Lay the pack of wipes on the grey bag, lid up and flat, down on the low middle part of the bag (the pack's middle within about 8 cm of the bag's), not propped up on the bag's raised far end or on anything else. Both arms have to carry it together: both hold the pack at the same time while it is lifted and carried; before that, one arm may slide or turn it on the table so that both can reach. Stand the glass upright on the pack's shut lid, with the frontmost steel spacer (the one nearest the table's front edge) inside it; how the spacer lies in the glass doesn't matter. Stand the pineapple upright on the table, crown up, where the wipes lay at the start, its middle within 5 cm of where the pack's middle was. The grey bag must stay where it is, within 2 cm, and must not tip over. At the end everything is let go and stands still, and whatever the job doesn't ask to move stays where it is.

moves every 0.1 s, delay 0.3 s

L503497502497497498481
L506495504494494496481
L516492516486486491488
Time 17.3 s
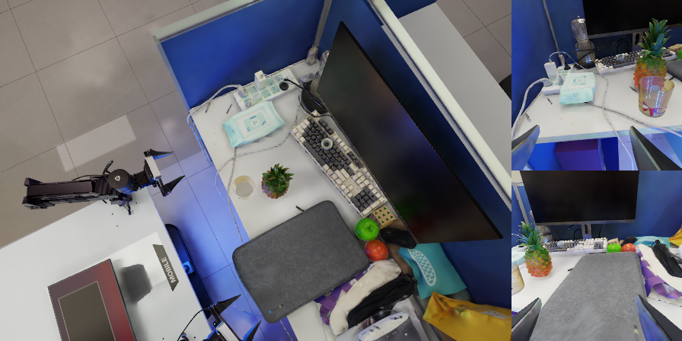C575 R493759212574499567567504426088 L431768326589508544543512411088

L526490526480480487500
L534494536478476481500
L537502542478475478500
L535512539478474478500
L534514534478475478500
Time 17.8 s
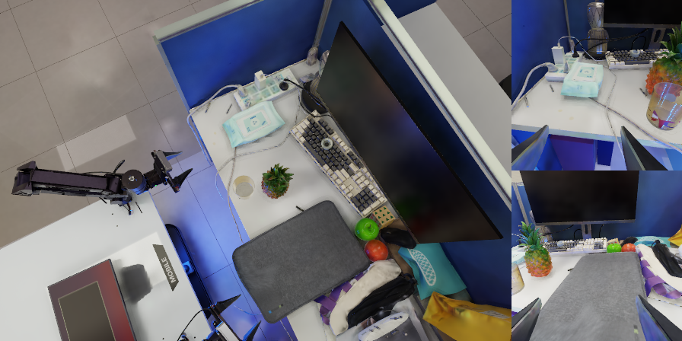C575 R493759212574499567567504426088 L439771332580516557558496419070

L530519528478475480500
L528522523478475481500
L527525518477474483500
L526526514477475484500
L524527510477475485500
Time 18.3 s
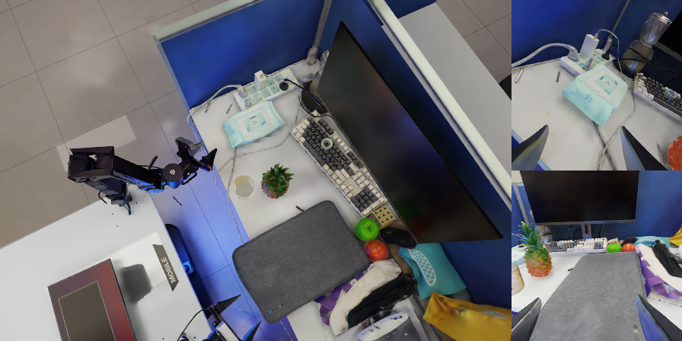C575 R493759212574499567567504426088 L457779348558522578577454456070

L523527509477475486500
L521523508480477488500
L517521509482479489500
L509515511488485493500
L504511512492490496500
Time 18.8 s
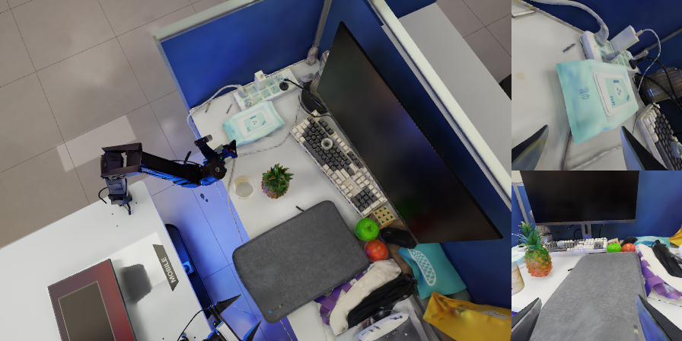C575 R493759212574499567567504426088 L474790354535541584569428506070

L500505507496495499500
L498502502
L498500500
hold
hold
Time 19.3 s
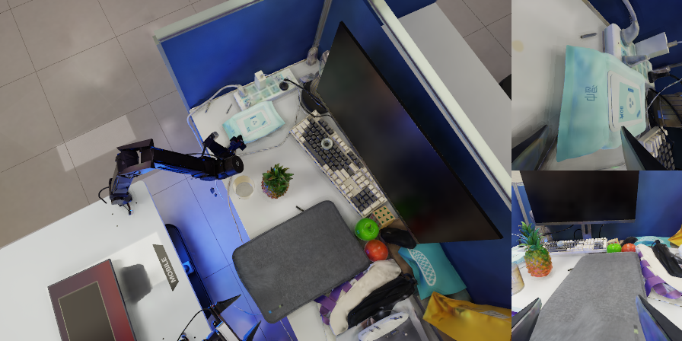C575 R493759212574499567567504426088 L478795358524552582559425530070

hold
hold
hold
hold
L501500506
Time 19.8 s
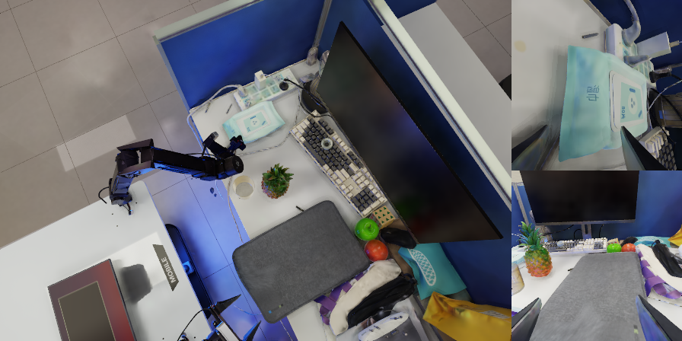C575 R493759212574499567567504426088 L478795358524552582559425530070

L503502512
L506505519
L509506521
L509505516
L507504510
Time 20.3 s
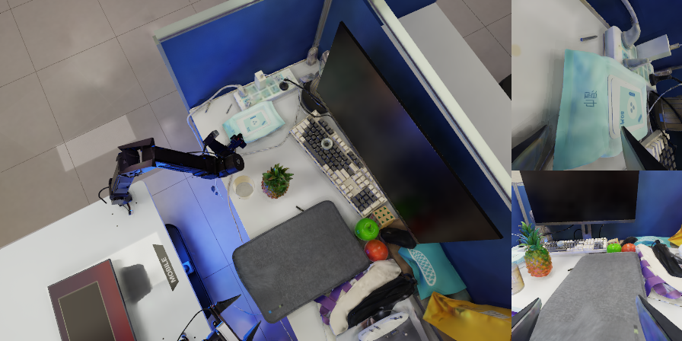C575 R493759212574499567567504426088 L479796361523552583559425531070

L504502505
L503501502
L502501501500502500490
L502502501500502500490
L502502501500501500482
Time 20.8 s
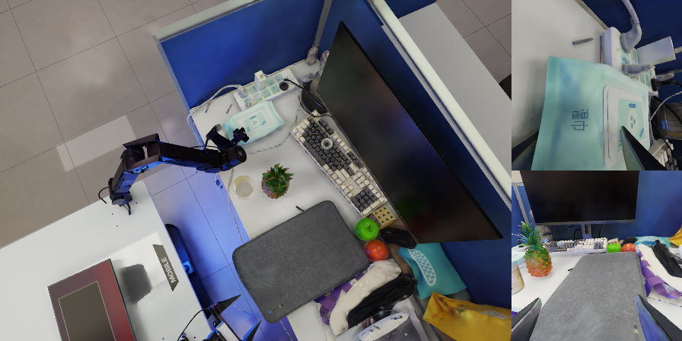C575 R493759212574499567567504426088 L481797367522551583559425530070

L501502501500501500486
L501502501500501500482
L502501501500501499487
L501501500499501500480
L500501500500500501486
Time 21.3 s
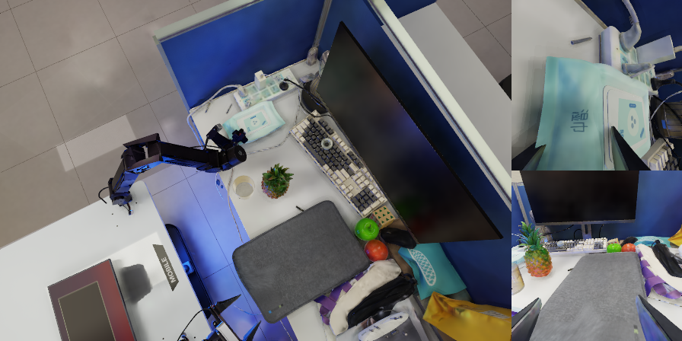C575 R493759212574499567567504426088 L481797367523551583559425530050

L500501500500500501479
L500501500500500501481
L489503497499505501464
L479503493500509501464
L468503490500515503465
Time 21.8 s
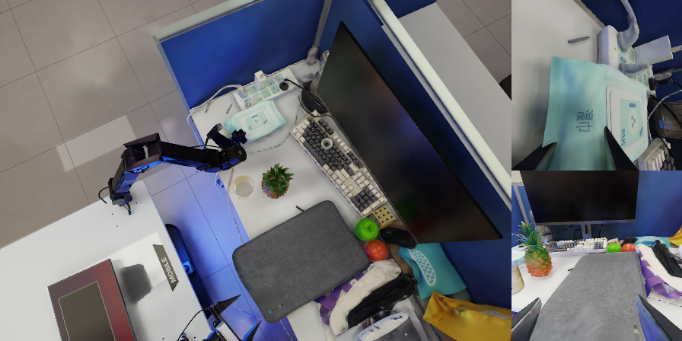C575 R493759212574499567567504426088 L482797367524550583558424529037

L463503487500519503490
R496503510501500503480 L463503487500523504490
R491505520502500506480 L464504487501525504490
R485510537505502513490 L467504487501526504490
R481512549508504520500 L470505487501526504490
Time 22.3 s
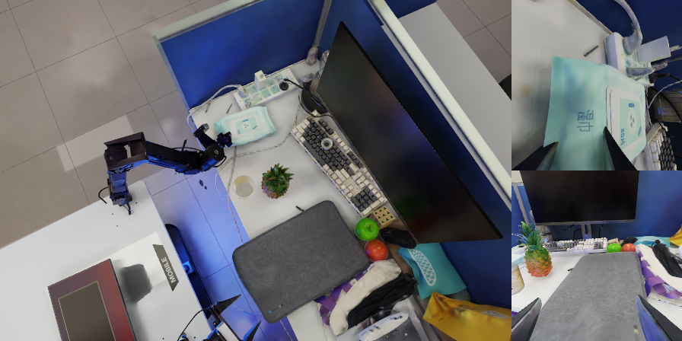C575 R493760213574499568568505427083 L468797364539550578561423519035

R479509555512505524500 L473505488502527505490
R480505557515506526500 L475506488502527505490
R479510560515505528500 L478507488502527505490
R477515561513504529500 L480507487502527505490
R477519561512503528500 L483507488502528505490
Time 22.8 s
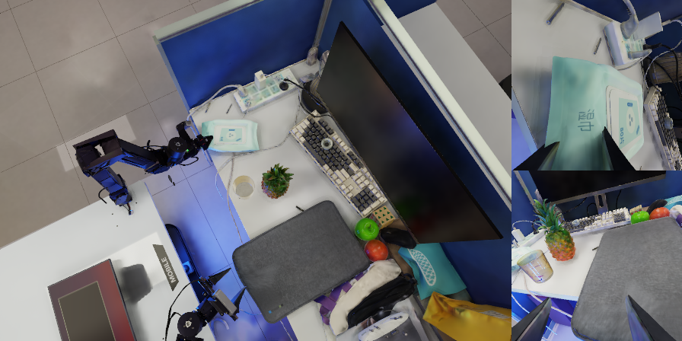C575 R482769236569518570565525429069 L452796361564549559563422496034

R477522561510503526500 L485508488502528505490
R475525561508502523500 L488509489501527505490
R474525561507501520500 L490509489501527504490
R474525560505500516500 L493509491501526504490
R473524560504500513500 L495509493502526504490
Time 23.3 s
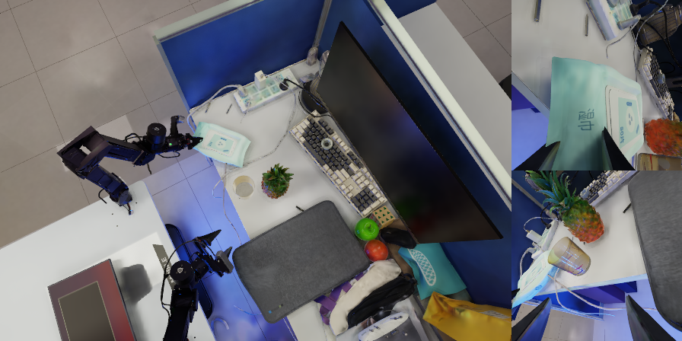C575 R471778267560535572544560433069 L444795360581548532557423471033

R473524560503501509500 L499509496503525504490
R473524560502501506500 L501509499503524504490
R480521556501501503500 L504508502503524503490
R487518551 L505508504504524503490
R498511536 L505507503505519503490
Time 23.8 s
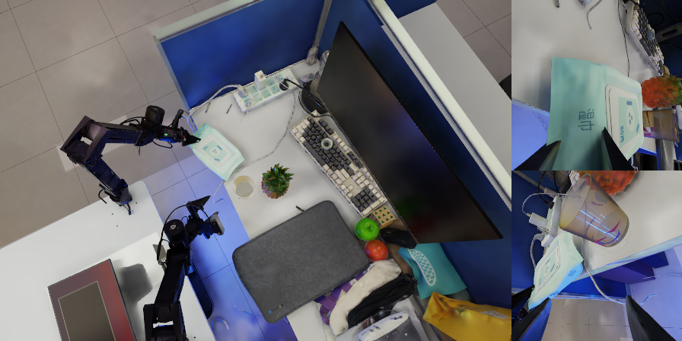C575 R457790298552542575530573439069 L443796359588548499542423452033

R505507521 L503507502505514503490
R505502509 L501507501505508503490
R503501502 L499507501504503503490
L498507501504501503490
L499507502505501503490
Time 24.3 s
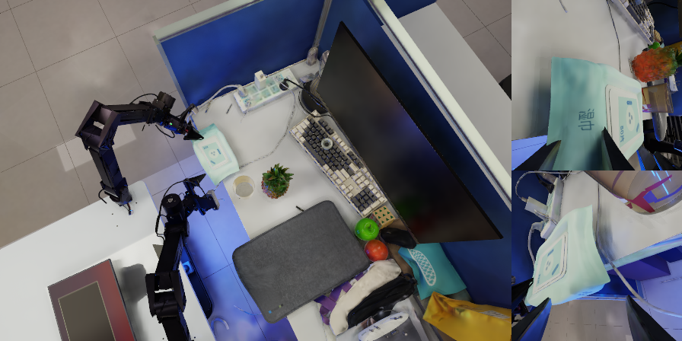C575 R453797318551542575528574439069 L446796361584548474526423442033

L499506502505501503490
L499506502504501503490
L498506502504500503490
L498506502503500503490
L498506503503500503490
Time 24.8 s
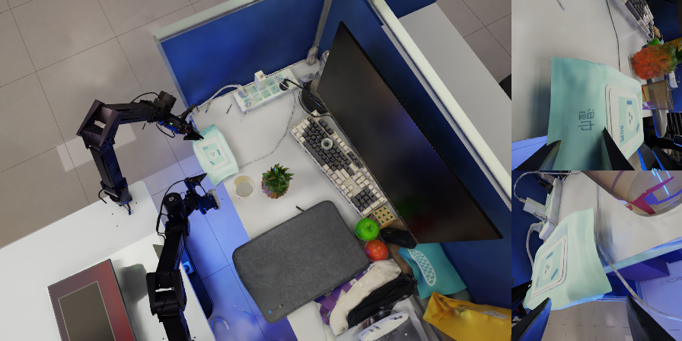C575 R454797318551542575528574439069 L446796361583548472525423441033

L498506503503499503490
L498506503503499503490
L498506503502499503490
L498505503502499503490
L498505503502499503490
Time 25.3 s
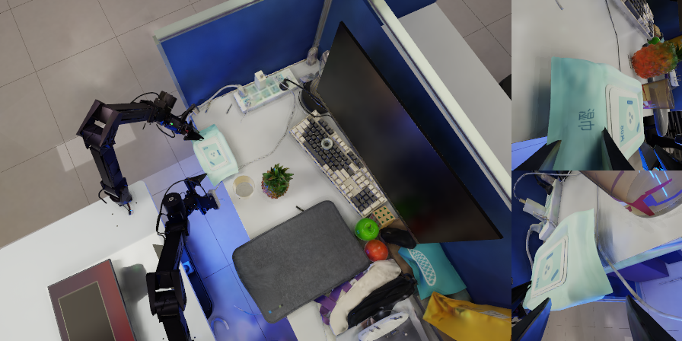C575 R454797318552542574528574439069 L446796361583548472524424440033

R505500507 L498505503502499503490
R509501513 L498504503502499502490
R514504518500498500500 L498504503
R515506521500497501500 L498504503
R511505518500496501500 L499504503
R507503514499497501500 L499504503
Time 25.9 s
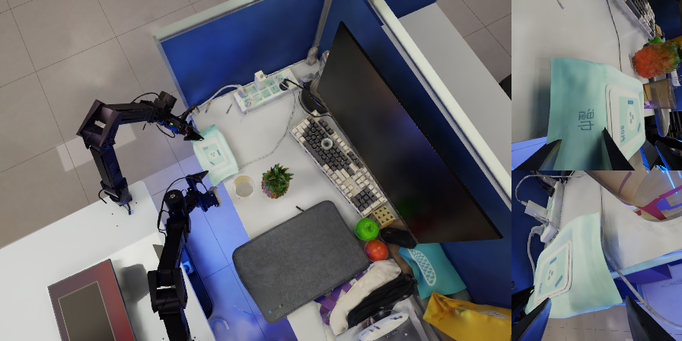C575 R456797321552541575528574439069 L446797361583549473525424440033

R502502508 L499503503
R499502503 L499503503
R499501502500498501491 L499503503
R499501502501498501491 L499503502
R499500503501498501483 L499503502
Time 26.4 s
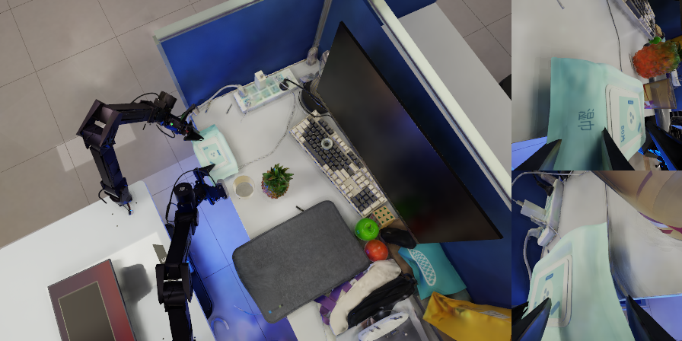C575 R461798327551542575529574439069 L446797361583549473525424440033

R498497503502499500487 L499503503
R498496504502499500482 L499503502
R498496504502499500483 L499503502
R498497504502499501476 L499503502
R498497504501499501477 L499502502
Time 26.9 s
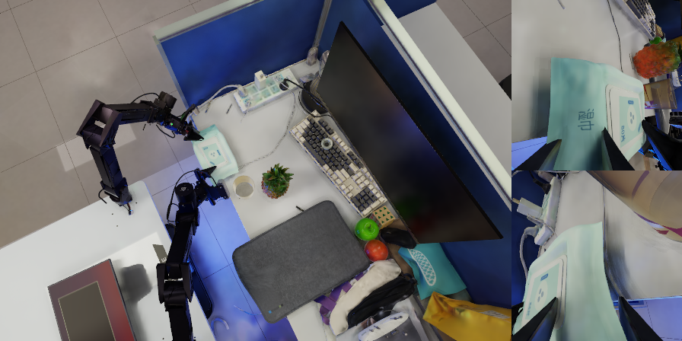C575 R462799327550543575530573438054 L446797361583549473525424440033

R498497503501499500468 L499502501
R499498502501499500468 L499502500
R499488502501499500460 L500490499
R499478501501499500460 L501478497
R499473500500499500460 L501473496
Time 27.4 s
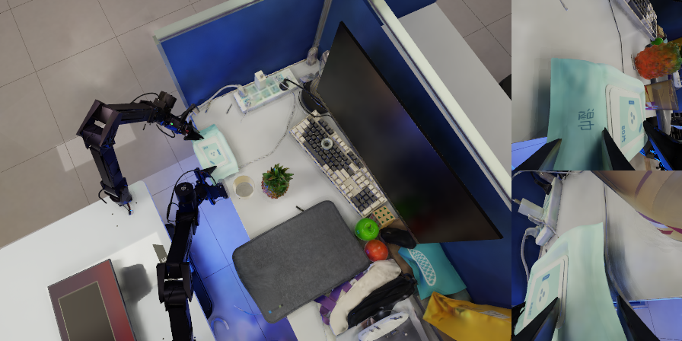C575 R462799328550543575530573439051 L446797362583550474526424440033

R500468500 L504470496500502497490
R502472501501501497490 L507474497500503493490
R503477501502501497490 L508479498500504491490
R503481501502501496490 L508483497500504491490
R503481501502501496490 L508483497500504491490
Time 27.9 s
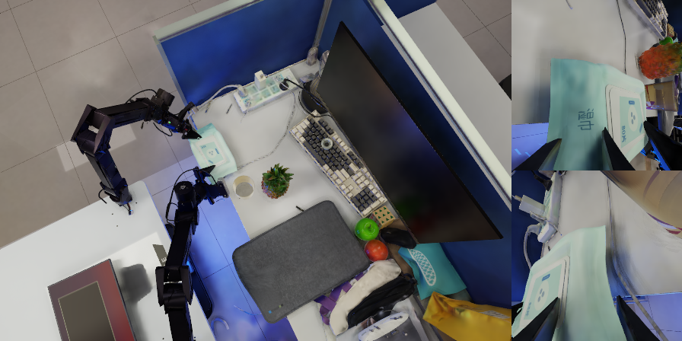C575 R460796328547546575528573438051 L444793361579557476534427440033

R503481501502501496490 L509484497500504491490
R503481501502501496490 L509484497500504491490
R502484501502501497490 L508485497500503491490
R501489501 L505489497500503493490
R500492502 L504492497500502495490
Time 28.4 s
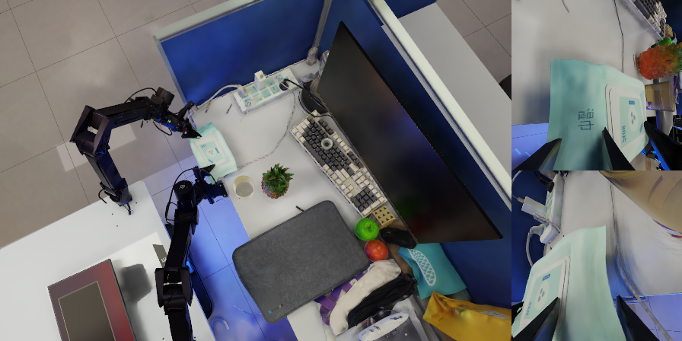C575 R461794328548545575529573438051 L445791361579556476534427440033

R499495502 L503494497500502496490
R499497502 L502496497499501497490
R499498501 L501497497
R499498501 L501498496
L500498496
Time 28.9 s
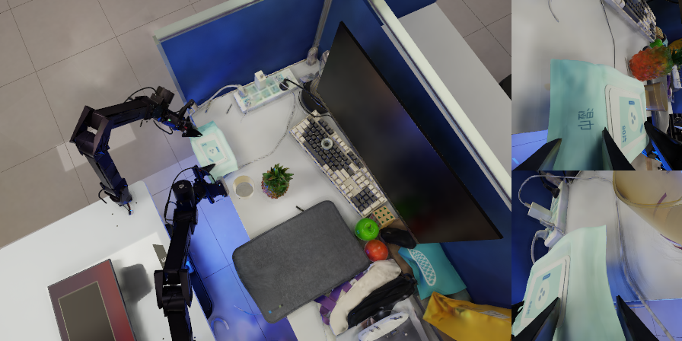C575 R461791328550543575530573438050 L446789362581552475529426439033

L500499496
L500499496
L500499497
L500500497
L500500497
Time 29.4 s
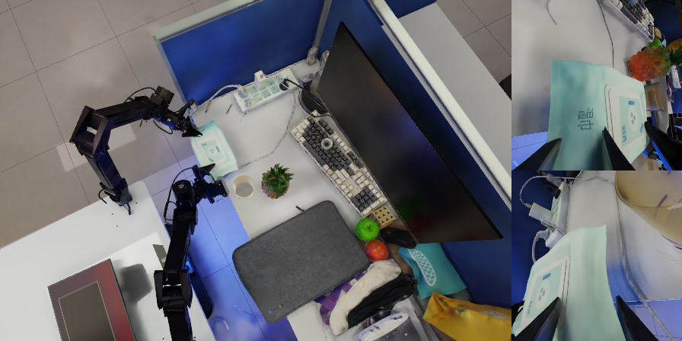C575 R461791328550543575530573438050 L446788362582552475528427438033

L500499497
L500499497
L500500497
L500500497
L500499497
R497489503 L498489497
R495478504500498500490 L496478496498499500490
R503459489500497499490 L503460478497497499490
R512447473499495498490 L511449459496496498490
R525455455498495498490 L524457441495496499490
R532470446498495498490 L532471432494497499490
R536484442499495498490 L537485428493498500490
R538488442500495497490 L540488429494498498490
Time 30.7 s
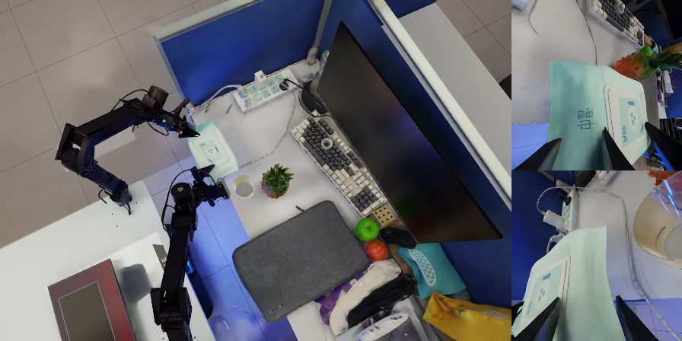C575 R464775320547544577532572439050 L448772354584551480530427439033

R540492444501494497490 L542492429494498498490
R540496444500494497490 L542495430494497498490
R540500445500494497490 L542498431494497498490
R540503446500494497490 L543502432494498499490
R542507447500493498490 L545505433493497500490
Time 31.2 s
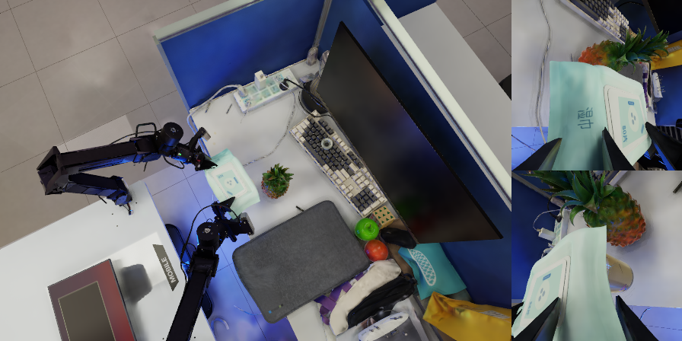C575 R484768289544546577535571438050 L465766322585550484532425442034

R543509448500493498490 L546507433493497500490
R543513449500492498490 L546510434493497500490
R542516450499491499490 L546512436494497500490
R543519452499491500490 L547516437494497500490
R543525454499490501490 L548520439494497500490
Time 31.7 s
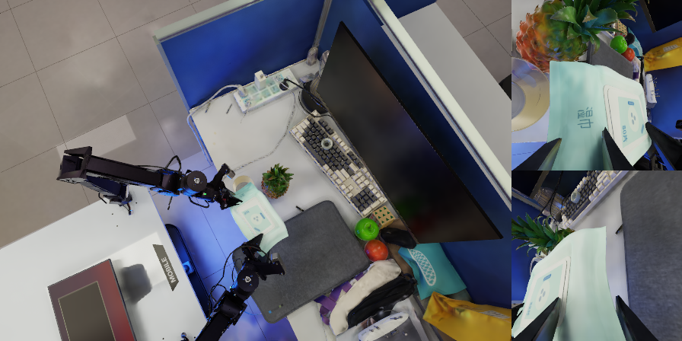C575 R507769259542545579538570439050 L487768291587548488534424445034

R542531458498490501490 L548526443494497501490
R539534462499488501460 L547530445494497501490
R526538475500488502460 L533534459495498502490
R513540485501489503461 L521536472496499502490
R501533496501491503461 L509529486496501502490
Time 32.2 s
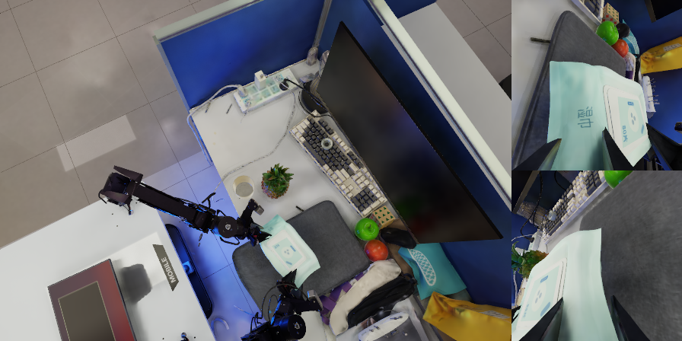C575 R534777233540545579543567440040 L511777264589545493536422449034

R494525501501493502490 L502521493496502501490
R491520504501494502490 L500516496497502501490
R491521503501495502490 L500517496497502501490
R490518503501496503490 L499513495497503502490
R489513503501496504490 L499508495497503502490
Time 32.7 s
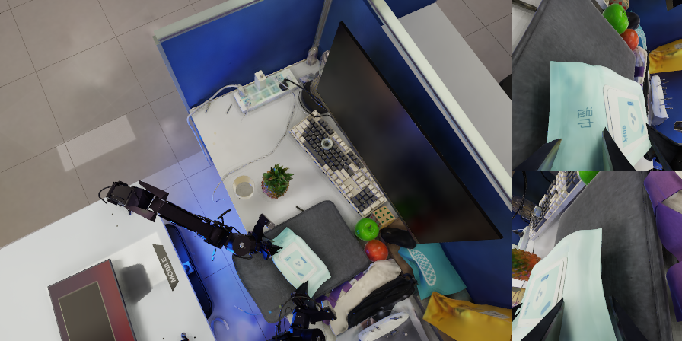C575 R543788226535546581546567442039 L519789256589545496538421451034

R489512503500496504507 L499506494497503503514
R489512503500496505500 L499506494497503503500
R488512503500496505514 L499505494497503503511
R486516501500498509509 L502500494494501501500
R486513490500499510517 L495496498493500500516
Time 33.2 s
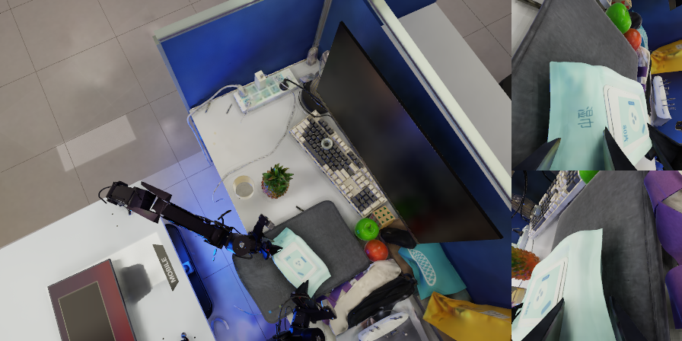C575 R544790226536544582550565443038 L518792256589546496538422450040

R488508480500499509512 L487492502493500499516
R492496468498500504507 L474489510496499500510
R497490460495501499500 L466488518498497500500
R494483478490500488527 L471474534509497498528
R489479498485499478527 L478461547520498495528
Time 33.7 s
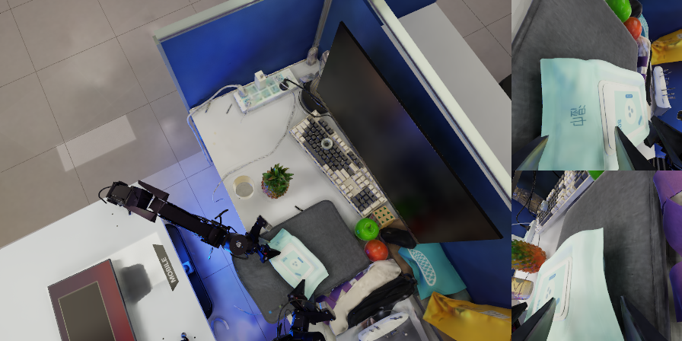C575 R541788223532543585552567447060 L514792255588547490537422449059

R480480515483499472514 L487455558529499493516
R476485519483501470500 L491460564533501494500
R473489524485503472500 L492464565534503493500
R473489526487505474500 L491465566534504492500
R482495517490506482500 L491467565533506489500
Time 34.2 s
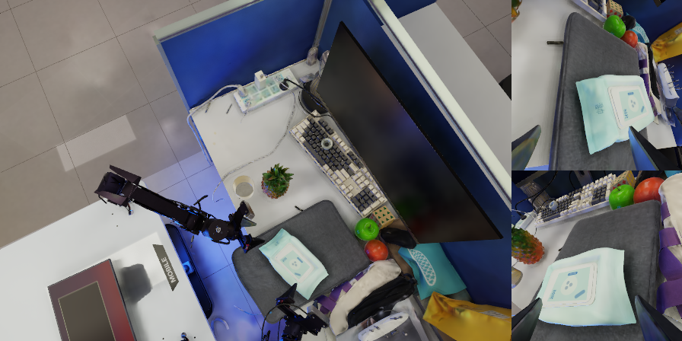C575 R535773222542541581574535443086 L500780270589546499532438428086

R492501506492506489500 L492467566531508487500
R501510497494507497500 L498472561528508486500
R504513493495506501500 L503475554525507486500
R505514491496506503500 L509483535516505489500
R505515491496506504500 L513489521509502492500
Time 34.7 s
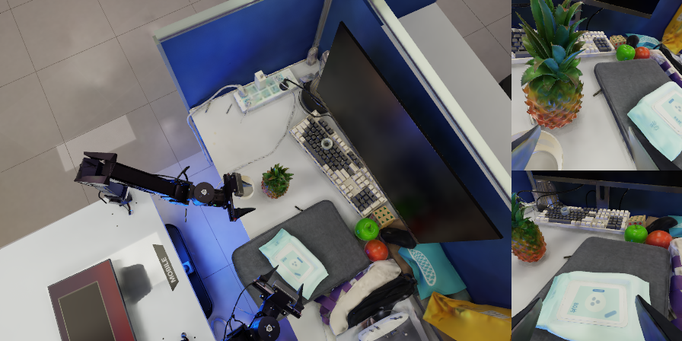C575 R524764235554532578582499443086 L495769300594533508515481403086

R504515492497506504500 L510493510503500495500
R504515492497505504500 L505491509500497496500
R503512494497504504500 L503490508498497496500
R502507496498502503500 L502491508498497497500
R501504498 L502491508498497497500
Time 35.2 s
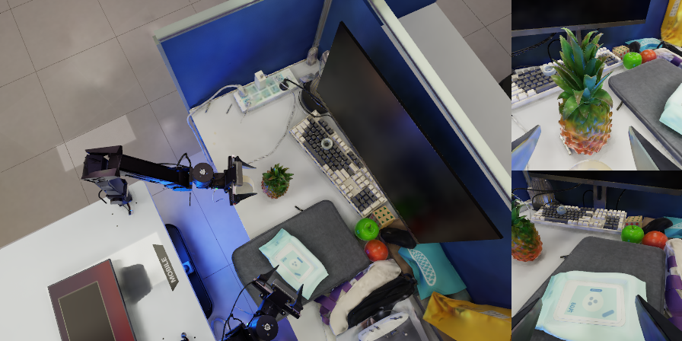C575 R524765234557533575580497441086 L498767310597523505505501400086

L502492508498496497500
L502493507498497497500
L501495505498498498500
L500498503
hold
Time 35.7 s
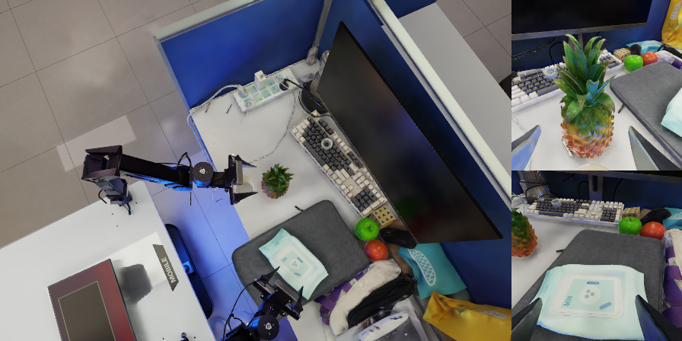C575 R525767233557536573579498439086 L498765311598521506506501400086

hold
L508501501
L516503502
L524506503
L528508503
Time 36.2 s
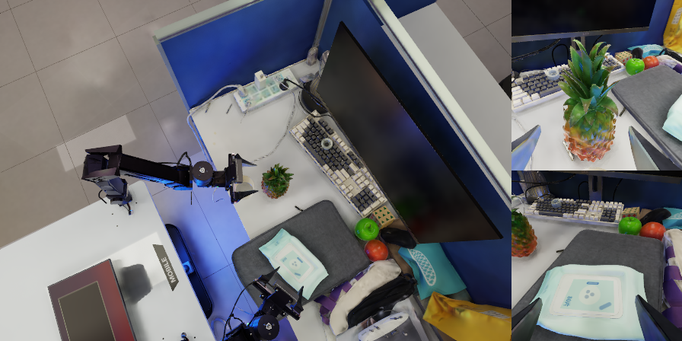C575 R525767233557537573579498439086 L499764312598520507507499400086

L530508503
L529508502
L521508501
L514507501
L507505500500500501493
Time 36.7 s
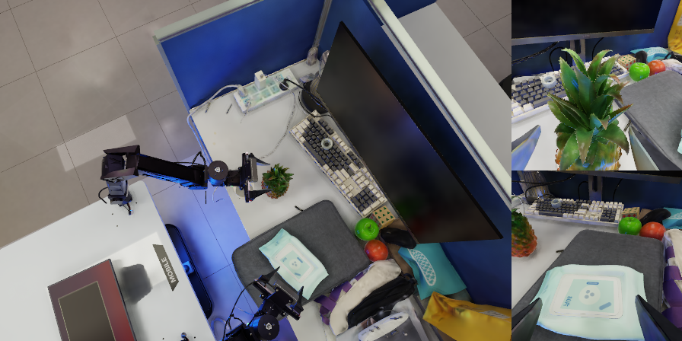C575 R525767233557537573579498439086 L512766313598519507507499400086

L503504500500500501493
L501504500500500501470
L502503500500500501473
L501503500500500501461
L501503500500500501473
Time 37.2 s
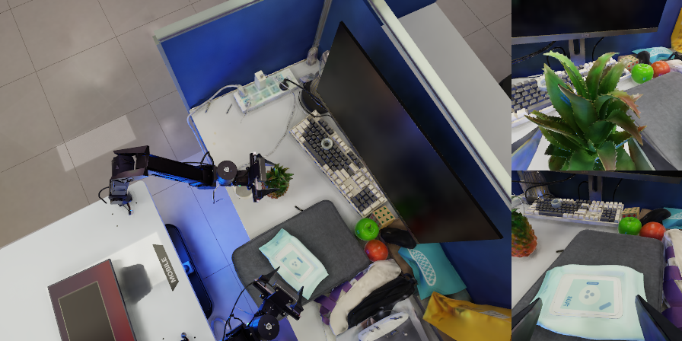C575 R525767233557537573579498439086 L517767314598519507508499400076

L501503500500500501463
L500503500500500501475
L500493499500500501478
L500483499500500501479
L499477499500500501480
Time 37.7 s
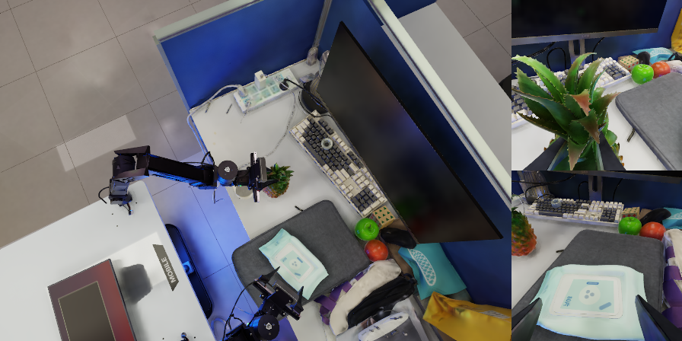C575 R525767233557537573579498439086 L517767314598519507508499400022

L500473499500500499480
L500483499
L500492499
L500496499
L500494499
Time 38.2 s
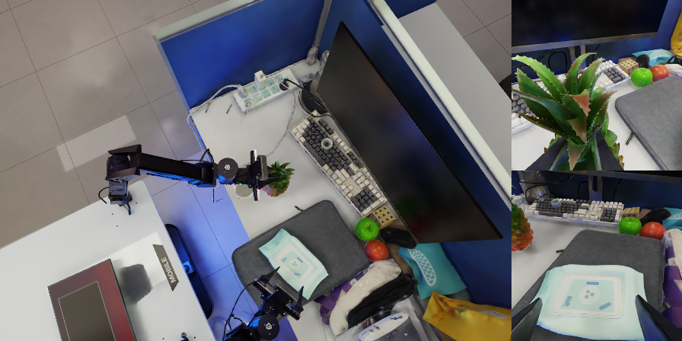C575 R525767233557537573579498439086 L517761314598521508508500400020

L500493499
L500494499
L500494499
L500496500
L500497500
hold
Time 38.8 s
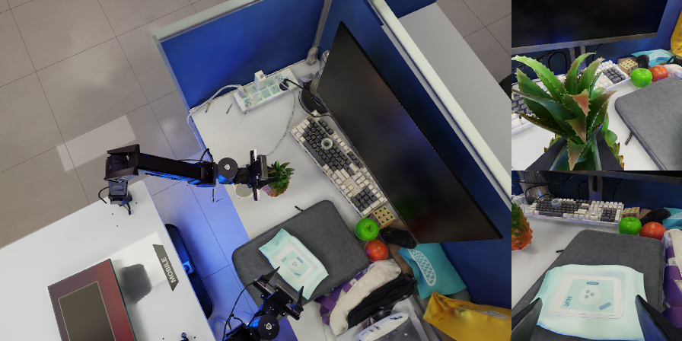C575 R525767233557537573579498439086 L517761314597521508508500400020

hold
L499499511
L498499523500498500490
L493498546
L489499562501498500490
L483502568501498500490
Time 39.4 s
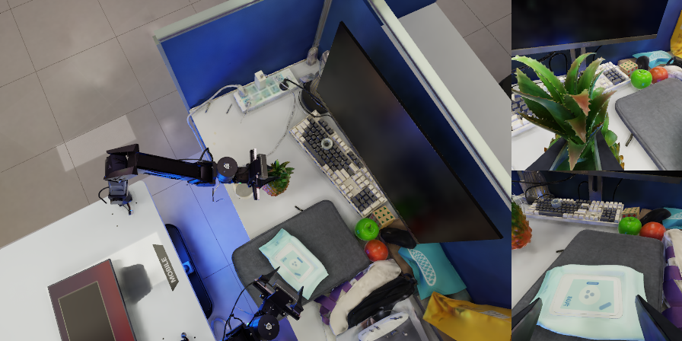C575 R525767233557537573579498439086 L517760316598520508508499400020

L479505567501498501490
L475504563501494501490
L472503563500489501490
L472501563500481501490
L473500563500475500490
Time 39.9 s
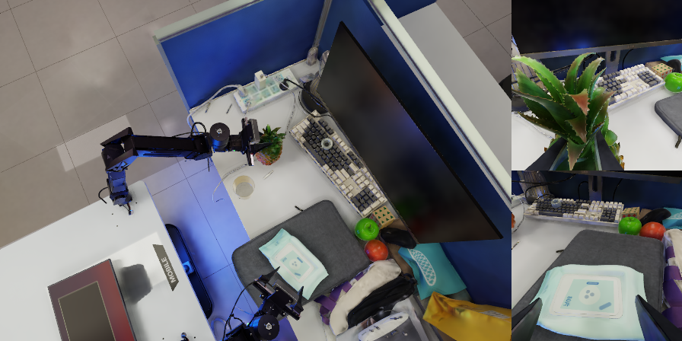C575 R525767233557537573579498439086 L510759347597519516516499401020

L480510548499477501490
L487518534499482500490
L495523516499491500490
L498524506499497501490
L499518502
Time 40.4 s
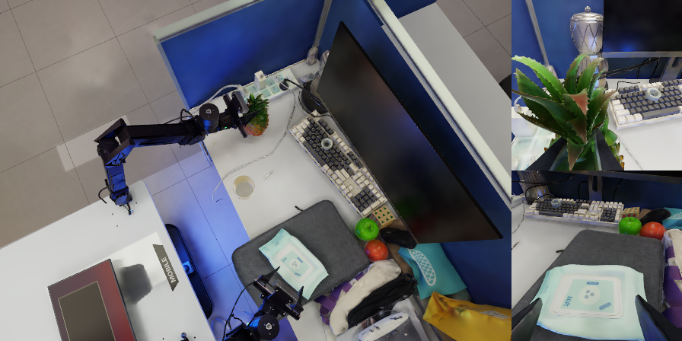C575 R525767233557537573579498439086 L499759374587519545546500411020

L499515501
L499511501
L499509500
L499508500
L499509500
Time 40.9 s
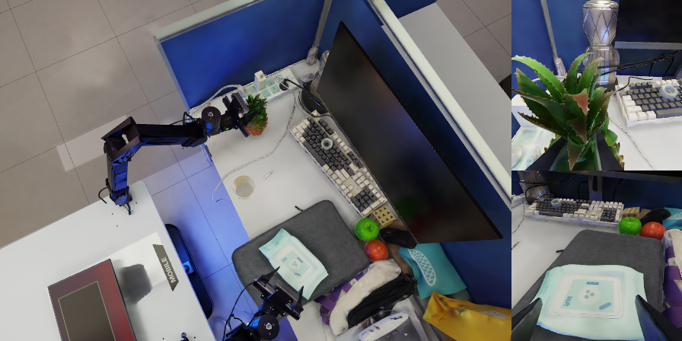C575 R525767233557537573579498439086 L499766377585519550551499414020

L499509500499500501524
L499508500500500501524
L499508500500500501540
L499510500499500502540
L491510495499500503536
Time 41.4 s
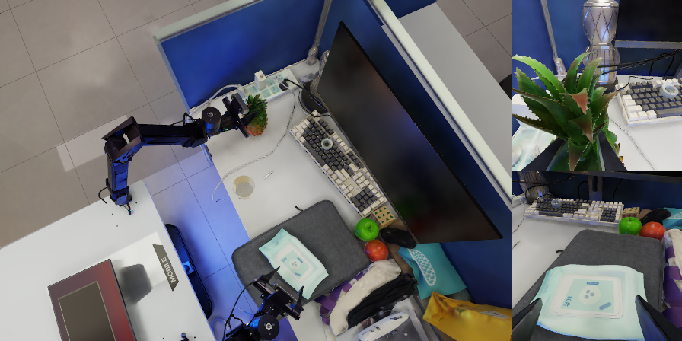C575 R525767233557537573579498439086 L499766377585518550551499414032

L483506491499500502519
L471496483500500501507
L462487478
L457491480500497500500
L456497484498494501500
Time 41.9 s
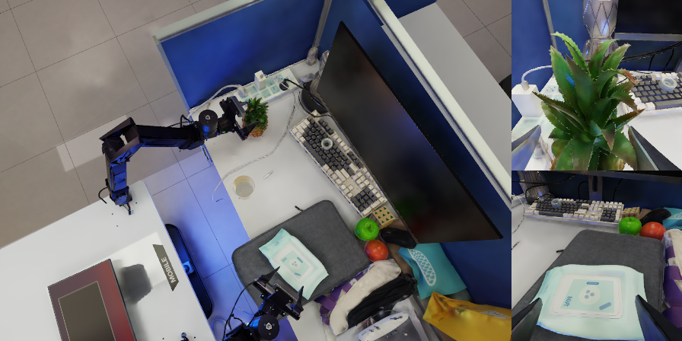C575 R525767233557537573579498439086 L494768374584521549551499414085

L457519504495484504500
L458536521492475506500
L456548531490469507460
L454548532489467507460
L452548530489468507460
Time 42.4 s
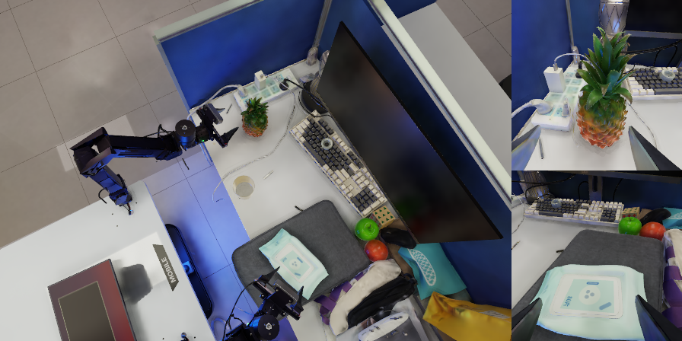C575 R525767233557537573579498439086 L474768369577524559561498421086

L450548529489468507470
L457545527491473506482
L464540525492478505493
L479528519495486503500
L489519514497492503500
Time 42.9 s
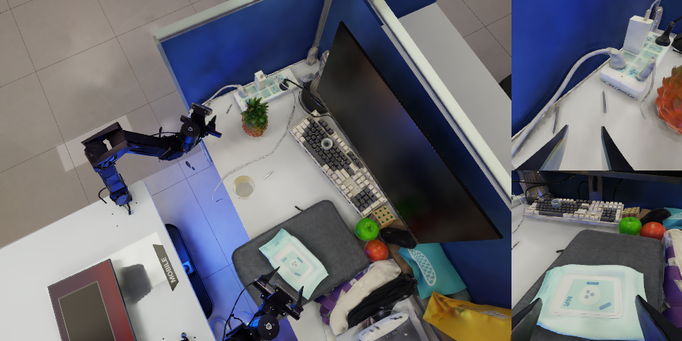C575 R525767233557537573579498439086 L454790384537542583592497460029

L496510507499497502500
L496506502
L497503500
L497503500
L497503500
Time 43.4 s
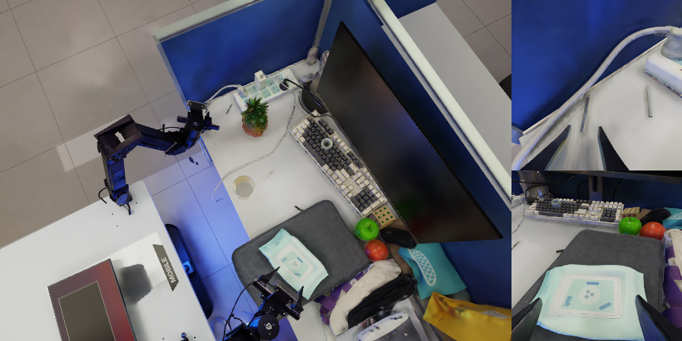C575 R525767233557537573579498439086 L447799391522547585597498476026

L497503500
L497503500
L498502500
L499501500
L499501500
hold
L500505504
L501509508
L504509510
L506507510
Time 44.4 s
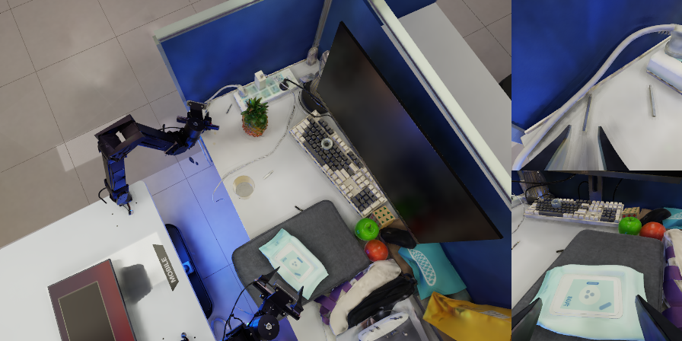C575 R525767233557537573579498439086 L447800391521548585597499477026

L506505506
L504503504
L504502501
L503502500
L503502500499501500491
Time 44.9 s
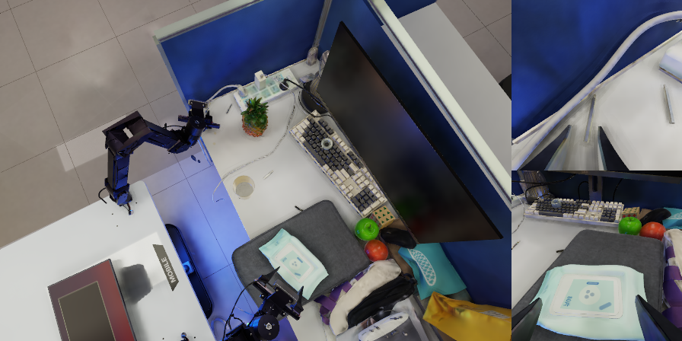C575 R525767233557537573579498439086 L447804395519548586598500478026

L503502499499501500491
L503503499499501500487
L502503499499502500490
L502503498499502500484
L502503498499501500488
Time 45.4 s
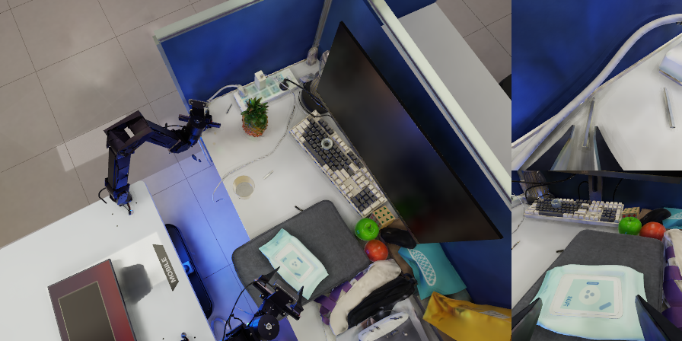C575 R525767233557537573579498439086 L447804396519547586598499479018

L499503499499500501495
L498503500
L497500496
L496496492
L494489482
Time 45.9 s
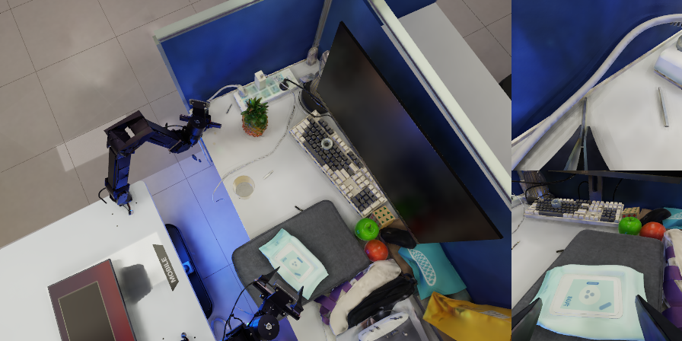C575 R525767233557537573579498439086 L448804395521547586597498477004

L494481476
L496479481
L498480489503498497496
L499487496502498497496
L500490500502498497496
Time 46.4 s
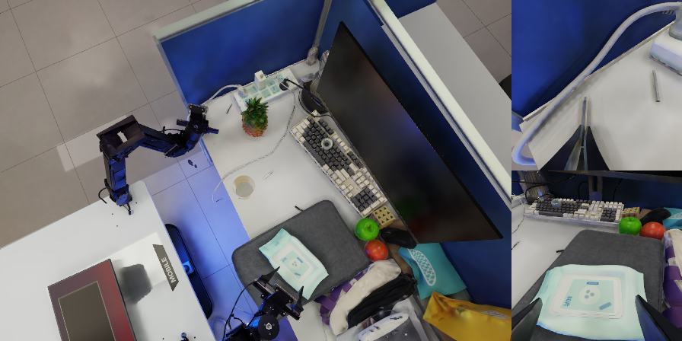C575 R525767233557537573579498439086 L446802388521550584597501475004

L501491503502499497496
L501491503503499498496
L502491503503499498496
L502491503503499497496
L502492502502499497496
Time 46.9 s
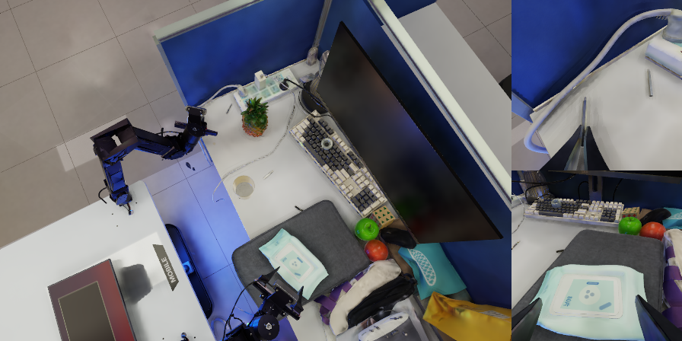C575 R525767233557537573579498439086 L445800385520550584597501476004

L501495502
L501498501
hold
hold
hold
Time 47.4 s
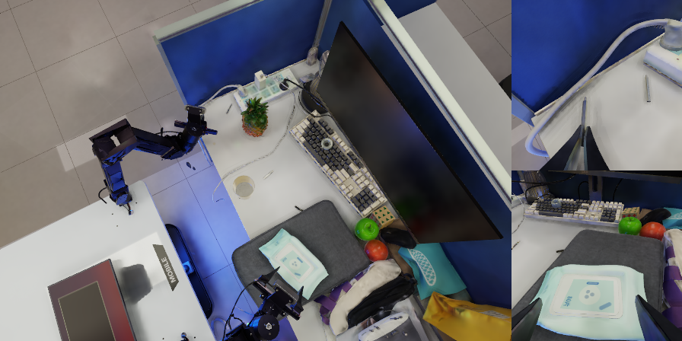C575 R525767233557537573579498439087 L445798386521548585597499477004

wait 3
L505496490498501501496
L510492481495501502496
L521484461489502503496
L526481447484502505496
L527481437480503507496
L522484436478502509496
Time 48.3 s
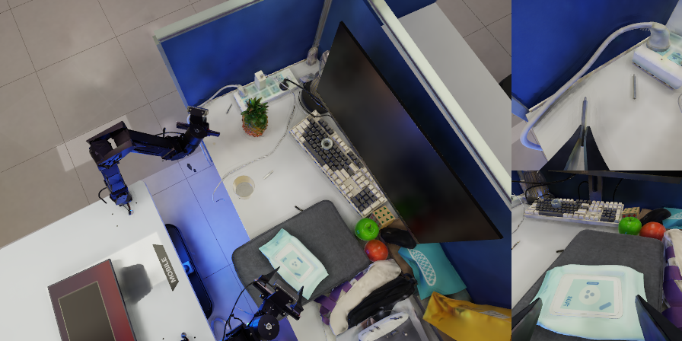C575 R525767233557537573579498439087 L449795381522551583597498475004

L522486435476503510496
L523487435475503510496
L522488434474503511496
L521486434473504511496
L520483434473504511496
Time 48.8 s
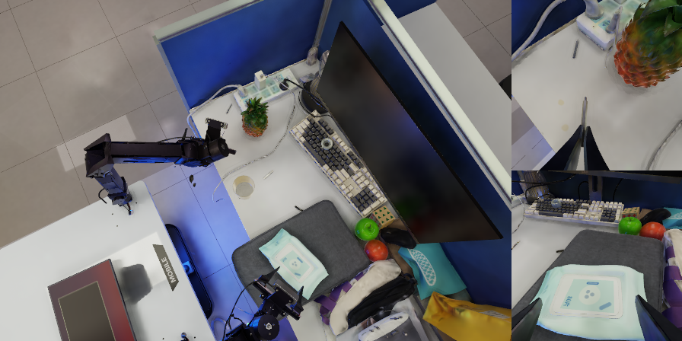C575 R525767233557537573579498439087 L467781352523574563595496469004

L519481435474504511496
L517483438475504511496
L514486442476504511496
L505500461483503510496
L496513478489502509496
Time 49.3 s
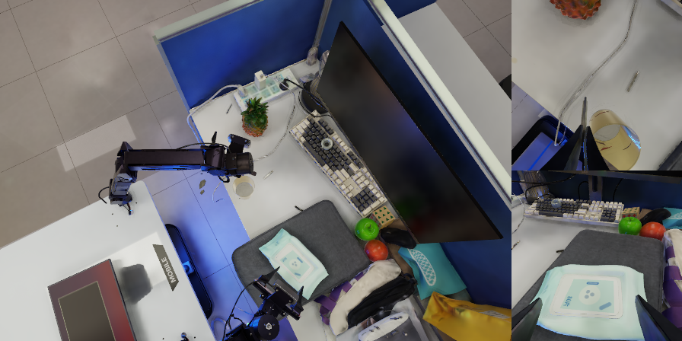C575 R525767233557537573579498439087 L484770322519594527593492464004

L494512492494501506496
L495505497497500503496
L495501499
L495500499
L495500499
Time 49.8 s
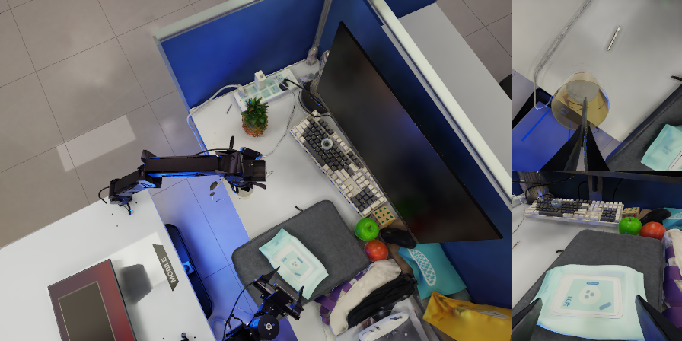C575 R525767233557537573579498439087 L488770309511599508592493462004

L495500499
L496500499
L497499499
L498499500
hold
hold
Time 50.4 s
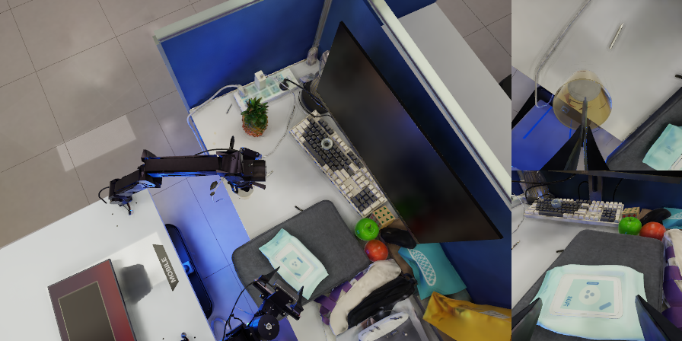C575 R525767233557537573579498439087 L487771309509599507592494462004

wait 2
L500507500
L500514499
L504524500
L506530501
L507532501
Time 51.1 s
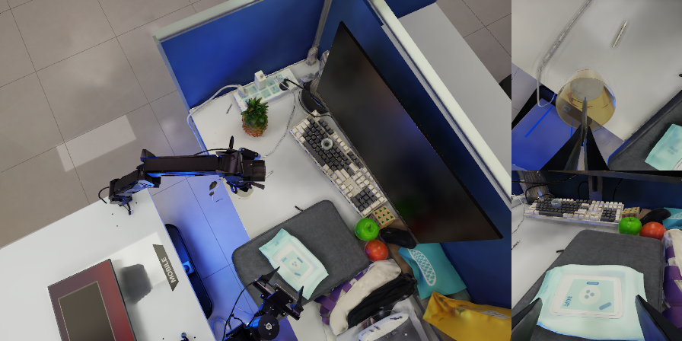C575 R525767233557537573579498439087 L486773309508599506592495462004

L508532502
L508525502
L507520502
L506515502
L504512502
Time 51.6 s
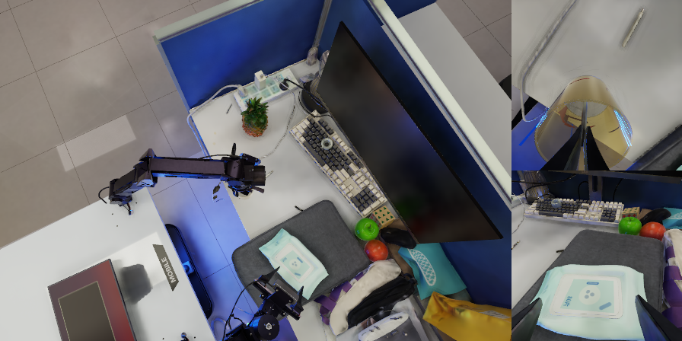C575 R525767233557537573579498439087 L487787309507600506592495462004

L503509501
L502507501
L502505501
L502505501
R495502507 L501505501500500501514
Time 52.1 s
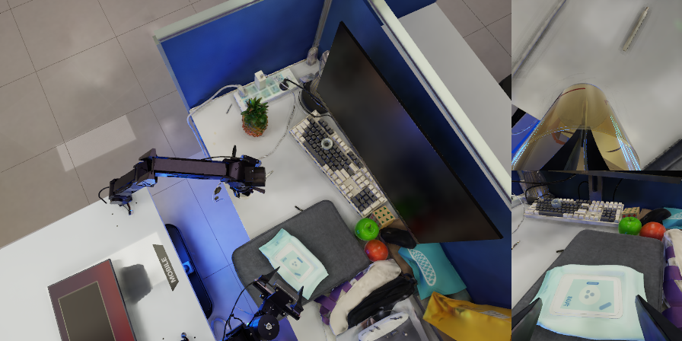C575 R525767233557537573579498439087 L488792309509599506592494463004

R490504515500499500500 L501505501500500501510
R478509530500498500500 L501494500500501500506
R470514541500498500500 L500483499
R467514548500498500500 L498466498
R469513549499499499500 L496453497
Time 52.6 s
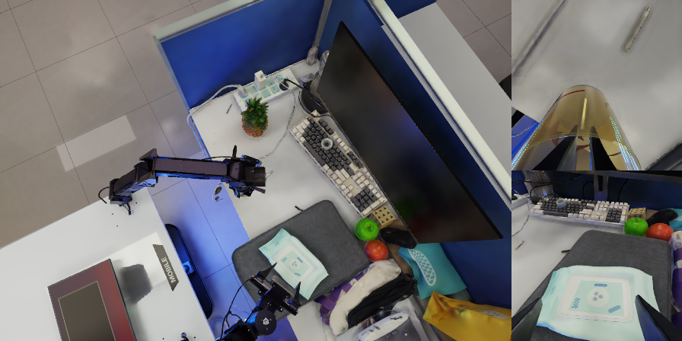C575 R522768238556537575580498441087 L488793309509599506593494463013

R469511551500498499500 L488456504508505494500
R470509552501498499500 L479466512516510488500
R469510552501495500500 L478476520523513482500
R468511551501493500500 L481481525525515478500
R466514550502490500500 L481483528526515477540
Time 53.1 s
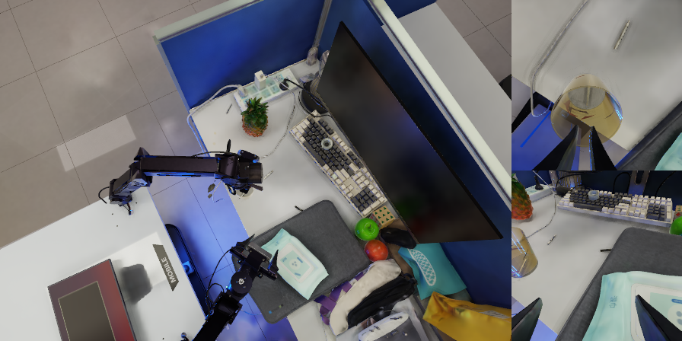C575 R504776263549539578585497448087 L484777310514598511591492458013

R464516549503488500500 L481480529527516476540
R471516546503488500500 L478476531527516475540
R477515544503489499500 L474473533527515476540
R489510532503493499500 L469470535527515476531
R496506520502496499500 L466469536527515476515
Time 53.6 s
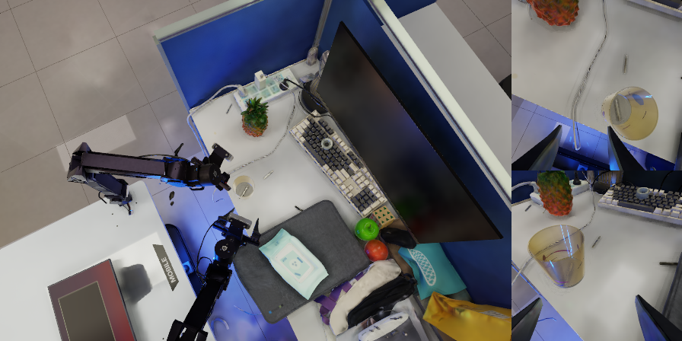C575 R487784287535539585593498463087 L468770321548580536574486434050

R500501510 L467471533525515478505
R500499504 L470473528524515481500
L481479518518512486500
L491484509513510490500
L499490502507507495500
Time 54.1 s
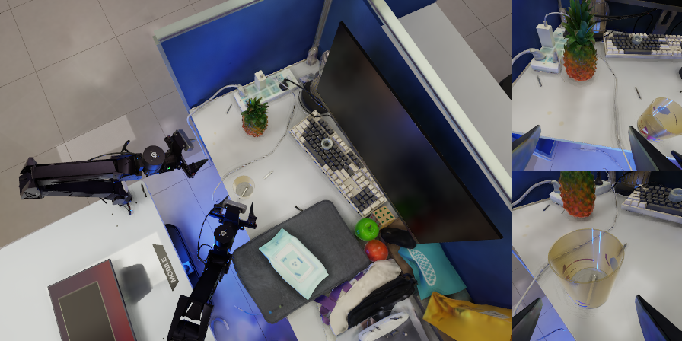C575 R483789299527537589596499471087 L449761338579541546554492416086

L502493499504504497500
L503495499502501498500
L502495500
L502495501
L502495501
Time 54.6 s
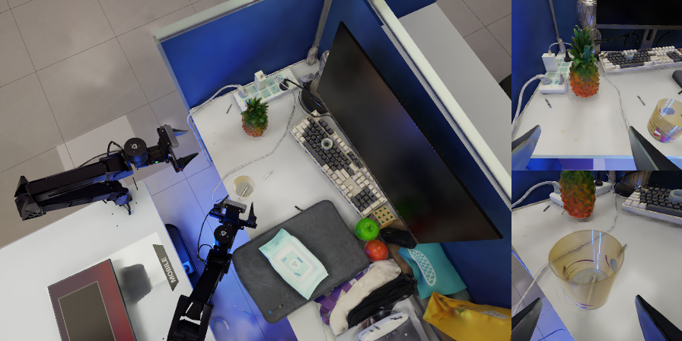C575 R484789299527536589596499471087 L444757342586527542544499410086

L502496501
L501497501
hold
hold
hold
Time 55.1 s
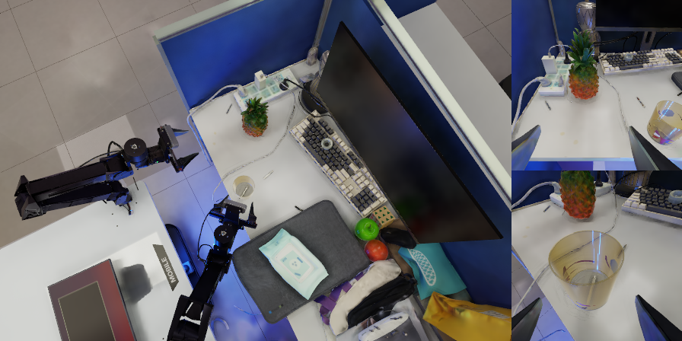C575 R484789299527536589596498471087 L445757342587526543544499410086

hold
R502504509
R504508517
R506512524
R508514528
R506512523
R504510515
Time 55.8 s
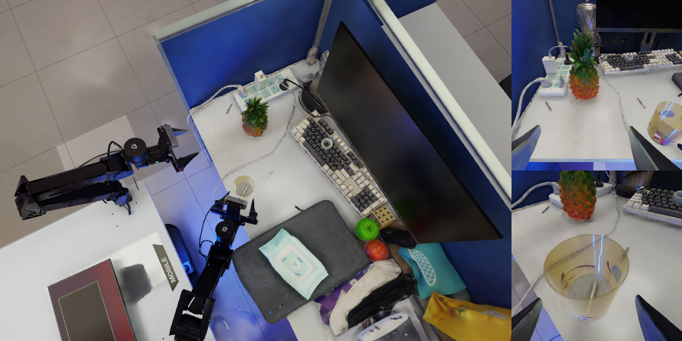C575 R485790304527535590596498472087 L445756342587525543544499410086

R502506507
R501504502
R501503501
R501502501
R500503500499500501490
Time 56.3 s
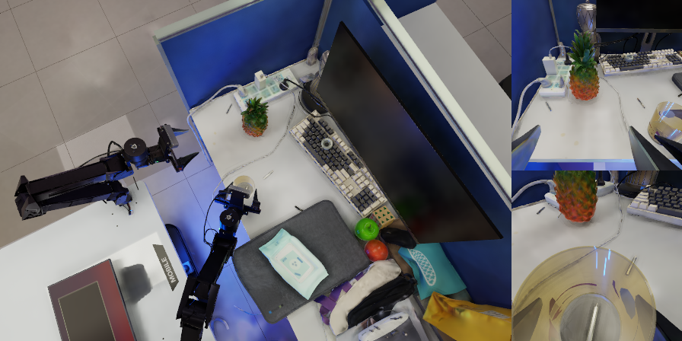C575 R487794312527535590596498472087 L445756342587525543544499410086

R500503500499500501490
R501503500499500501486
R501503499499500500490
R500503499499500500484
R500502499499500501484
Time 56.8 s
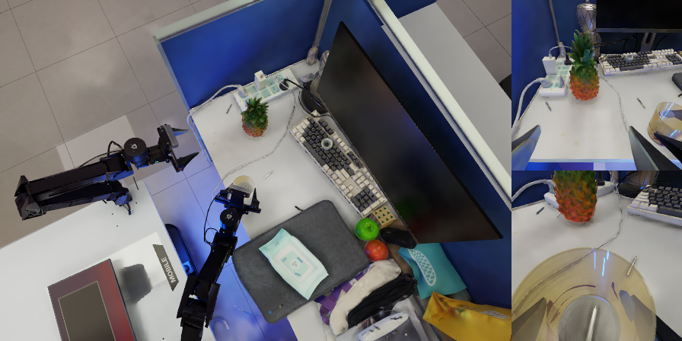C575 R487794313527535590596498472077 L445756342587525543544499410086

R500489499499500501485
R500476499
R500469499
R501461503503500499490
R501469504505500499490
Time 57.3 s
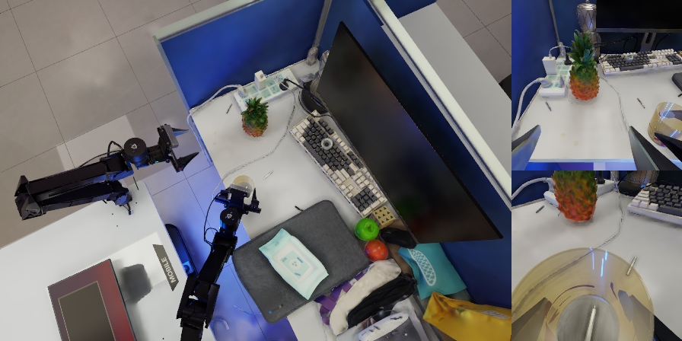C575 R487794312527538589596498472075 L445756342587525543544499410086

R501480503504501499490
R501487503503500499490
R501487503504500499490
R501485504505500499490
R502484504505501498490
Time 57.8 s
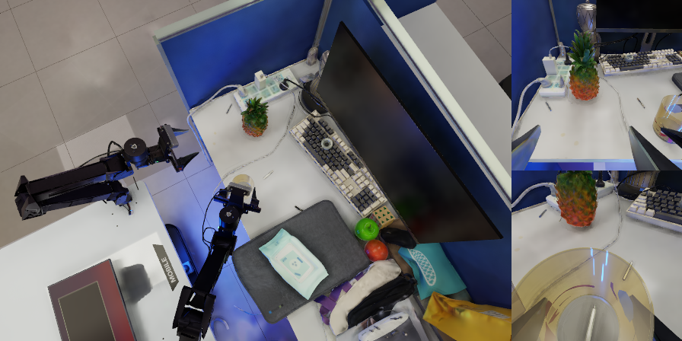C575 R487788312526540588596499472075 L445756342587525543544499410086

R502486503504501499490
R501490502503500499490
R501495501
hold
hold
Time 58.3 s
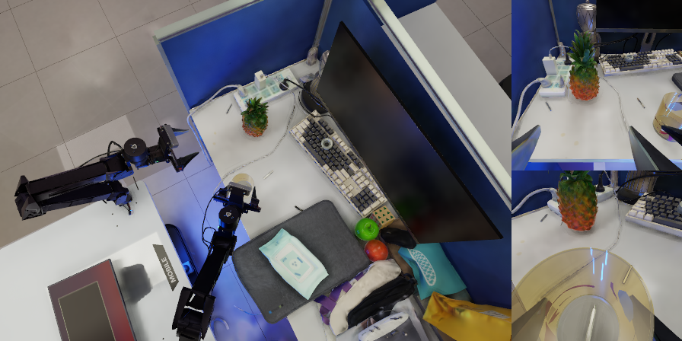C575 R487785312527538589596499472075 L445756342587525543544499410086

hold
R505496493500501500490
R510492485500503500490
R522485468499505500490
R531482455498507499490
R537481447498508499490
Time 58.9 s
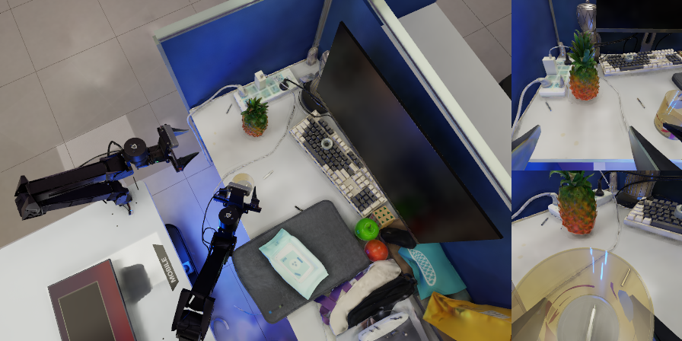C575 R488783311527536589596499471075 L445756342587525543544499410086

R536484446498508499490
R534489445497509500490
R534492445497509500490
R535496445497511500490
R536499444497513500490
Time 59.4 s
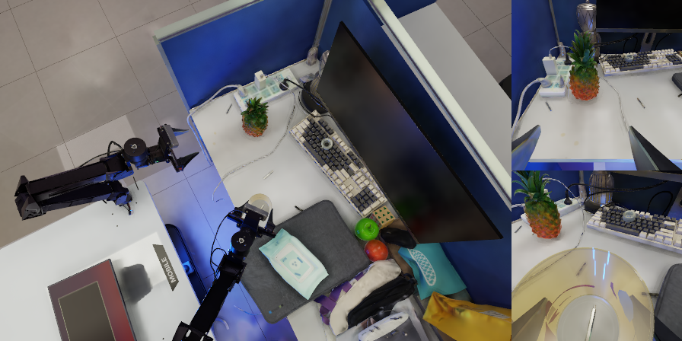C575 R504771289540535585591497458075 L445756342587525543544499410086

R536502444497516501490
R538503443497518501490
R534510447497518501490
R531517451498517501490
R518523471499511501490
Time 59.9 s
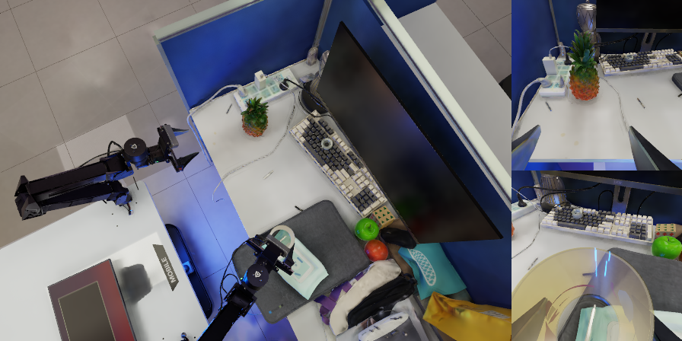C575 R522766262558535573579495439075 L445756342587525543544499410086

R509522487499506501490
R502522498
R500522499
R500518499
R501514499
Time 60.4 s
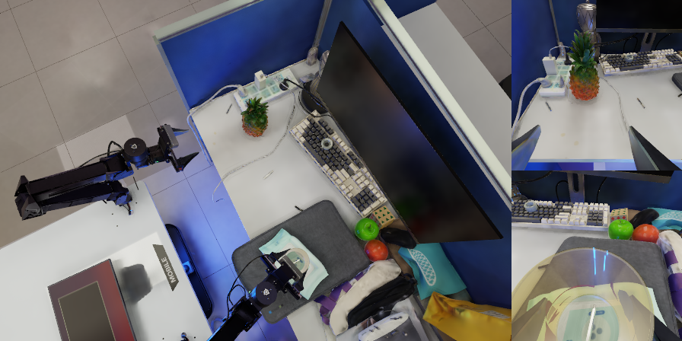C575 R532772246571536560566494425075 L445756342587525543544499410086

R501510500
R500510499
R499509498
R499509498
R500509499
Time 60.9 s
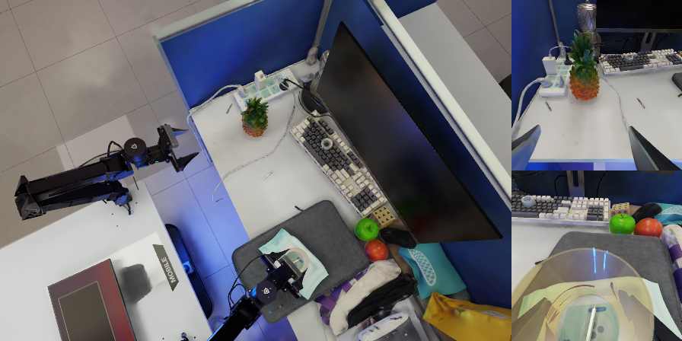C575 R532777247571536560566494425075 L445756342587525543544499410086

R500508499
R500508499499501501514
R499508499499501501506
R493505493499501502510
R486505486498500503505
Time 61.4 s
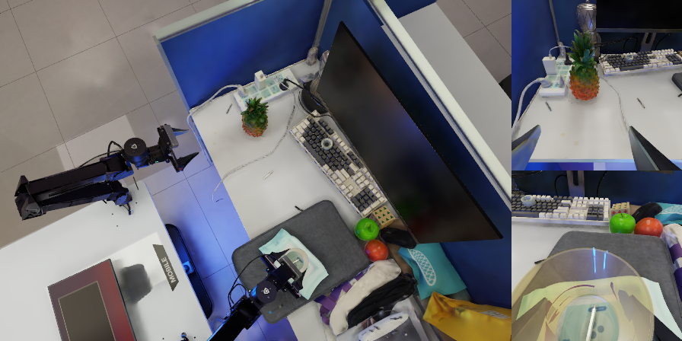C575 R532777247571536560566494425076 L445756342587525543544499410086

R475496478498500502500
R468491472
R469488474498500503500
R473488478497500503500
R480493484497500503500
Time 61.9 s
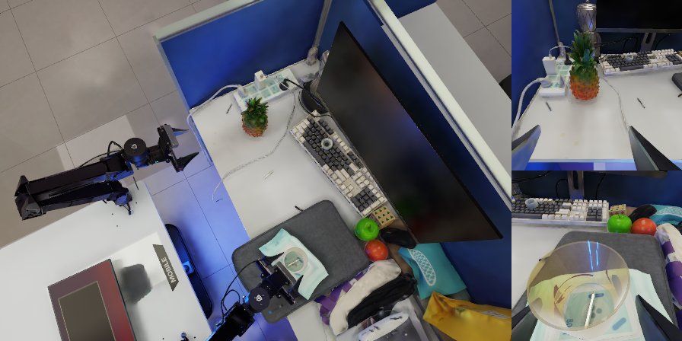C575 R526773241572534560566494425087 L445756342587525543544499410086

R486499487496500504500
R493506492496501504500
R497509496497501503500
R499508498498500502500
R499507499
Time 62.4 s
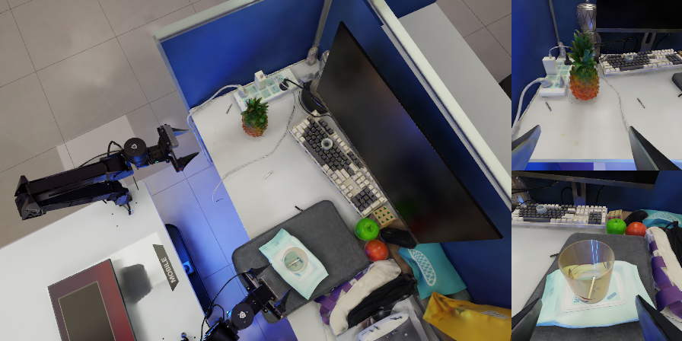C575 R517765234572534561566494425087 L445756342587525543544499410086

R498507499
R498507499
R498507500
R499505500
R499503500
hold
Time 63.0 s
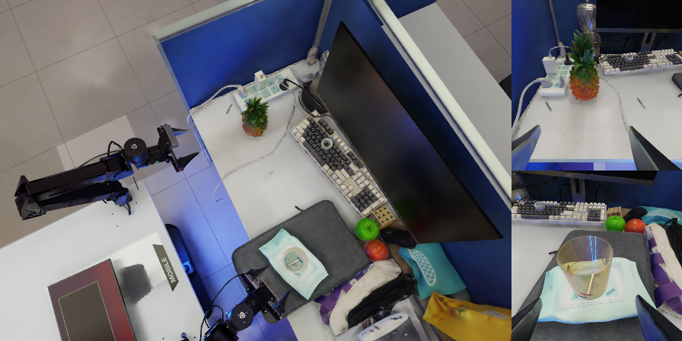C575 R516766233572535560566494425087 L445756342587525543544499410086

hold
hold
hold
hold
hold
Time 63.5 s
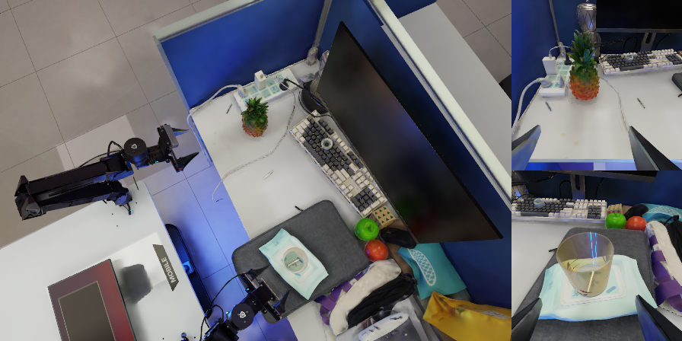C575 R516767233571536560566494425087 L445756342587525543544499410086

hold
hold
hold
hold
hold
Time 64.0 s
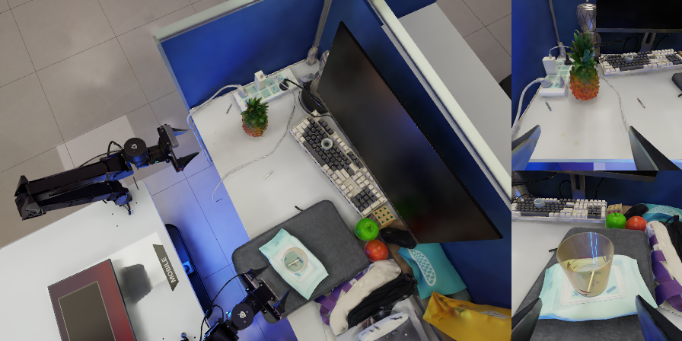C575 R516767233571536560566494425087 L445756342587525543544499410086

hold
hold
hold
hold
hold
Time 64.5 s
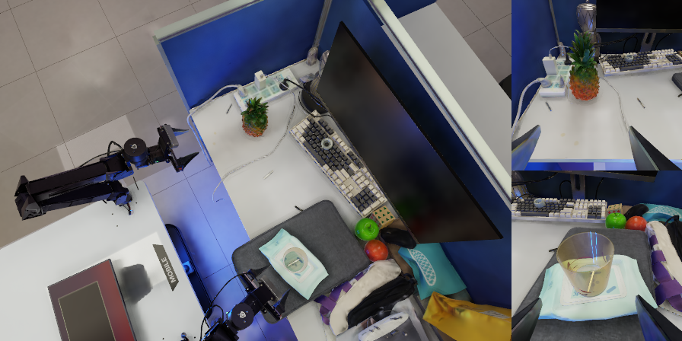C575 R516767233571536560566494425087 L445756342587525543544499410086

done
